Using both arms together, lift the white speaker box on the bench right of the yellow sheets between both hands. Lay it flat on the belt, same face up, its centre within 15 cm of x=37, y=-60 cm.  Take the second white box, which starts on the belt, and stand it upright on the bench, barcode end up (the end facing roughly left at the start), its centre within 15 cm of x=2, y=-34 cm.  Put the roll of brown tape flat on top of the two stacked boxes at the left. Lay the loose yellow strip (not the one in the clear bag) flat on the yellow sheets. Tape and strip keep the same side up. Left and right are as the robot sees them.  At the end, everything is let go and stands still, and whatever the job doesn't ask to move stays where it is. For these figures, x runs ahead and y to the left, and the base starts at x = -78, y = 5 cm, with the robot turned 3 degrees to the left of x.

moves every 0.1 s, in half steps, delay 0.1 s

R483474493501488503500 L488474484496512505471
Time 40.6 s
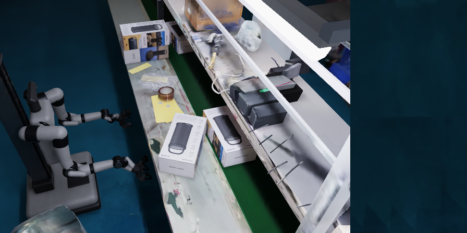C543 R458926566577563512531479407089e341876536 L413929697567566534528520406090e303877652

R466448487502476507500 L480444464491522510471
R447418475501464509500 L471414446487536515484
R434408464503458511500 L462404435484544518500
R429404460502454513500 L456398435483546520500
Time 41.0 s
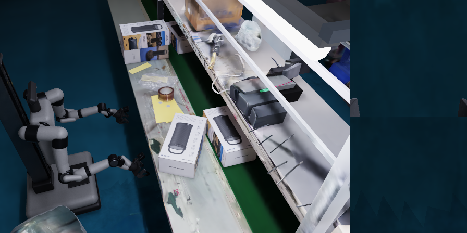C543 R449909563568566532553485417089e337872521 L407914688565575514505514401060e297872661

R425408465499454515500 L455394437485544520500
R424406469499452515500 L458384440488544519500
R425406472501452515500 L459384438486546518500
R430414471501456515500 L459394445486544518500
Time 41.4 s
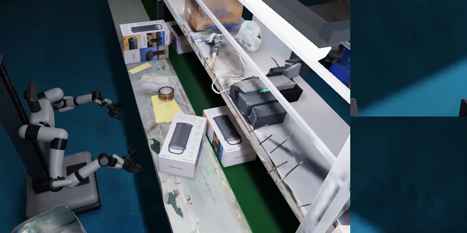C543 R435886557547570553579494439089e333861502 L398893674553583485473500404060e293859677

R432422476500458513500 L462398450488540517500
R442442483501466511500 L467418458491532516500
R455454490501472509500 L474432464492526512500e507408542
R473480498500484506500 L483466475493514508500e503442524
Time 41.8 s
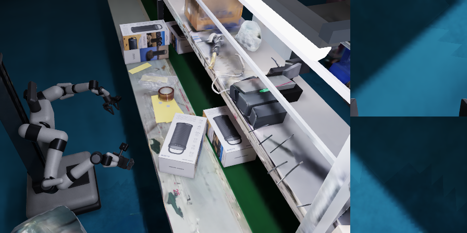C543 R425872552529572563591500457089e331852493 L392877666540586469453490412060e295844687

R490498499e497488491 L495486496
R496504501 L499502502
R499504497 L499502496
L499502496
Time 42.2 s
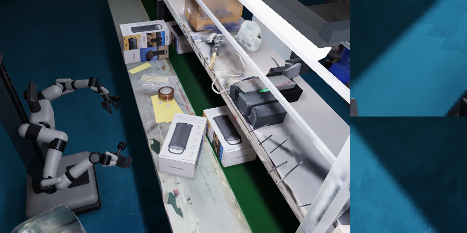C543 R422871553524573564592502462089e331849492 L391873665537587467450488414060e295837690

L499502496
L499502496
hold
hold
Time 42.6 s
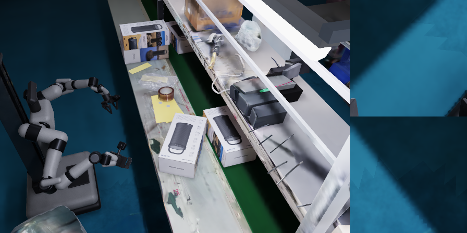C543 R422871552524573564593502462089e331848491 L391873665537587467450488414060e295836691

R502486501e500488500 L499488497e500486500
R502472501e500474500 L499474497e500472500
R501466498e497464503 L503462505e499462497
R501466496e494460506 L504458508e497460495
R501470498e490458511 L501462504e495460490
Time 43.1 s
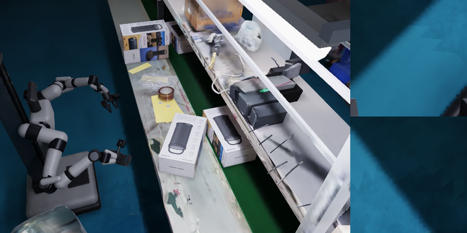C543 R423865553525573564593500463089e332845490 L391868664537586465450487414060e295833691

R498478499e489468513 L499472502e495468490
R498472499e490466511 L499468502e495466490
R497468501e490462511 L500464500e497464491
R501478498e489470513 L502472501e495472490
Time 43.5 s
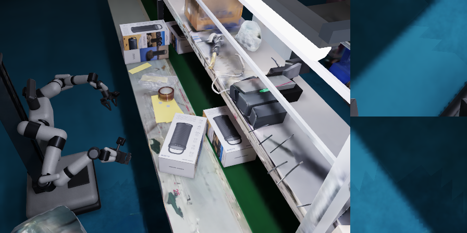C543 R422860553525572564593501463089e332840490 L391864664537586465450487415060e295828691

R501474498e489464513 L501468504e495466488
R500470500e489460513 L501466504e495462490
R497474501e489468513 L500472500e495470490
R499476497e487468515 L501470503e495470488
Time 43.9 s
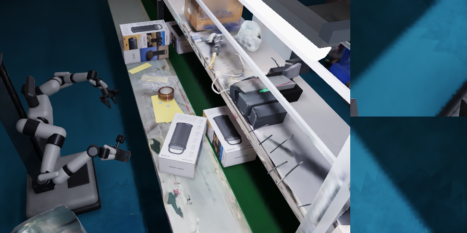C543 R422856553525573564593501463089e332835490 L391859664537586465450487415060e295823692

R501484498e487474515 L501482504e494478487
R500474500e489464515 L499472502e494468487
R497484501e487474515 L497480501e494478487
R498474499e489468513 L498472499e495470490
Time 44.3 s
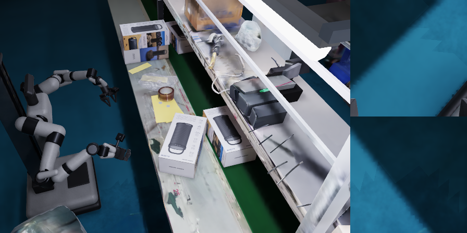C543 R423852552525573563593500462089e332831490 L391855665537587467450488414060e295819692

R497468501e489462513 L501464498e495464490
R500478500e489470515 L502472501e495472488
R501472498e489464515 L503468505e495466488
R498484499e487474515 L501478503e495476488
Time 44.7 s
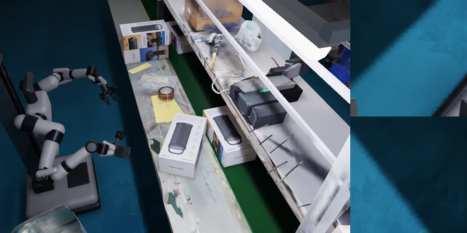C543 R423848552525573563593500462089e332827490 L391851664537586466450488414060e295815692

R497474501e489466513 L500470500e495470488
R497470503e489462513 L499466497e495466488
R497474503e490468511 L499472497e495470490
R499474502e489468513 L500470500e495470490
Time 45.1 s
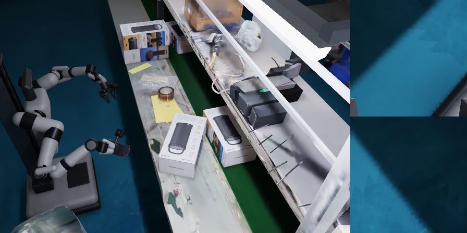C543 R422844553525573564593501463089e332823490 L391846664537586465450487414060e295811691

R500484500e487476515 L501480504e494478487
R500472500e489466515 L501470503e495468488
R497468501e487462513 L498466499e493464489
R497474503e489466513 L499472497e495470490
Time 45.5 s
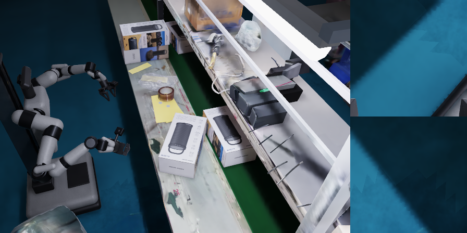C543 R423839552525573564593501463089e332819490 L391842664537586466450488414060e295807692

R500474500e489466513 L500472500e495470488
R497466501e489458513 L498464499e495462490
R497474501e489470513 L499472497e495472490
R500472500e489466513 L500468500e495468490
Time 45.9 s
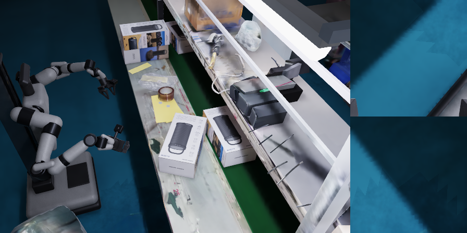C543 R423835552525573563593501462089e332814490 L391838664537586466450487414060e295802691

R497468501e490460511 L501464503e495464490
R497460503e490454511 L500456500e497456491
R499474502e489468513 L500468500e495468490
R500472500e487464513 L500468500e495466490
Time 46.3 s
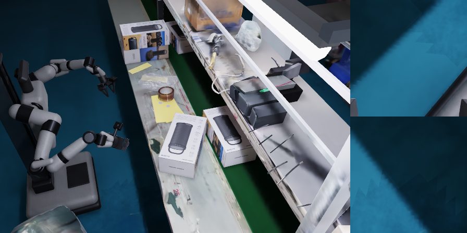C543 R423829552526573563593500462089e332809490 L391833664537586466450487414060e296797691

R497470501e487460513 L500464500e495464490
R497474501e490468511 L499470502e495470490
R500474500e489468513 L501468503e495470490
R498486499e487476515 L501480504e495478488
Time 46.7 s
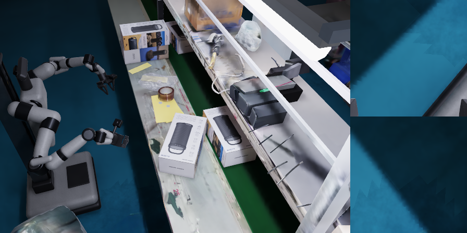C543 R423825552525573564593500463089e332804490 L391828664537586466450487414060e296792692

R498476499e487466515 L501470503e495468488
R497470501e487462513 L498466499e495464490
R497476501e489468513 L499470497e495470490
R500476500e489466513 L500468500e495470488
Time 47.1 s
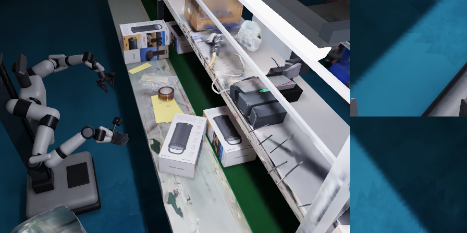C543 R423820553525573564593501463089e332800490 L391824664537586465450487415060e295788692

R501486498e487474515 L501480504e494476487
R500474500e487466515 L501470504e494468487
R498484499e487476515 L499478502e495478488
R497474501e487468513 L498472499e495470490
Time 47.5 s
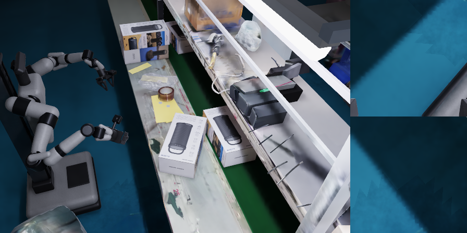C543 R423817552526573563593500462089e332796490 L391820665537587467450488414060e295784692

R497468501e489462513 L501466498e495464490
R500478500e489470515 L502472501e495472488
R501474498e487464515 L503468505e495466488
R497484501e487472515 L501478504e494476487
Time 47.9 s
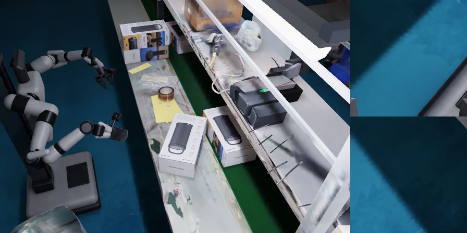C543 R423813552525573563593500462089e332792490 L391816664537587466450488414060e296780692

R497474501e487466513 L499470502e495468490
R497468501e489462513 L500466500e495466490
R501478498e487470515 L501472503e495472488
R501488498e486478517 L503482505e494480487
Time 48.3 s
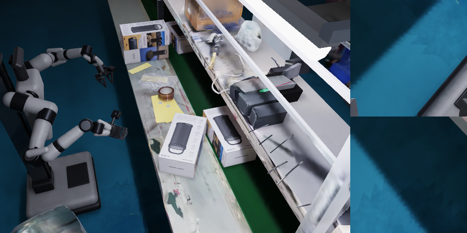C543 R423809553525573564593501463089e332789490 L391812664537586465450487414060e296777692

R500482500e487474515 L501476503e494476487
R498486499e487478515 L501480503e494480487
R497474501e487466515 L500472500e494470487
R497468501e489460513 L499466497e495466488
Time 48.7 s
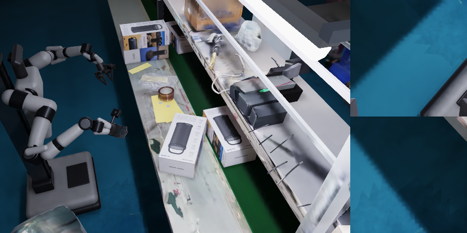C543 R423806552526573563593500462089e332785490 L391809665537587467450488414060e295773692

R497474503e489468513 L501470498e495472490
R499474502e489468515 L502468501e495470488
R501484498e486476517 L501480504e494476487
R498476499e487466515 L499472504e494470487
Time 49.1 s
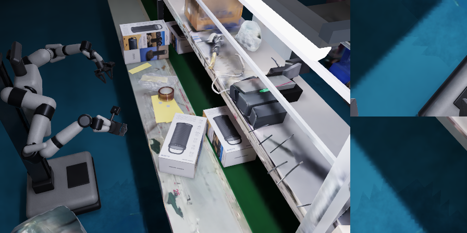C543 R423801552526573563593500462089e332781490 L391804664537586466450488414060e296769692

R497484501e487476515 L497482501e494480487
R497490503e489482513 L500486500e495484490
R497498503e490490511 L500492500e497492491
R497502503e490494511 L501494498e495496490
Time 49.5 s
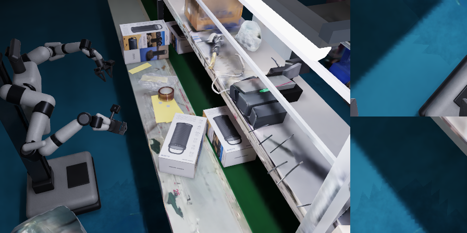C543 R423799552526573563592500462089e332778490 L391803665537587467450488414060e295766691

R497502503e490494511 L501496498e497496491
R497502503e490494511 L501496498e497496491
Re490494511 L501496498e495496490
Re490494511 Le495496490
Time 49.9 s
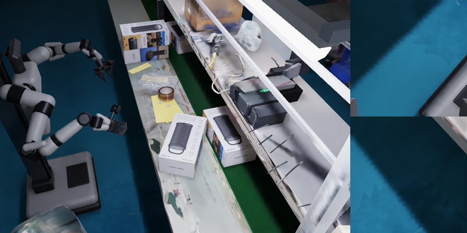C543 R423800552525573563593501462089e332778490 L391803665537587466450488414060e295766691

Re490492511 Le495496490
Re490492511 Le495496490
Re490492511 Le495496490
B505500500
B510499499
B514498499
B518498499
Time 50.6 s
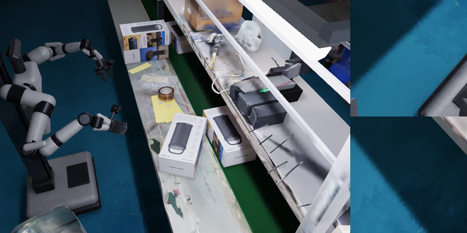C543 R424800552525573563593501462089e333779490 L392803665537587466450487414060e296766692

B519497498
B519497498
B519497498
B519497498
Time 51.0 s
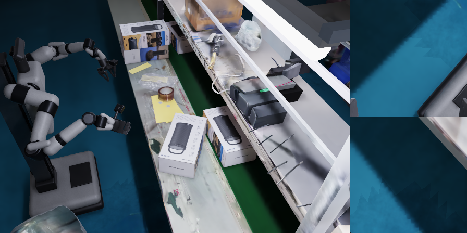C543 R429800553525573563592501462089e338779492 L397803666537587466450488414060e302766693

B519497498
B519497498
B519497498
B519497498
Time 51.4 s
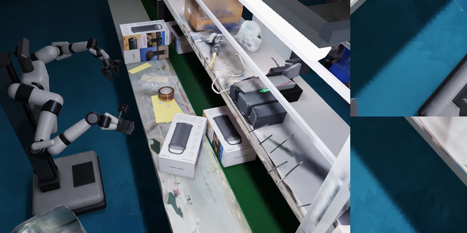C543 R434800553526573563592501461089e342779492 L403803666536587466450488414060e307766694

B519496498
B519496498
B519496499
B519497499
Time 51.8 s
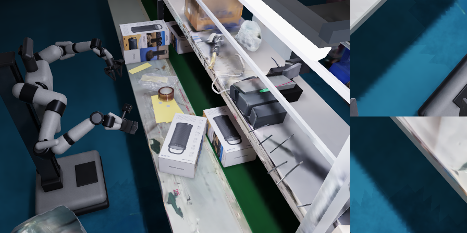C543 R439800554526573563592501461089e347779493 L408803667536587466449488415060e313766694

B519497498
B519497498
B519497498
B519497498
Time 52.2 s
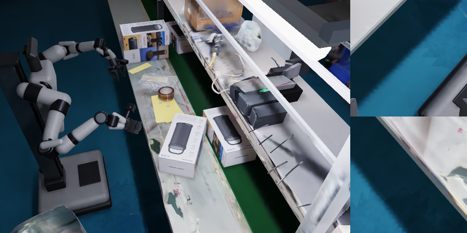C543 R444800554526573563592501461089e351779494 L413803667536587466449488415060e318766695

B519497498
B519497498
B518497498
B518497499
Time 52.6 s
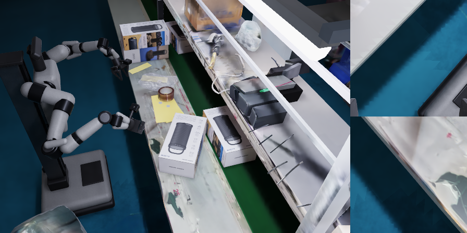C543 R448800554526573563592501460089e356779494 L419803668536587466449488415060e324766696

B518497499
B519496498
B519496498
B519496498
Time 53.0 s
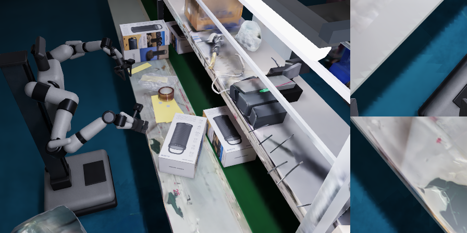C543 R452800555526573563592501460089e360779495 L423803668536587465449488415060e328766697

B519497498
B519497498
B519497498
B519497499
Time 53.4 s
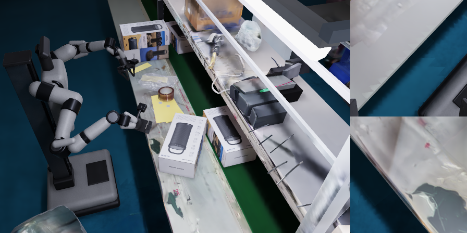C543 R457800555527573563592501460089e365779495 L428803668536587465448488415060e334766697

B519497499
B519497498
B519497498
B519497498
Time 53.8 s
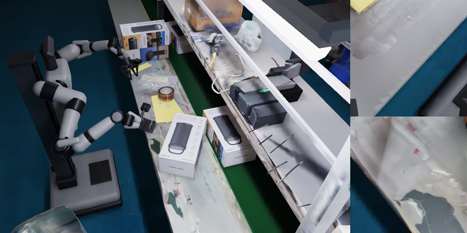C543 R463800555527573563591501459089e370779496 L434803669536587465448488416060e340766698

B519497498
B519497498
B519496498
B519496498
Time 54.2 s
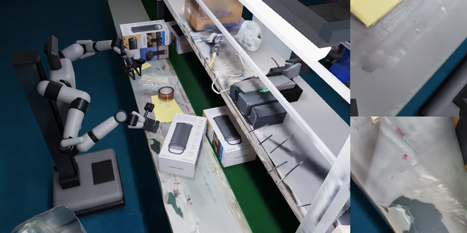C543 R468800556527573563591501459089e375779497 L439803669536587465448488416060e345766699

B519496499
B519497499
B519497498
B519497498
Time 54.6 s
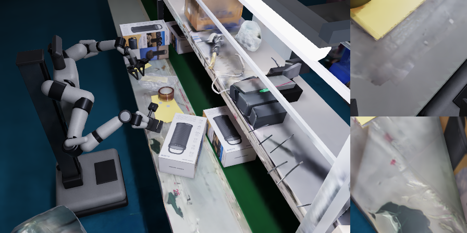C543 R472800556527573563591501459089e379779497 L444803669536587465447488416060e350766700

B519497498
B519497498
B519497498
B519497498
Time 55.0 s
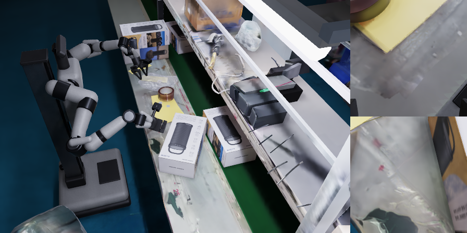C543 R477800556528573562591501458089e384779498 L450803670535587465447488416060e356766700

B519497498
B519497498
B519497498
B519497498
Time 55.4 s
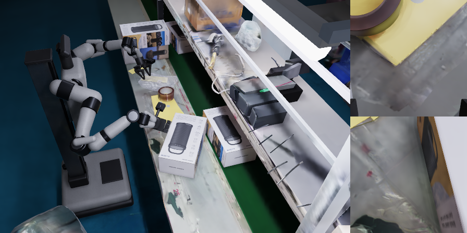C543 R482800556528573562591501458089e388779499 L455803670535587465447488416060e361766701

B519496499
B519496499
B519496498
B519497498
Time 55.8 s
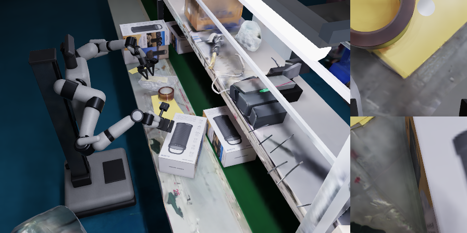C543 R487800556528573562591501458089e393779499 L461803670535587465446488417060e367766702

B519497498
B519497498
B519497498
B519497498
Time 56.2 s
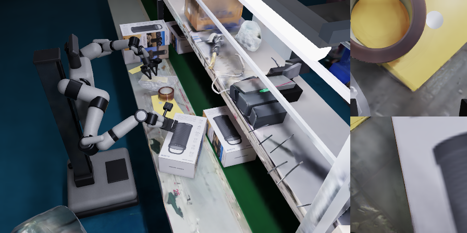C543 R491800556528573562590501457089e397779499 L465803671535587464446488417060e371766702

B519497499
B518497499
B518497498
B519497498
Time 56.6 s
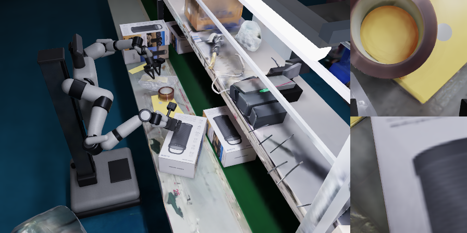C543 R497800557529573562590501457089e402779500 L471803671535587464446488417060e377766703

B519497498
B519497498
B519496498
B519496498
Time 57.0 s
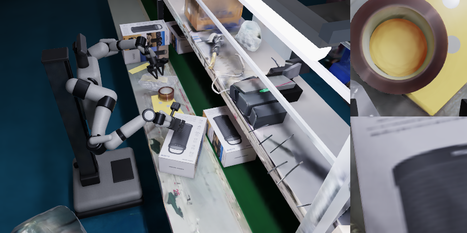C543 R501800557529573562590501457089e406779500 L476803671535587464445488417060e382766703

B519496499
B519497499
B519497498
B519497498
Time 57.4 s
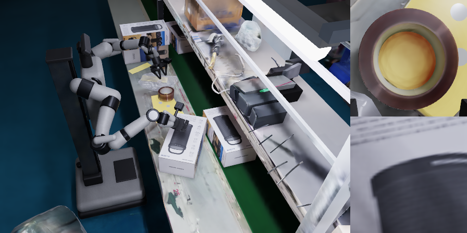C543 R507800557529573562590501456089e412779501 L482803671535587464445488417060e388766704

B519497498
B519497498
B519497498
B519497498
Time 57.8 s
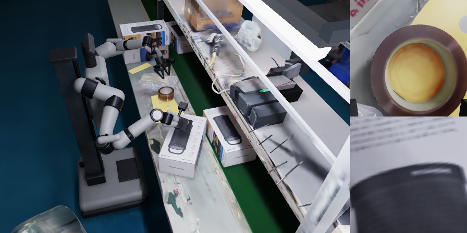C543 R511800557529573562590501456089e416779501 L486803671534587464445488418060e393766704

B519497498
B519497499
B519497499
B519497498
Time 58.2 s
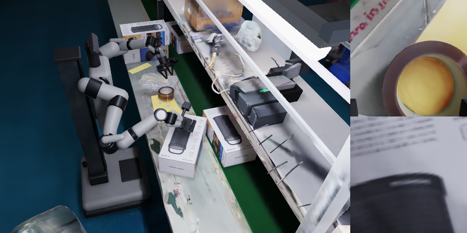C543 R516800557529573562590501456089e421779502 L492803672534587464444488418060e399766705

B519497498
B514497499
B509498499
hold
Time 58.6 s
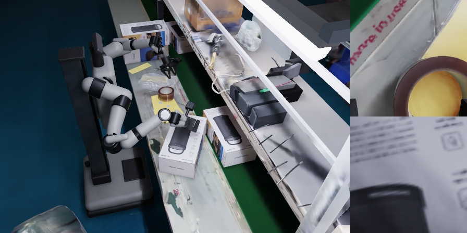C543 R520800557530573561590501456089e425779502 L497803672534587464444488418060e403766705

hold
hold
hold
L497526497504504493500
L495556495505510487500
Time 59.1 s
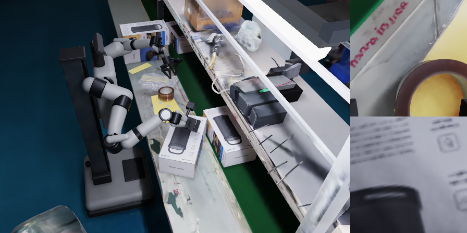C543 R521800557530573561590501455089e425779502 L497803672535586464444489418060e403767705

L487594493508514485500
L483612494508512483500e446514501
L483604492505510489500e461510499
L486592499503506497500
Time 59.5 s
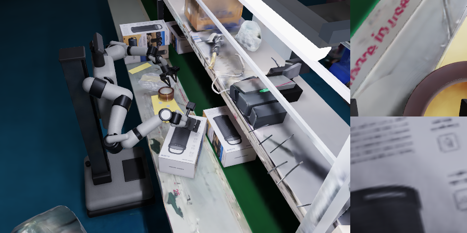C543 R521800557530573561590501455089e425779502 L495823668542583463434499424060e395772705

L499564506
L500548502
L500524498
L502508500
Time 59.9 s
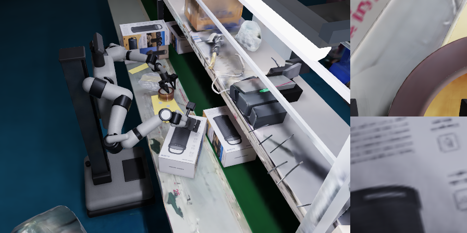C543 R521800557530573561590501455089e425779502 L495833670542583464434500425060e393774704

hold
hold
L502500500500498498460
L502500500500498498460
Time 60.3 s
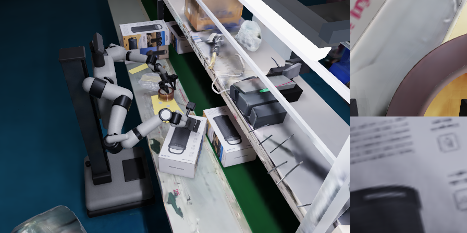C543 R521800557530573561589501455089e425779502 L495833670542583464434501425053e393775704

L500500498500500500460
L500500498500500500475
L498500500500500500477
L498500500500500500477
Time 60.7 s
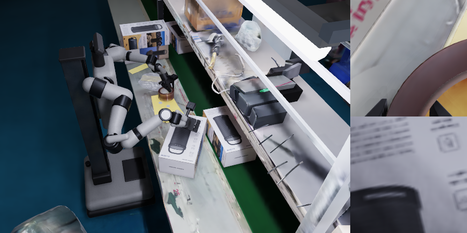C543 R521800557530573561590501455089e425779502 L495833670543583464434501425025e392774704

L500500500500500500477
L497474522496496501490
L493448546489490502490
L487418571485486501478
L478402575484486500478
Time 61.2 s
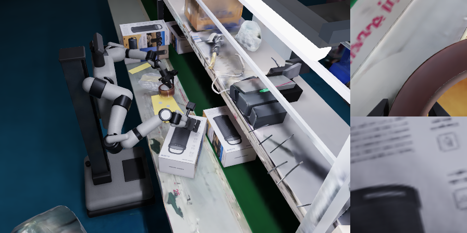C543 R521800557530573561589501455089e425779502 L495825677546581463439498420023e390772705

L462402573488484499478e443470507
L447412567488482499490e439510487
L434420562490480500490
L436418561491480496490
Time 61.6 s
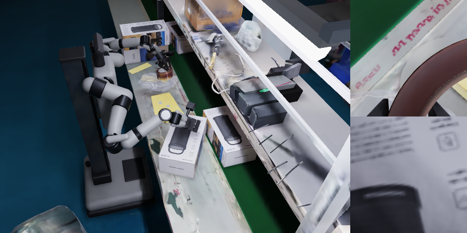C543 R521800557530573561589501455089e425779502 L488800697556576466453496412023e379769705

L442412560492480492490
L444406569494478490490
L447402576497476489490
L447400576497476489490
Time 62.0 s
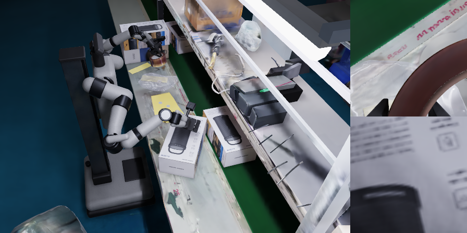C543 R521800557530573561589501455089e425779502 L477780711566570473466496406023e372773700

L445402573496478491490
L447400576496478491490
L446408580496476491490
L445412583498474493490
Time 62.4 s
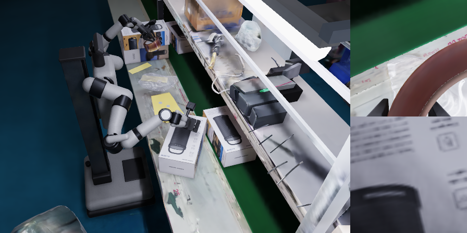C543 R521800557530573561589501455089e425779502 L466763726575564483481496402023e370771700

L440430595497470497490
L439440599497470497490
L438462602494468501490
L439476609493466504490
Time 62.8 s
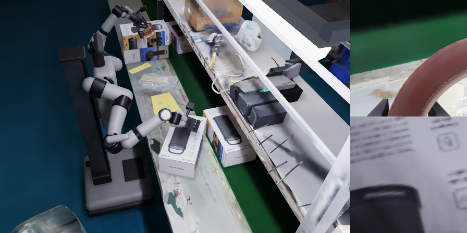C543 R521800557530573561589501455089e425779502 L451749751579562502508494401023e370765701

L443496610494466507490
L445508608494466509490
L445520608491466510490
L447524609493466511490
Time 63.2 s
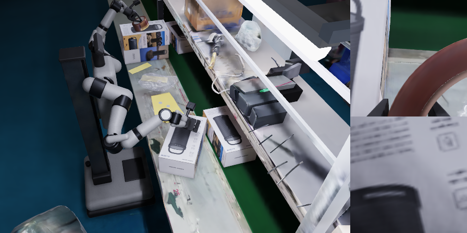C543 R521800557530573561589501455089e425779502 L437753776571567520536490407023e373760704

L452522606495468511490
L453514608498468510490
L468520589501474515490
L483528570502480519490
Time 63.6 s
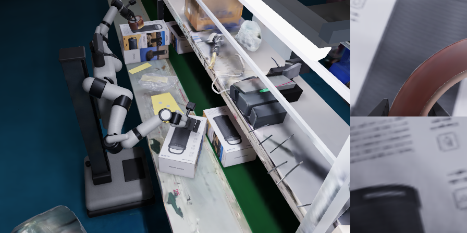C543 R521800557530573561589501455089e425779502 L424763798556576533559491420023e380754707

L502524542502490517490
L510512527504494515490
L515504516504498509490
L514498510503498505490
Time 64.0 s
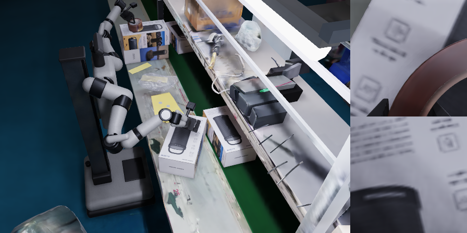C543 R521800557530573561589501455089e425779502 L422771805543583536565500424023e385750708

L511492505
L510490500
L509490498
L509490498
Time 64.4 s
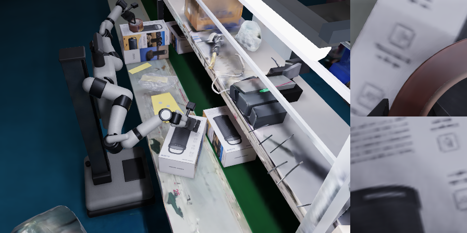C543 R521800557530573561589501455089e425779502 L423771806542583537566501425023e386748709

L509490498
L506490499
L506490499
L507490498
L506492499
L504494499
L504494499
hold
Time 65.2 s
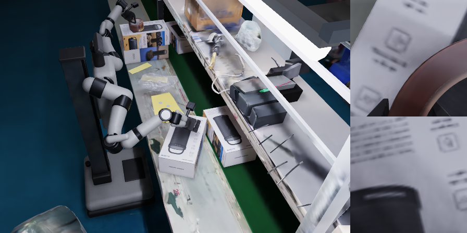C543 R521800557530573561589501455089e425779502 L424771806542582537565501424023e386748709

hold
L500496500500500500540
L500496500500500500540
L498478500500500500540
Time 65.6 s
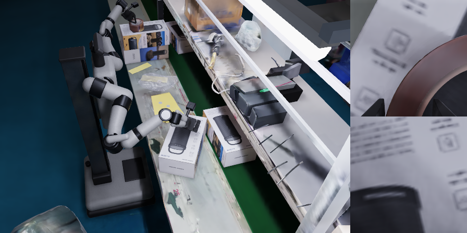C543 R521800557530573561589501455089e425779502 L424770806543582538565501424048e387747709

L496460499500500502532
L508442492502502499518
L521438482505502497508
L538462464508504494500
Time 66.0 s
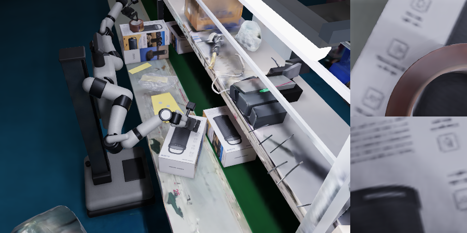C543 R521800557530573561589501455089e425779502 L426760804544581539565502424080e386746708

L552484449513508491500
L562514433517508490500
L569536420515508487500
L577534412518512486500
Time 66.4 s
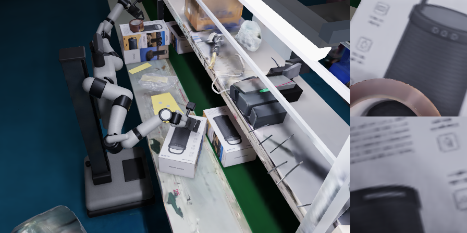C543 R521800557530573561589501455089e425779502 L442757790553571546558508419080e381755707

L581520413521512482500
L567528417514512485500
L552536422509512488500
L523552431500508498500
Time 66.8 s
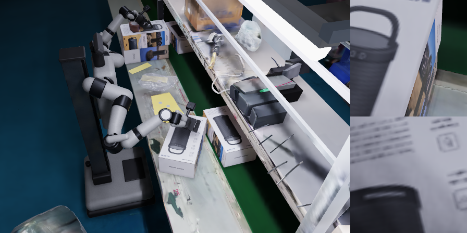C543 R521800557530573561589501455089e425779502 L456762773563561549552514416080e376768703

L503570435493510504500
L468592447482508514500
L442614451474506523500
L434614457472504524500
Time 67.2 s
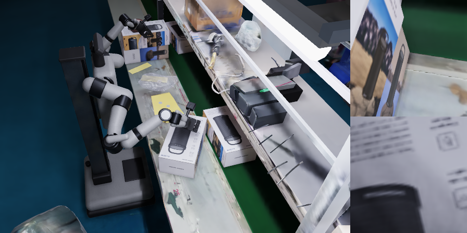C543 R521800557530573561589501455089e425779502 L453777762561569539545510412080e371776699

L433608461472504524500
L441586470476504521500e454490485
L452570476483504519500e464486489
L475540484489502510500
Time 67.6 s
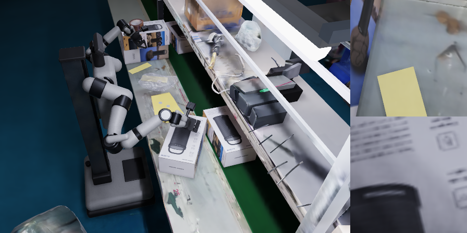C543 R521800557530573561589501455089e425779502 L442794755551582526542503409080e363776695

L491518494495502503500
L498504500
hold
L496502499
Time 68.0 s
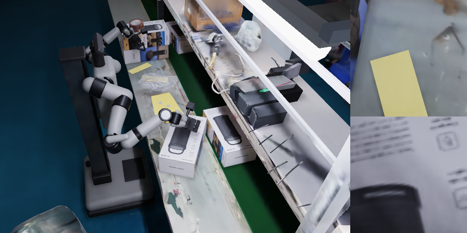C543 R521800557530573561589501455089e425779502 L441796754550583524541502409080e361776695

L496502499
hold
hold
hold
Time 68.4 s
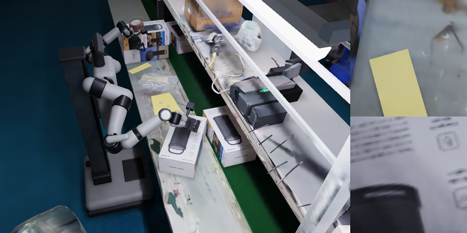C543 R521800557530573561589501455089e425779502 L441797754550583524541501409080e361777694

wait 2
L499530506498496501500
L500560510497492503500
L494592515494484507500
L496596516492480508500
L496584509488476514500
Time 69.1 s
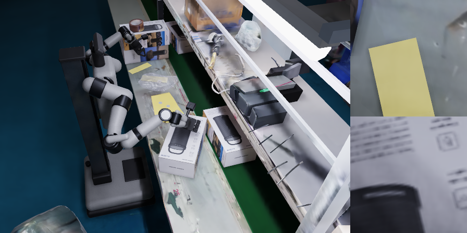C543 R521800557530573561589501455089e425779502 L440815756542587524549500413080e364781693

L495564505490472516500
L500556500490478514500
L502562499491482512500
L498556500496488509500
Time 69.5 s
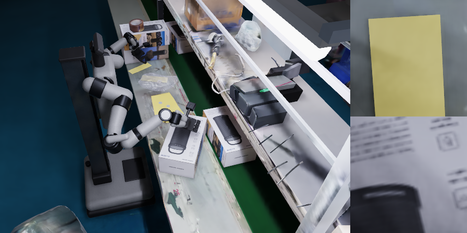C543 R521800557530573561589501455089e425779502 L439830757528593523562501422080e372788693

L498544501499494504500
L499526504e494498501
L498518501
L499516498
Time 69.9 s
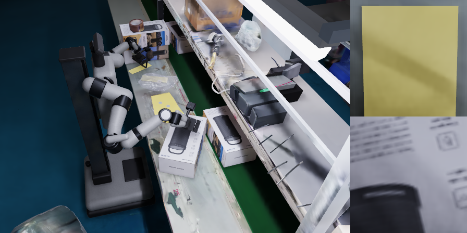C543 R521800557530573561589501455089e425779502 L439836757527593524565501424080e374790692

L500512500
L500508500
L498502500
hold
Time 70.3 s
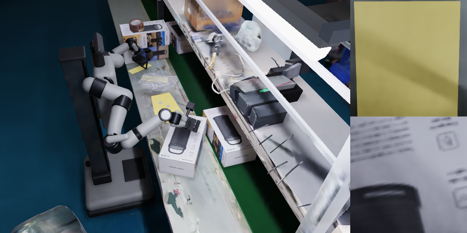C543 R521800557530573561589501455089e425779502 L439839757527593523565500424080e373790692

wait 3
L500500502
L500506500
L500506500
L498504500
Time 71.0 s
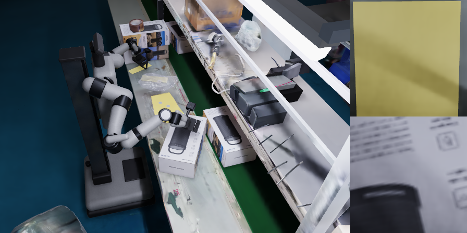C543 R521800557530573561589501455089e425779502 L439839757527593524564501423080e373790692

L498504500
L498504500
L498504500
L498504500
L498504500
L498504500
L498502500500500500460
L498500500500500500460
L496500501500500502460
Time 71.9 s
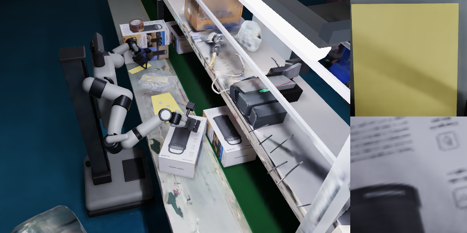C543 R521800557530573561589501455089e425779502 L439839757527593524564501423062e373790692

L496500501500500502460
L496500501500500500460
L496500499500500500460
L521476505501502494490
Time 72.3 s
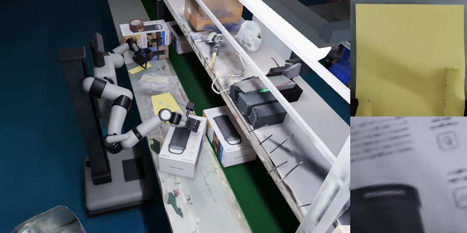C543 R521800557530573561589501455089e425779502 L439839757527593524564501423058e374790692

L547450509503504486490
L579416515504508476490
L600396514501512469490
L597404497503516472490
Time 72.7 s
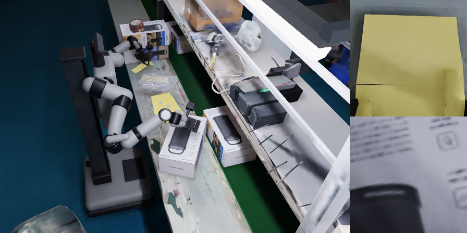C543 R521800557530573561589501455089e425779502 L450828759538589524561495421058e376788694

L584422475501520478490
L570454432499528487490
L559470409499532494490
L553484381499538498490
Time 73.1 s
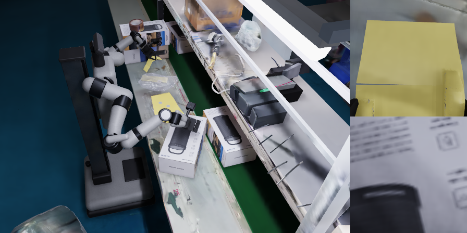C543 R521800557530573561589501455089e425779502 L464817750550584519547492412058e379785697

L543500364497542503490
L543504354497544503490e488488505
L542500358497544503490e497482512
L543498364501542504490
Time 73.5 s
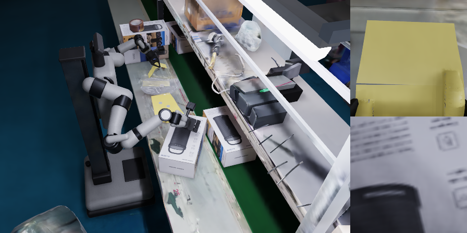C543 R521800557530573561589501455089e425779502 L473818723550586503519492402058e378785697

L545494365501542502490
L547484365502544500490
L548482370502544500490e545452534
L550482370502542500490e559440537
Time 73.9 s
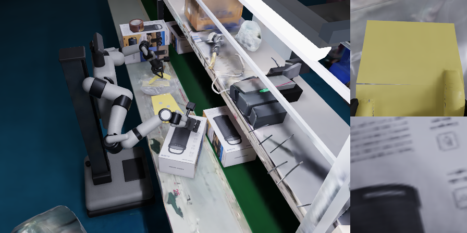C543 R521800557530573561589501455089e425779502 L481821694545588487489491401058e384781700

L549480374504542501490
L551476372504542499490
L558470378505540495490
L556470378501540496490e598482484
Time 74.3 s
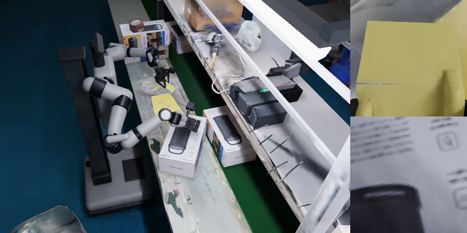C543 R521800557530573561589501455089e425779502 L488822667536590477460493409058e399773703

L553478381500538498490e598476478
L540490403505532497490
L527504414505528497490
L501538436508524502490
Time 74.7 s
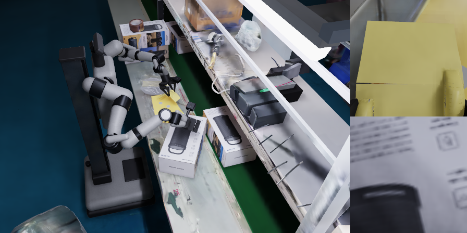C543 R521800557530573561589501455089e425779502 L495823646530591472440495420058e413772699

L484558453512520501490e526490488
L485552470511514498490e514488493
L494538484509508496490
L503520495507504496490
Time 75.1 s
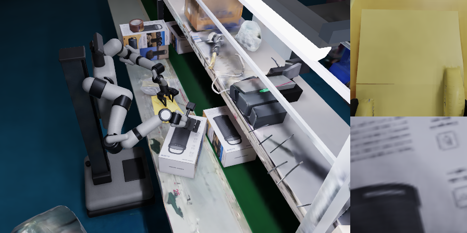C543 R521800557530573561589501455089e425779502 L490836639525594476432500427058e417772697

L498514489
L502502492
L501500496
hold
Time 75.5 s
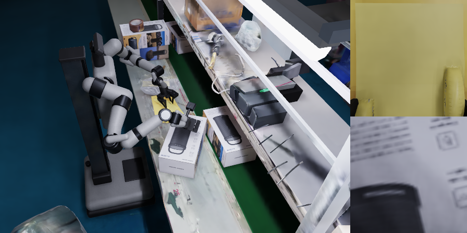C543 R521800557530573561589501455089e425779502 L490838639526594477431501428058e418773696

hold
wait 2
R500496500 L500498498500502500533
R500494500 L500496498500502500533
R495496488497498495500 L500472498500500500529
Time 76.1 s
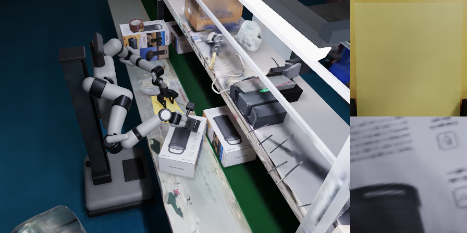C543 R521800557530573561589501455089e424779502 L491838639526594478431502428081e418772696

R489498477494496492500 L499450496498502501509
R482500463489492487500 L508420494494506499500
R473502457487488485500 L514402491489510495500
R472504454488488483500 L520416486482516496500e507420524
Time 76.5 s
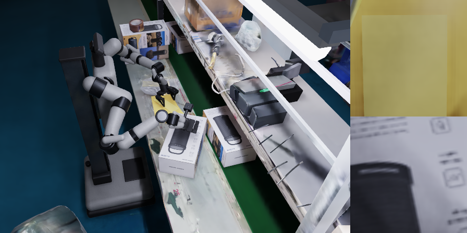C543 R518798549534574558591489460089e418780502 L491826637525593472429499430090e418768698

R473506457487490485500e444506501 L521438480476522496500e501422521
R472504452485490484500e446506503 L528446478470526495500
R471502448485490484500 L536448478467528490500
R470504444485490484500 L535448473465530492500
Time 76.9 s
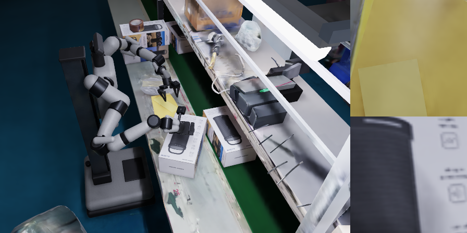C543 R513798541539575553592473470089e407783503 L496815630521583448416487447090e419758700

R471502440486490482500 L533446473465530494500
R473500442484490482500 L534446471467530492500
R473498442484490482500e460530529 L535446467465530492500
R474498446486492482500e468532531 L530448462465530494500
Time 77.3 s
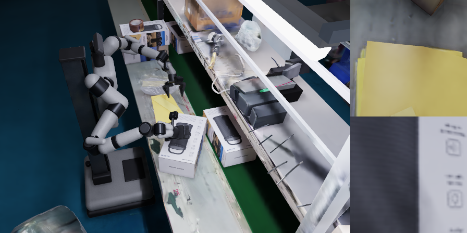C543 R508798530545576547589458482089e398787507 L503806624511565425407481470090e420758700

R480494448490494483500 L526454467468528494500
R484494457489494485500 L520464470474522496500
R484498465490494489500 L519466474479518495500
R488500481495498495500e496514516 L510476484488510497500
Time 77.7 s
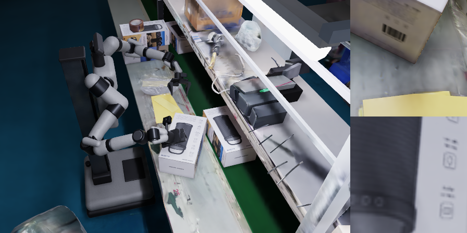C543 R505797522551573545584447490089e394791511 L507800619500550413403480489090e424762697

R494500490e501514513 L503486495497504497500
R500496498 L499490498
L500492498
R501498504 L500492500
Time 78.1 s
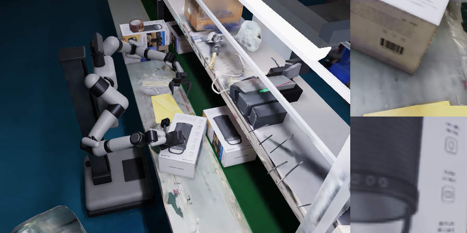C543 R504797519552573544584447489089e393792512 L508799618499549413403480490090e426763696

L500490500
L500492500
L500494500
L500496500
L500496500
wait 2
B501495495
B501491489
B501487484
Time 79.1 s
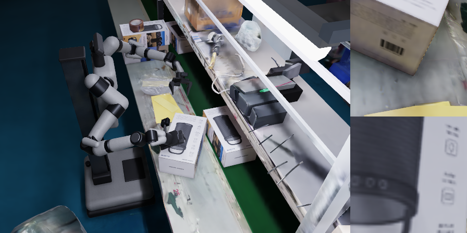C543 R504797519552573544584447489089e393792511 L508799618499549413402480490090e427763695

B501485483
B501485482
B500485482
B500485482
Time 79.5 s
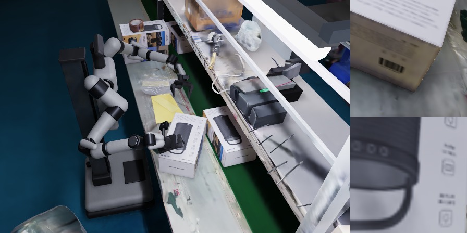C543 R502797511554573542583447486089e391792508 L510799609495548413402480494090e431763690

B500485482
B500485482
B500485482
B500485482
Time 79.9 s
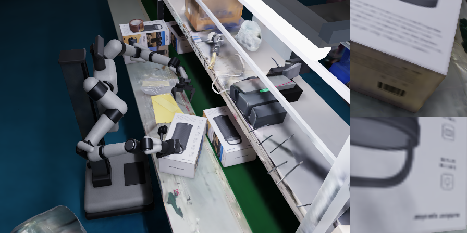C543 R500797503555573539583447483089e389792504 L512799601492548413402480498090e436763685

B499484482
B499488488
B499492493
hold
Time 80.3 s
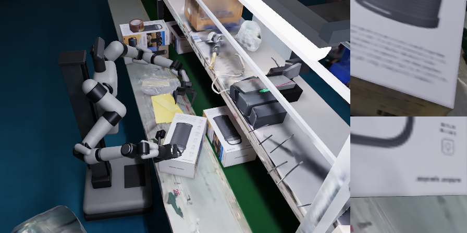C543 R497797496557573538582447480089e387792501 L512799593489548413402480501090e439763680

hold
hold
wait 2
R496524498497502508500 L508520499499508492500
R493550495492506515500 L518540498500518482500
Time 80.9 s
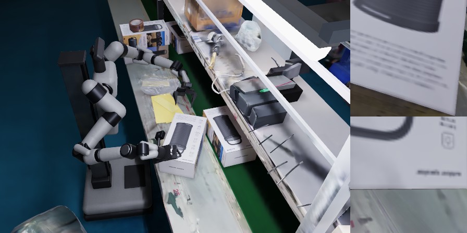C543 R497798495556574536583447480089e386792501 L513799593488549414401484504090e440765678

R488574497491510521500 L523558497499522478500
R488578501489510523500e495506505 L521564492497524475500
R495568511492508519500e501510508 L515558480498520480500
R501550524495506511500 L510548469498514486500
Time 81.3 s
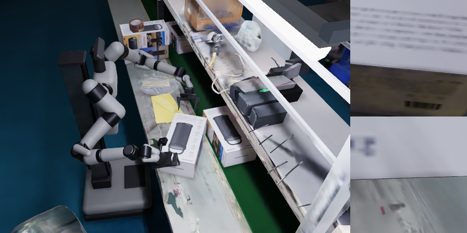C543 R495812494546584528588458479089e385792501 L517810593484552416402499518090e443770673

R507528525498504504500 L502528466497510492500
R507518525 L496518467
R504508519500500500500 L491506475
R504500519500496500500e507514511 L492498479496502500500
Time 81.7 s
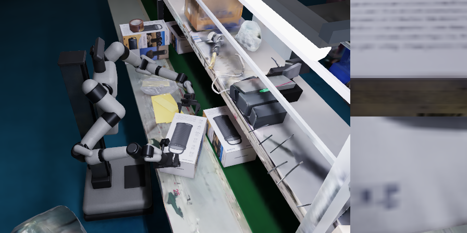C543 R496818499544586525589461477089e385794501 L517816587481552417403504525090e445774668

R505494525502494498500e509514511 L493490473494504499500
R508488537504490497500 L488482462490506499500
R511484542503488494500 L488470452488508497500
R514478550503484494500 L487460444487510494500
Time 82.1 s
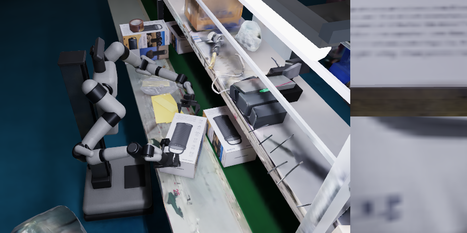C543 R496818499544586525589461477089e385795503 L517816587481552417403504525090e445774668

R514468550503484494500 L487448444487510494500
R514456550503484492500 L485438442487510494500
R514460550503484492500 L483440443487510494500
R514466552503486492500 L484444446485512494500
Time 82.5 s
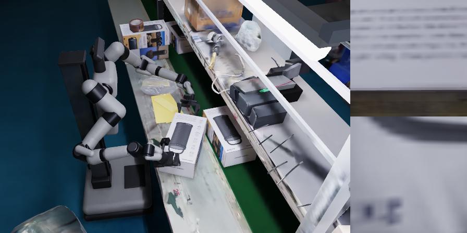C543 R496817499543587525590462478089e386795502 L517815586481552417403504525090e445774668

R514472552503486492500 L484450446484510496500
R512474550505484493500 L482452445484510496500
R512476550505484493500 L483454443484510496500
R512476550505486493500 L483454443484510496500
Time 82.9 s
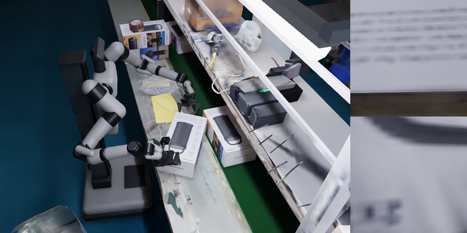C543 R496816499543587525590461478089e387795502 L517814586481553417403504525090e446773668

R512476550505486493500 L483454443484510496500
R512476550505486493500 L482454445484510496500
R512458550503482494500 L478432437484516496500
R512440552503478494500 L473410428484520496500
R514426530503480492500 L473396410485518494500
R517424510503482490500 L475388392485516492500
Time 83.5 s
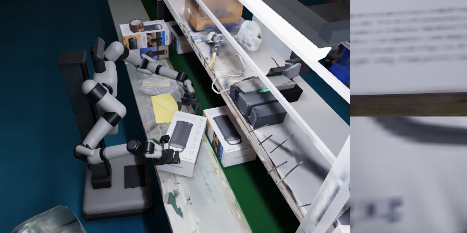C543 R496810498542587526590462479089e388794501 L517809585479554418404503527090e447772667

R518442482501484492500e522472470 L473406362485518494500
R521458462501484492500e522468466 L473424344485518494500
R522470452501484492500 L470436331487518492500
R524470451501486490500 L468438331489518493500
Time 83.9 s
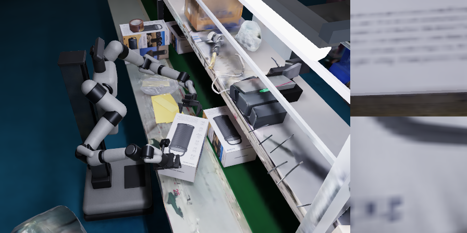C543 R496806484543587526590462479089e391791497 L518805571479555419404504528090e452770661

R528464451501486490500 L470434331489518493500
R532462450501486488500 L470432331489518493500
R535460448499486488500e541456463 L466432331489518493500
R537458446499486488500e543448461 L464430330487518492500
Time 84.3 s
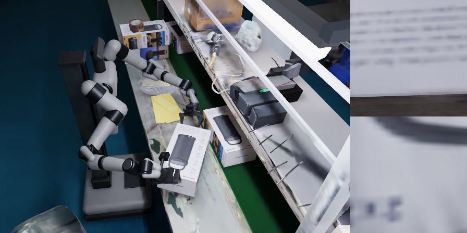C543 R496806461544586525589462477089e398786493 L519805547478559422405503530090e460768644

R539456444497486488500 L465428328487516492500e524484384
R541456443499486488500 L463426328487516492500
R543450443498488486500 L462420332485516494500
R547442445498488486500e566428468 L462416336485516492500
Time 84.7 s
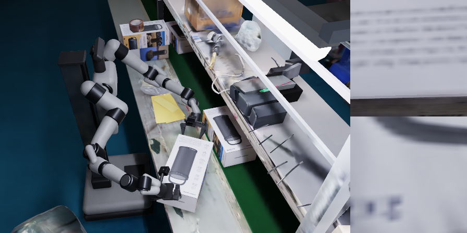C543 R496808442543587525589462476089e407778487 L520806528477562425405502531090e464765626

R549438462496488483500e560428471 L464412352483518490500
R550438474494488483500 L462408366481518492500
R548444504498486486500 L458412396481516494500
R545444524498486486500 L454414416481516494500
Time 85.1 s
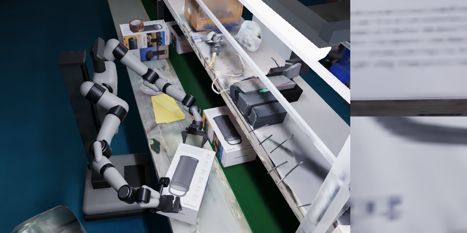C543 R496807431544587524589462475089e415770483 L522806516478564427405503532090e465760613

R547444532498484484500 L456416426481516494500
R547446532498486484500 L456416426481516494500
R545446531498486484500 L456416426479516493500
R544446533498486484500 L454416426478516495500
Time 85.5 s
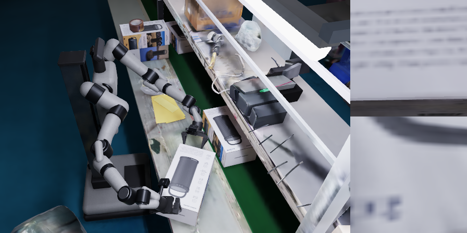C543 R496807430544587524589462475089e416768483 L522805515478564427405503532090e465760612

R544448533498486484500 L456416426478516495500
R544450533498486486500 L454416426478516495500
R545452531498486486500 L454418426481516494500
R543452531498486486500 L454416426481516494500
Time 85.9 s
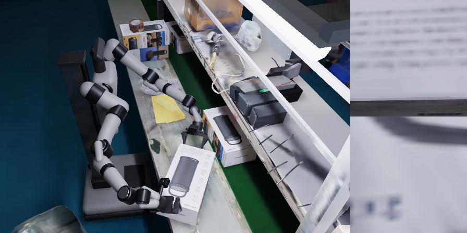C543 R496807430544587524589462475089e417768482 L522805516478564427405503532090e465759612

R543450531498486486500 L454416426480516496500
R543452531498486486500 L454416426480516496500
R543452531498486486500 L454416426481516494500
R543452531498486486500 L454416426481516494500
R545450531498486486500 L454416426480516496500
R545452531498486486500 L454416426481516494500 B503496503
R543452531498486486500 L454416426481516494500 B506492505
R543452531498486486500 L454416426480516496500 B509489506
R542452531498486486500 L455416426479516493500 B512486507
R542452532498486486500 L455416426479516493500 B513486507
R544452532498486486500 L455416426481516493500 B514486507
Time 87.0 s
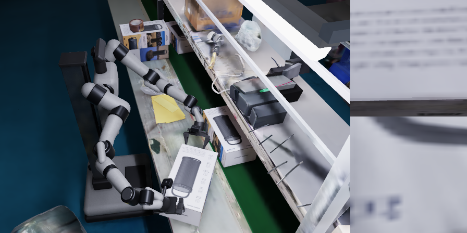C543 R501807429544587524589462476089e420768480 L525805515479564426405503530090e467759610

R542452532498486486500 L455416425480516495500 B514486508
R542452532498486486500 L456416425480516495500 B513486508
R542452532498486486500 L456418425480516495500 B513485507
R544450533498486486500 L456418425481516495500 B513485507
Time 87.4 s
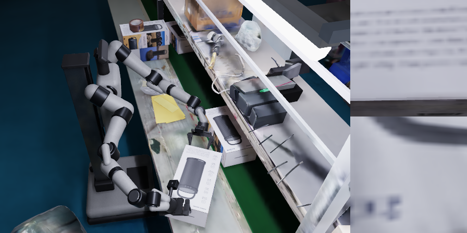C543 R507807427543587525590462477089e425768478 L530805514480564426404503529090e470759608

R544450533498486486500 L457416425481516493500 B513485507
R541452533498486486500 L457416425479516493500 B513485507
R541452533498486486500 L457416424479516493500 B513486507
R541450533498486486500 L458416424479516493500 B513486507
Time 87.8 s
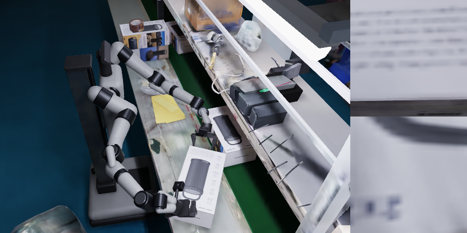C543 R514807425543587526590462479089e432768474 L536805512481564426404503527090e474759606

R543450534498486486500 L458416424481516495500 B513486507
R541452533498486486500 L458416424481516495500 B513486507
R541452534498486486500 L458418424481516495500 B513485508
R541452534499486486500 L459418424481516495500 B514485508
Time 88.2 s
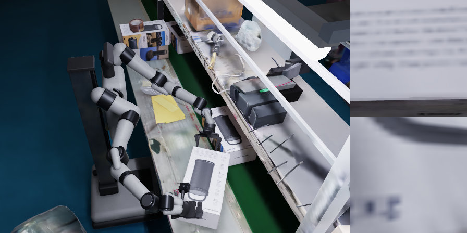C543 R520807424543587526590462480089e437768472 L540805511482564425403503526090e478759604

R541450534499486486500 L459416423479516492500 B514485507
R542450534499486486500 L459416423479516492500 B514486507
R540452534499486485500 L460416423479516492500 B513486507
R540452534499486485500 L460416423481516494500 B513486507
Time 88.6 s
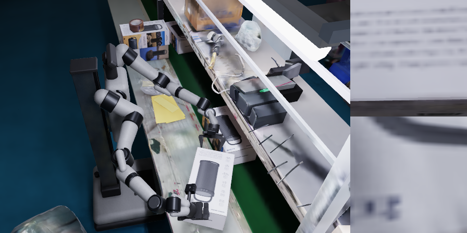C543 R526807423542587527591462482089e442768469 L545805510483564425403503524090e481759602

R542450535499486485500 L460416423481516494500 B513486507
R542450535499486485500 L461418423481516494500 B513485507
R540452535499486485500 L461418422479516494500 B513485507
R540452535499486485500 L461416422479516493500 B513485508
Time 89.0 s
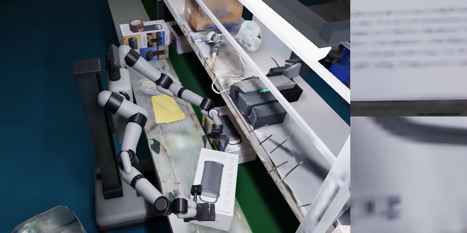C543 R533807421542587528591462483089e448768466 L551806509485564425403503523090e485759600

R540452535499486485500 L462416422479516491500 B513486508
R541450536499486485500 L462416422479516491500 B513486507
R539452535499486485500 L462416422479516493500 B513486507
R539452536499486485500 L463416422481516494500 B513486507
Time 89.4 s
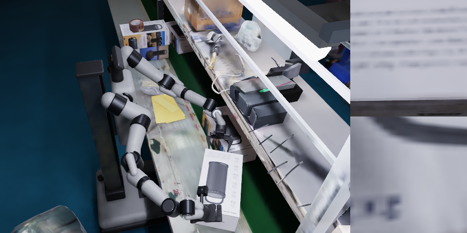C543 R538807420541587528591462485089e454768464 L555805508486564425402504521090e488759598

R541452536499486485500 L463418422481516494500 B513485507
R539452536499486485500 L463418421481516493500 B513485507
R539450536499486485500 L463416421479516493500 B513485507
R539450536499486485500 L464416421480516491500 B513485507
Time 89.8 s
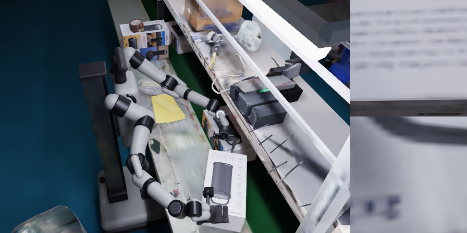C543 R545807419541587529591462486089e460768461 L561806507487564425402503520090e492759596

R540450537499486485500 L464416421480516491500 B514486507
R540450537500486485500 L464416421479516493500 B514486508
R540450537500486485500 L465416421481516493500 B514486508
R538450537500486485500 L465416421479516493500 B513485507
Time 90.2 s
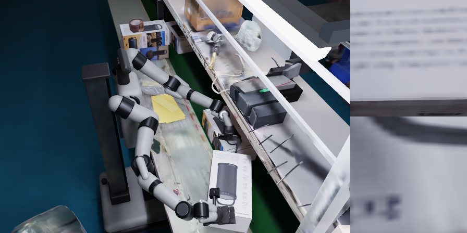C543 R552807418540587530592462488089e466768459 L566805507488564424402503518090e496759594

R538450537500486485500 L465416420479516492500 B513485507
R540450538500486485500 L466416420481516493500 B513485507
R539450538500486485500 L466416420481516493500 B513485507
R537450537500486485500 L466416420479516492500 B513486508
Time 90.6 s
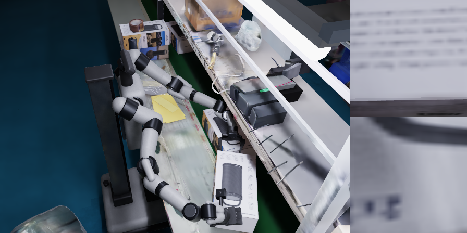C543 R558807417540587530592462489089e472768457 L571805506490564424401503517090e500759592

R537450538500486485500 L466416420479516492500 B513486507
R537450538500486485500 L467416420481516493500 B513486507
R539450538500486485500 L467416420479516492500 B513486507
R539450539500486485500 L467416419479516492500 B513485507
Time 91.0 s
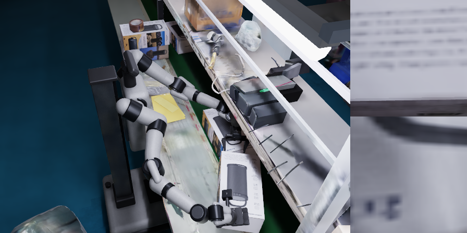C543 R564807416539587531592462490089e477768455 L575805505491564424401503515090e503759591

R537450538500486485500 L468416419479516492500 B513485508
R536450538500486485500 L468416419480516492500 B513485508
R538450539500486485500 L468416419481516492500 B513485507
R538450539500486485500 L469416419482516492500 B513486507
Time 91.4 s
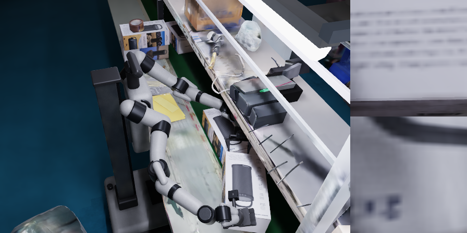C543 R572807416539587532592462492089e483768453 L581805505492564424401503513090e507759589

R536450539500486485500 L469416419480516491500 B513486507
R536452539500486485500 L469416419480516489500 B513486507
R538450540501486485500 L470416419480516491500 B513485507
R537450540501486485500 L470416419480516491500 B513485507
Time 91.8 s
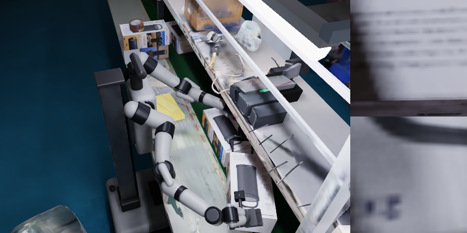C543 R577807415538587532592462493089e489768451 L585805504493564424401503512090e510759587

R537450540501486485500 L470416418482516492500 B513485507
R535450539501486485500 L471416418482516492500 B513485507
R535450540501486485500 L471416418480516491500 B513486507
R535450540501486485500 L471416418480516491500 B513486508
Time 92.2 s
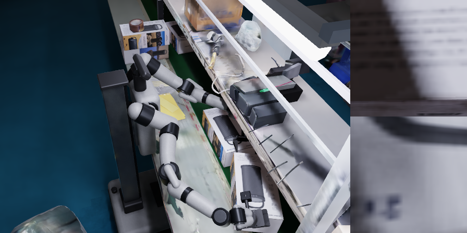C543 R584807414538587533592462495089e495768449 L591805504494564424401503510090e515759585

R537450540501486485500 L472416418482516491500 B513486508
R535450540501486485500 L472416418482516490500 B513485507
R536450541501486485500 L472416418480516491500 B513485507
R536450541501486485500 L473416418480516491500 B513485507
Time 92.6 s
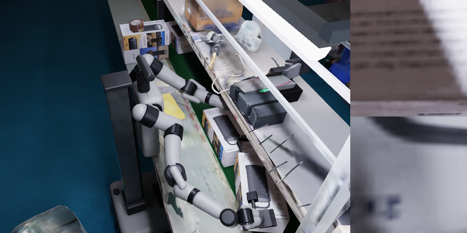C543 R590807414537587533592462496089e501768447 L596805504495564424400503509090e518759584

R534450540501486485500 L473416417480516490500 B513485507
R534450540501486485500 L473416417480516490500 B513486507
R536450541501486485500 L474416417480516490500 B513486508
R536450541501486485500 L474416417481516488500 B513486507
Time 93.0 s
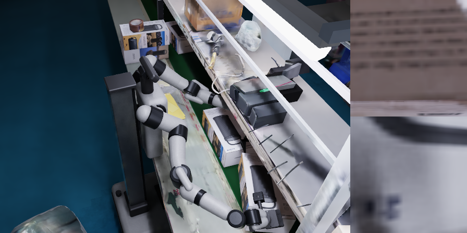C543 R597807414537587534592462498089e507768445 L601805503497564423400503507090e522759582

R534450541501486486500 L474416417480516490500 B513485507
R535450542501486486500 L475416417480516490500 B513485508
R535450542501486486500 L475416417482516491500 B513485507
R533450541501486486500 L475416417480516490500 B513485507
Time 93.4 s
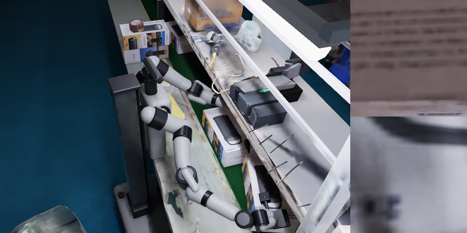C543 R604807414536587534592462499089e513768444 L606805503498564423400503506090e526759581

R533450541502486486500 L476418417480516490500 B513485507
R535450542502486486500 L476416417482516491500 B513485507
R533450542502486486500 L476416416482516490500 B510489505
R532450542502486486500 L477416416480516490500 B507493503
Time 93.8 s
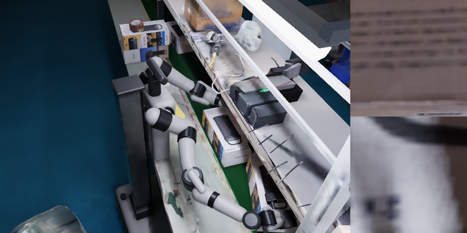C543 R610807414536587535592462501089e518768442 L612805503499564423400503504090e530759580

R534450543502486486500 L477416416481516490500 B504496501
R532450542502486486500 L477416416482516490500
R534450543502486486500 L477416416481516490500
R534450543502486486500 L477416416481516490500
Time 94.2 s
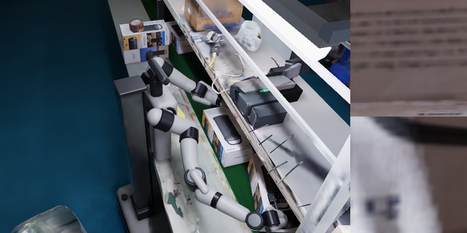C543 R612807414536587535592462501089e520769442 L613805503499564423400503504090e531760580

R534450543502486486500 L477416416482516490500
R533452549502488486500 L473418430485510489500
R531452555504488486500 L470422444489506491500
R536456578504482486500 L462426456493506491500
R541462598504474486500 L457434464499506491500
R543476594504472486500 L460448455500508489500
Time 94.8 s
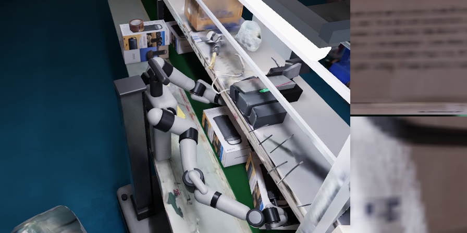C543 R613807419534587536592462504089e519770442 L610806509504571429400504499090e529761586

R541490587504474484500 L466456438499510491500
R535492571504478484500 L470460422498514490500
R532488562504480485500e508480497 L475454411496516489500
R533478555504482485500e511478496 L478446404491518490500
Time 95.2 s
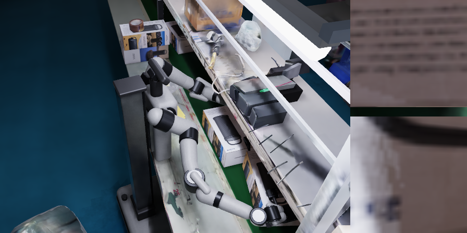C543 R615815425533587538592462508089e520770442 L608813514506578438400503495090e528761589

R528476551504484486500 L479438397489518489500
R527476553506484487500 L478438399490518489500
R526478550506484487500 L478438399489518491500
R523472547506486487500 L480440409486516492500
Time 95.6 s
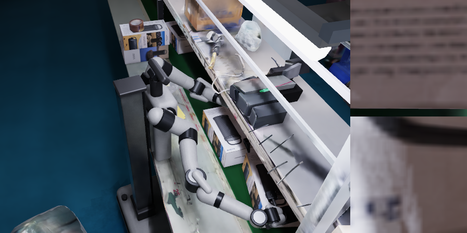C543 R615819424533587538592461508089e520769441 L609815514506582443400504495090e529760587

R520472544504486491500 L478446419485514494500
R516478539503488493500 L479452428487512494500
R513482536503488493500 L480458435489510495500
R510486533502490494500 L482464445489508495500
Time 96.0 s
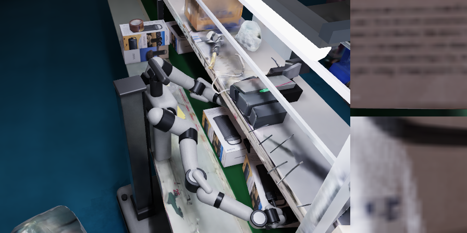C543 R615819424533586538592461508089e520769441 L609815514506582444400504495090e529760587

R508488527502492496500 L483468454490506498500
R503494523503494499500 L486474461492506499500
R503496519 L487478469492504499500
R504494517 L488478467492504499500
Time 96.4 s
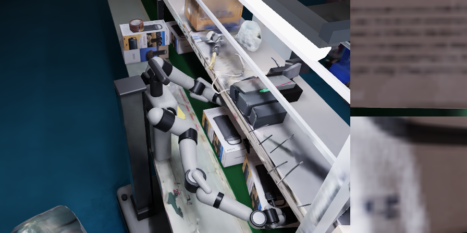C543 R615819424533587537592461508089e520769441 L608816514507583444400504494090e529760587

R506492518 L491478466492504499500
R507490518 L492476464492504499500
R507490518 L492476464492504499500
R507488518 L491476464492506499500
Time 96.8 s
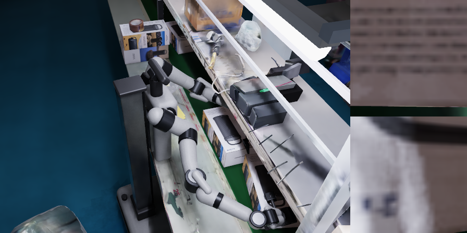C543 R614819424533587538592461508089e519770441 L608816514507583444400504494090e529760589

R509488519 L491476464492506499500
R507490518 L491476464492504499500
R509488519 L491476464492504499500
R505494509501498498500 L495490481496502498500
R501500498501500498500 L501502498500500500500
R494494484501506498500 L502488510
R484488471501512498500 L505472519497502501500
R474462478499508487500 L513454530484502497500
R463452491500502480500 L521444537472500495500
R453440497499500476500 L525444550465498496500
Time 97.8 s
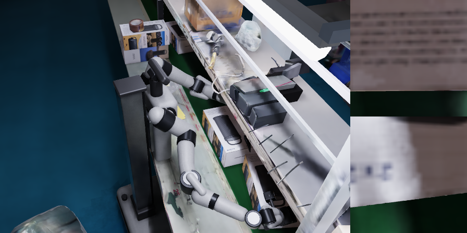C543 R611810421543583536587452506089e512774441 L611807518508576436400507495090e528760593

R448434500498498473500e435552516 L525444554462498497500
R454446522502496481500e446550520 L520446554465498496500
R466456540504496486500 L515450552467498497500
R477474570503494497500 L497464564475498498500
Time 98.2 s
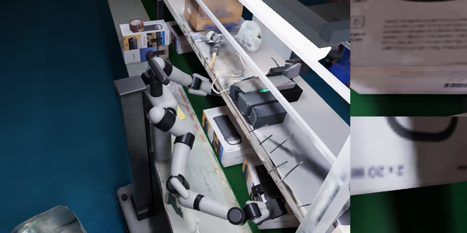C543 R602799425553576537580440509089e500782443 L615795528511558419401509493090e524763603

R479486591506492507500 L482478579483498499500
R480504609507488514500 L458500599496496505500
R482508614507490518500e482520512 L443514613504494506500
R484508619507488518500e491518511 L434524620509494508500
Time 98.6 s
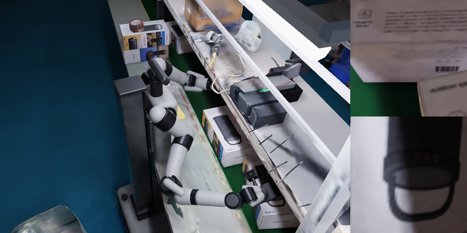C543 R599798443545579542583446512089e495785445 L610791543512553416401509491090e517765613

R487504623508488517500 L431532623511494509500
R485508622507490518500 L429532622511494509500
R484510624507488518500 L428528619511496509500
R484512624507486520500 L429524620512496507500e417488556
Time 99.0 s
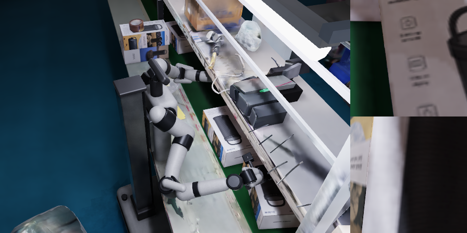C543 R596800471530582550589457518089e494786445 L594797569511561422401505489090e499763630

R487508623507488518500 L431520621511494505500e417484552
R487506623506488518500 L428526617510494507500
R489504623506488518500 L427528617511496509500
R491500613506488516500 L436518605510496507500
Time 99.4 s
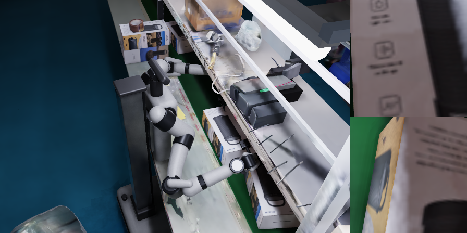C543 R593803492515583554592468523089e499784444 L582801589511567427401503487090e486760639

R492498601506488511500 L443514593508496506500
R495498578503492508500 L452512571505496504500
R495498563503494508500 L462510558503496503500
R498496534 L479504528
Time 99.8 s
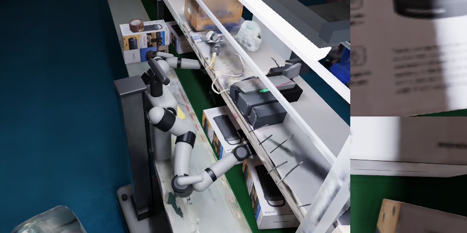C543 R591804511504582558593476529089e508779442 L571804607511572432401501485090e475754643

R500496511 L494498508
R501496503 L499496497
L499496497
L502496496
L502496496
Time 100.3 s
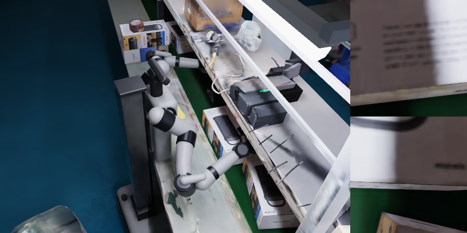C543 R591804514502581558593477530089e510778442 L569804610511573432401500484090e473753643

hold
hold
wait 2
R499518502489504504500 L490528502498494504500
R498538504478506510500 L481558505497488507500
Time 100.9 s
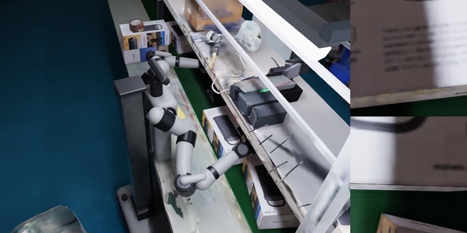C543 R591804514502582557593478528089e512776442 L569805610511572432401500483090e472754643

R497552507472504514500 L476580501496484509500
R499550506471504512500 L475584498496482509500
R499542513477504508500 L486564487499488506500
R497536518485502504500 L494546478500492504500
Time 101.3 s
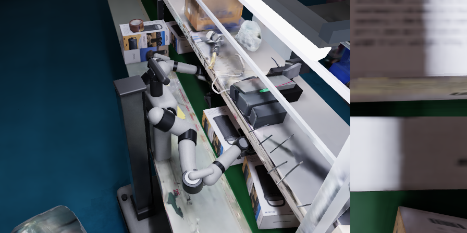C543 R590815516496591541596492527089e519769441 L564820608514570430404493474090e470758643

R496520515492500503500 L506522476
R495506511 L509508478
R494500508502496501500 L505502478498502499500
R489500510 L506496470496504498500
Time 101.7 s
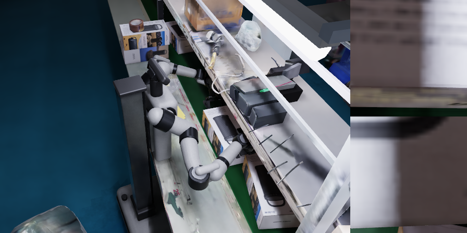C543 R590817519496592538596493527089e524764442 L565823606515570431404492472090e470759643

R484498517504494502500e504484500 L508488460493506495500
R482494523504492502500e506482501 L511480448492510492500
R479492528506488502500 L515472439491512492500
R478486532508488501500 L518462432490512489500
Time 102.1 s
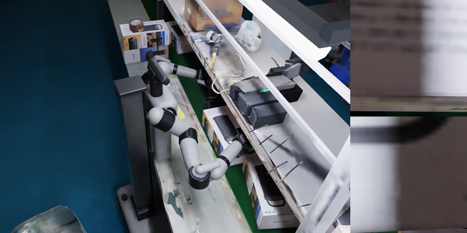C543 R590817519496592538596494527089e524763441 L565823605514570430404493473090e470760642

R478478532514488504500 L518458434489512491500
R476472531517488505500 L513452434489512491500
R476468531519486506500 L513446434489512491500
R474466530520486504500 L513442434489512491500
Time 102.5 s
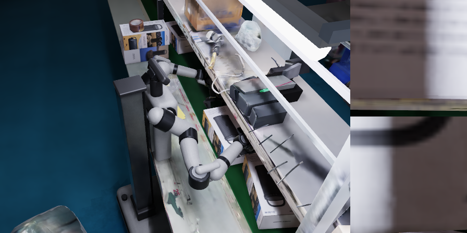C543 R590816519494590543596494527089e523764441 L565822605514571431404492472090e471759642

R476470531516488503500 L515446435490512489500
R476478531510488502500e500494500 L513450434487512490500
R474484530508488501500 L511456433487512490500
R474486530508486501500 L511456433487512490500
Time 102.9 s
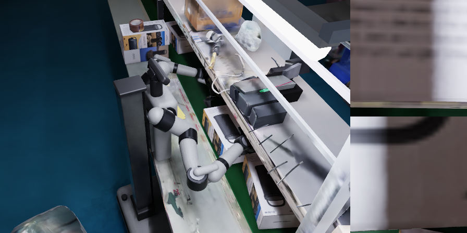C543 R590814520493589546596494526089e522765441 L565821605514572432404493472090e471758643

R474486530508488501500 L513456434485512489500
R477486529508488501500 L513456434485512489500
R476486531508488501500 L513456434485512489500
R477486529508488501500 L515456435485512489500
R472474529515486504500 L513444429485514489500
R470462530523482508500 L512430427485516489500
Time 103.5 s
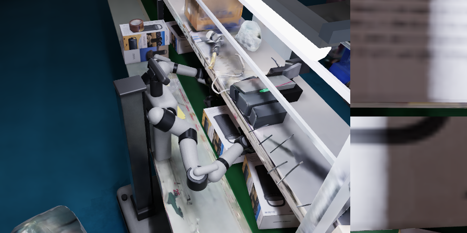C543 R590813520493588547596493527089e521766441 L565821605514572432404493472090e470757643

R464446533533482510500 L506414424487518490500
R460434537539482510500 L502404425489518491500
R450436540544480510500 L489408430489516491500
R445442542542480509500 L476416433489514491500
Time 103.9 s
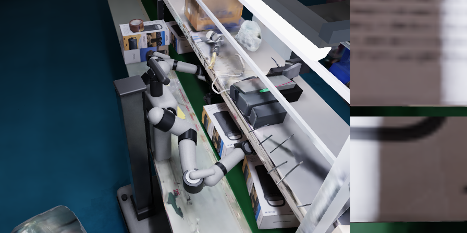C543 R588806520486575564596494528089e517771441 L563812605513574434404492473090e468753644

R443456541535482509500 L475434432489512491500
R447468538527482507500 L479446432487514490500
R455478533518484503500 L490454428484514491500
R463480530513486501500 L501456426485516489500
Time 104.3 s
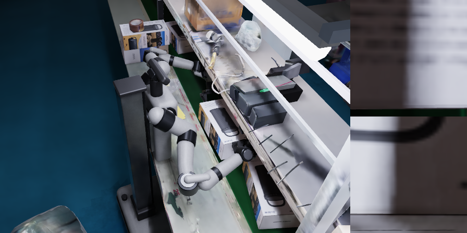C543 R584802522482565574595493529089e513776442 L558809607513575436404492472090e464747644

R468482528508486501500 L506458424485516489500
R468482530508486501500e503490497 L508458425485516489500
R468482530508486501500 L508458425483516488500
R468482528507486499500 L508458425485516489500
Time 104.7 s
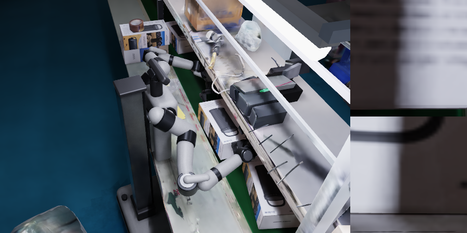C543 R584802522482564575595493529089e512776442 L558809607513576436404492472090e464746645

R470482529507486499500 L508458425485516489500
R470482529507486499500 L508458425483516488500
R470480529507486499500 L508456425483516488500
R470480529507486499500 L508456425485516489500 B496502499
R470480529507486499500 L508456425485516489500 B491504498
R470480529507486499500 L508456425483516488500 B487506497
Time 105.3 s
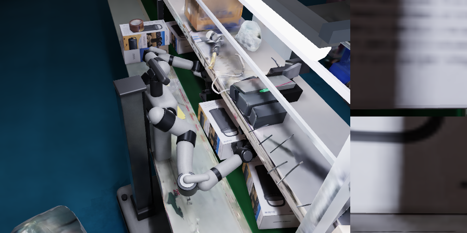C543 R583802522482564575595493529089e512776441 L557809606513575436404492472090e463746645

R470480530507486499500 L510456426483516488500 B484508496
R470480529507486499500 L510456426485516489500 B483509496
R470482529507486499500 L508456425485516489500 B483509496
R470482531507486499500 L507456427485516489500 B483509496
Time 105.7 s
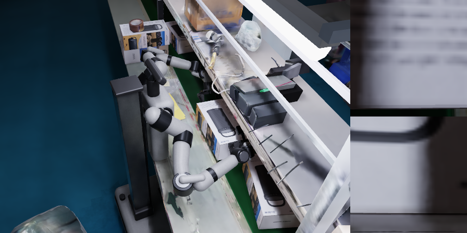C543 R578802521482564575596493528089e506776441 L553809606512575436404492473090e460746645

R470480531507486499500 L507458427485516489500 B483508496
R471480529507486499500 L507458425483516489500 B483508495
R470480531507486499500 L509456426485516489500 B483508496
R470480531507486499500 L508456428485516489500 B483509496
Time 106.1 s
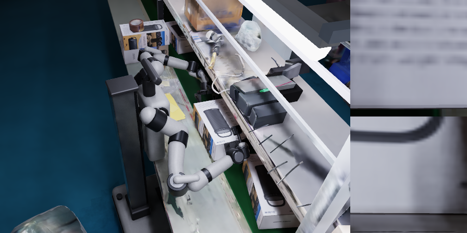C543 R574802520483564575596493527089e501776441 L549809605512575435404492473090e456746645

R471480529507486499500 L507458425483516489500 B483509496
R471482529507486499500 L507458425483516489500 B483509496
R470480531507486499500 L508456426485516490500 B483509495
R470480531507486499500 L508456426485516490500 B483509495
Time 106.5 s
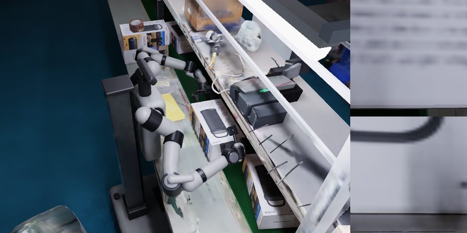C543 R568802519484564575596493526089e495776441 L544809605511575435404492474090e452746645

R471480529507486498500 L506456425483516489500 B483509496
R470480531507486498500 L507456428485516490500 B483508496
R471480531507486498500 L508456426485516490500 B483508496
R471480532507486498500 L506456425485516490500 B484508496
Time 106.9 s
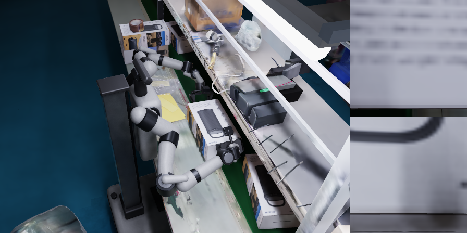C543 R563802519485564575596493526089e489776441 L540809604510575435403492475090e448746646

R471480530507486498500 L505456425485516490500 B484509496
R471482530507486498500 L507456426485516490500 B484509496
R471480532507486498500 L505456425485516490500 B483509495
R471480532507486498500 L505456425485516490500 B483509495
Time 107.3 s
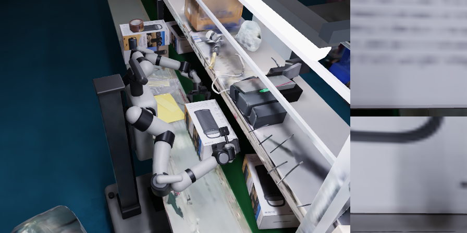C543 R558802518485564575597493525089e483776441 L536809604510575435403492476090e444746646

R472482530507486498500 L507456426485516490500 B483509496
R471482532507486498500 L504456425485516490500 B483509496
R471480532507486498500 L506456426484516490500 B483508496
R471480532507486498500 L506456426483516489500 B483508496
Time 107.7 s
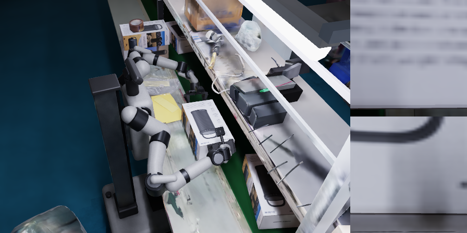C543 R553802518486564576597493524089e477776441 L532809604509575435403492477090e440746647

R472480530507486498500 L504456425484516490500 B483508496
R472480530507486498500 L504456425484516490500 B483509495
R471480532507486498500 L504456425484516490500 B483509495
R471480532507486498500 L505456427484516490500 B483509496
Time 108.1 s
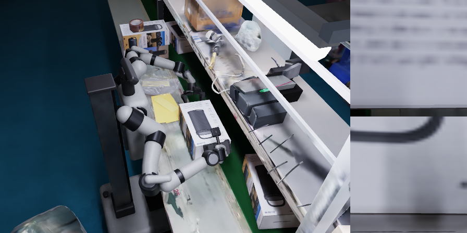C543 R548802517487564576597493523089e472776441 L528809603509575435403492478090e437746647

R472480532507486498500 L504458427484516490500 B483509496
R472480531507486498500 L503456425484516490500 B483508496
R472480533507486498500 L502456427484516490500 B483508496
R472480533507486498500 L503458425484516490500 B483508496
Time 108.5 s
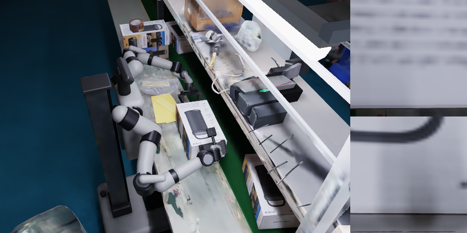C543 R543802517487564576597493522089e466776442 L523809603508575435403492479090e432746648

R473482531507486498500 L504456425484516490500 B488507497
R472480533507486498500 L504456425484516490500 B492505498
R472480533507486498500 L502456425484516490500
R473480531507486498500 L502456427484516490500
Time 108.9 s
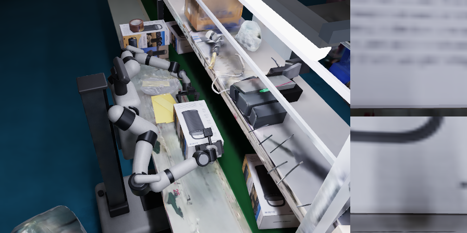C543 R539802516488564576597493521089e462776442 L520809603508575435402492479090e430746648

R472480533507486498500 L504456425484516490500
R472480533507486498500 L502456425482516490500
R470488534510486501500 L496442437486512491500
R467494535512488502500 L488426449488508492500
R459498545518488502500 L478396459489506494500
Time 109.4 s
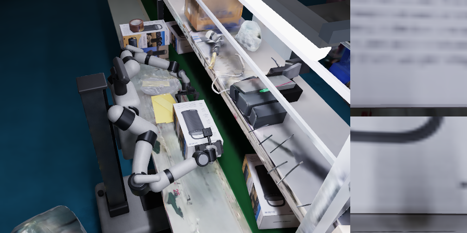C543 R538803517487563577597494522089e461776442 L518807603508575435403491478090e427742648

R454494556525488502500 L474376464491508495500
R450490568529488501500 L471366467493508496500
R447486575532486500500 L465370465494506498500
R443482582534486499500 L462374462496506499500
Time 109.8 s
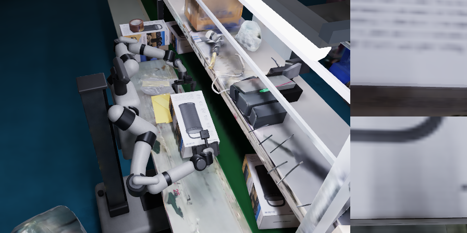C543 R534807522485554583598494521089e459779443 L514789606510576436404492475090e421729647

R441476588534486499500 L463376460496506499500
R438470597536486499500 L464378456496504499500
R438466602539488498500e506516508 L464384456498504499500
R445464595537488496500e512514508 L468406451500504500500
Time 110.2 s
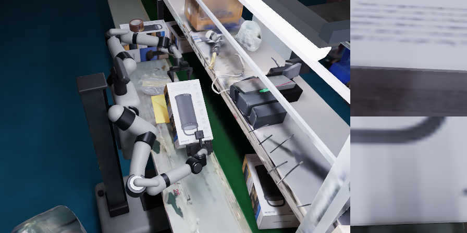C543 R525814536482538591598497521089e458781443 L508763606514578439405493470090e412714641

R457460585534490492500 L474426447500502500500
R473466561530490491500 L485458438500502500500
R486470542528492491500 L493478432
R497468527525494489500 L500496437498506499500
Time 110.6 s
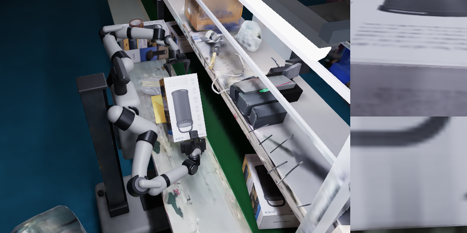C543 R520820545480527594598497522089e460784445 L505752600516580442406495467090e408709638

R499460523523494489500 L501500448496506499500
R501452522523494489500 L501504454
R501452523520494490500 L500504456
R499458521520494490500 L498506455e518498498
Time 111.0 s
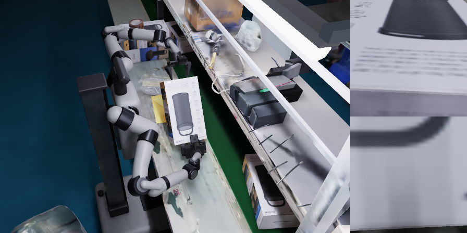C543 R521823545480523595598496521089e460786447 L507752595517580442406496467090e411710639

R498462518518496491500 L498506455497504501500e516496497
R497470516513496494500e508498503 L498506468
R494476513508496494500e509492499 L496510480
R494474513508496494500 L494512485
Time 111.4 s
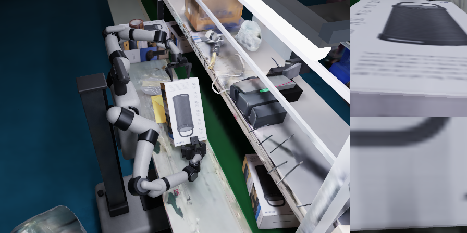C543 R521825544480522596598495521089e461787447 L507751591517579442405496467090e412710639

R494472513508498494500 L496512486
R496472513508498496500 L496512486
R496470513509496497500 L496512488
R496470513509496497500 L496512488
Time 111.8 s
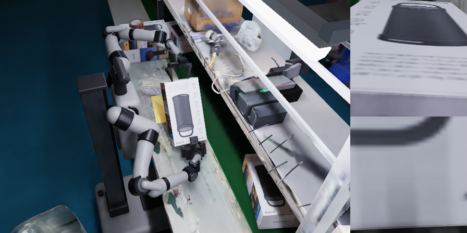C543 R521825544481522596598495521089e461786447 L507751591517579442405497468090e412710639

R496470513508496494500 L496512488
R496470513508498494500 L496512488
R496470513508498494500 L496512488
R494470513509496497500 L496512488
R494470513509496497500 L496512488
R496470513508496494500 L496512488
R499484504505498497500 L494508481499500504500
R501496496501500498500 L494502473
R506502477495500496500 L494504475
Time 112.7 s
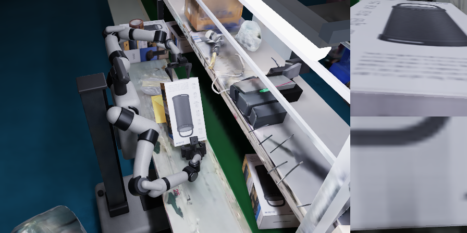C543 R521825544480522596598495521089e461785447 L507751590517579442406496467090e412710639

R510506459491500495500 L495506484
R518502434489500494500 L494508487
R517500419488498498500 L494508487
R512502428491498501500 L498504476497500503500e508492494
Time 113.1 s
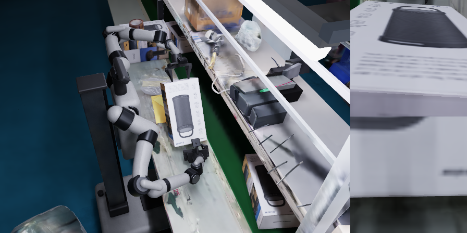C543 R526824533482529594598492521089e460782444 L507751589518579442406497467090e413710639

R503496448 L500502462e515492494
R504488457 L508494437
R508484456 L513492418496500501500
R508480458e470520509 L516496408
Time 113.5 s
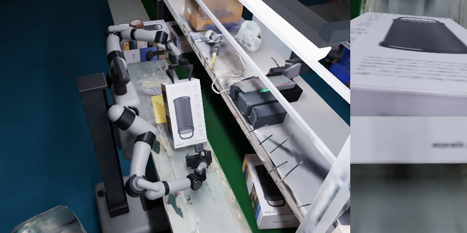C543 R528821524481530593597493522089e457781443 L510748579519577440406497465090e419709639

R506482458e469524511 L517502413497500501500
R511482455 L516506415
R513480454 L515512418497500501500e570498488
R511482455 L517516419e568498481
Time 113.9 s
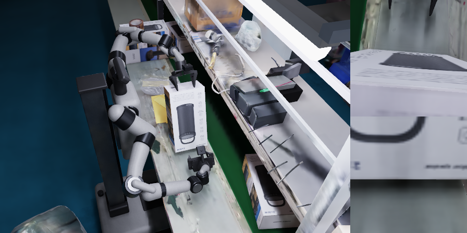C543 R530816515480530593597492523089e454783444 L515747562521575437406498465090e433711638

R508484456 L516520421500500500500
R508482456e490508505 L516526421
R508480456e492508506 L517530425501498503500
R511480460 L514534433501498503500
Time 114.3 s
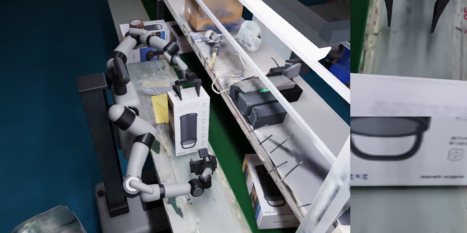C543 R531813508480530593597493523089e453784444 L519748547523573436406499466090e445711635

R513480462 L515534442
R506490475 L512514464501498498500
R502496488 L510500482502498494500
R500498494 L503476503
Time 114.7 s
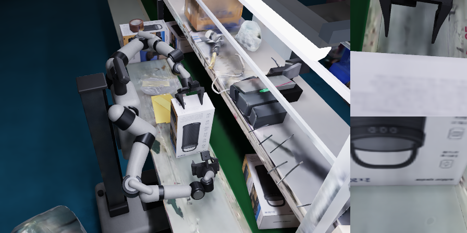C543 R533810503481530593597493522089e453784444 L522751536524572435406500466090e455713631

R500498494 L499454515501500496500
R500500494 L489454545499500496500
R500500494 L485470575497498497500
R500500494 L480486599497498497500e408508549
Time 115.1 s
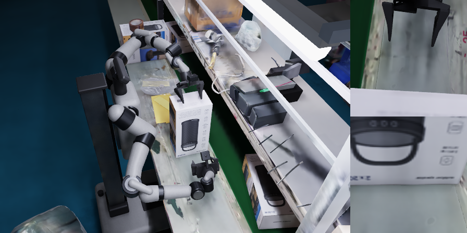C543 R533810502481530593597493522089e453784444 L519742542524570432406501467090e447711633

L480492611496498494500
L482500599496496494500
L487502582497496497500
L494500544
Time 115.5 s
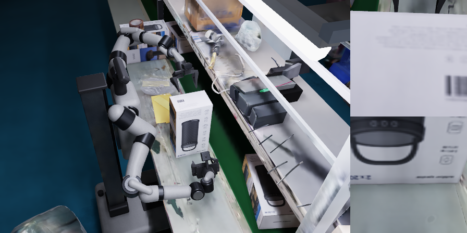C543 R533810502481530593597493522089e453784444 L515740560526565429406503467090e431712640

L500502519
hold
hold
hold
hold
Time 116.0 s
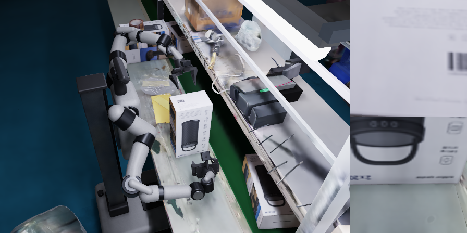C543 R533810502481530593597493522089e453784445 L515740562527566430406502466090e427711640

hold
hold
hold
hold
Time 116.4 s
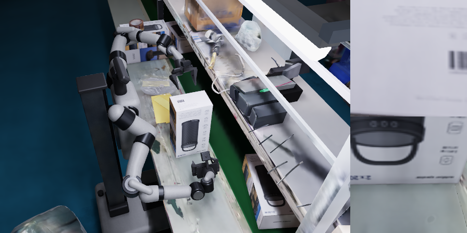C543 R533810502481530593597493522089e453784445 L515741562527566430406503466090e427711640

hold
hold
hold
hold
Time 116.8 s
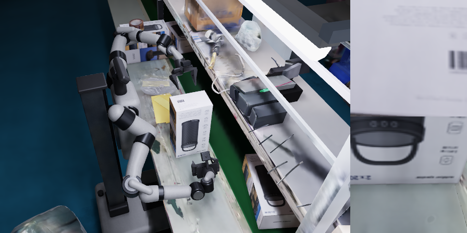C543 R533810502481530593597493522089e453784445 L515741563527566430406503466090e427711640

hold
hold
hold
hold
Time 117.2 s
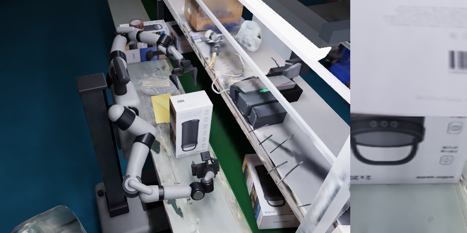C543 R533810502481530593597493522089e453784445 L515741563527566430406503466090e427711640

done
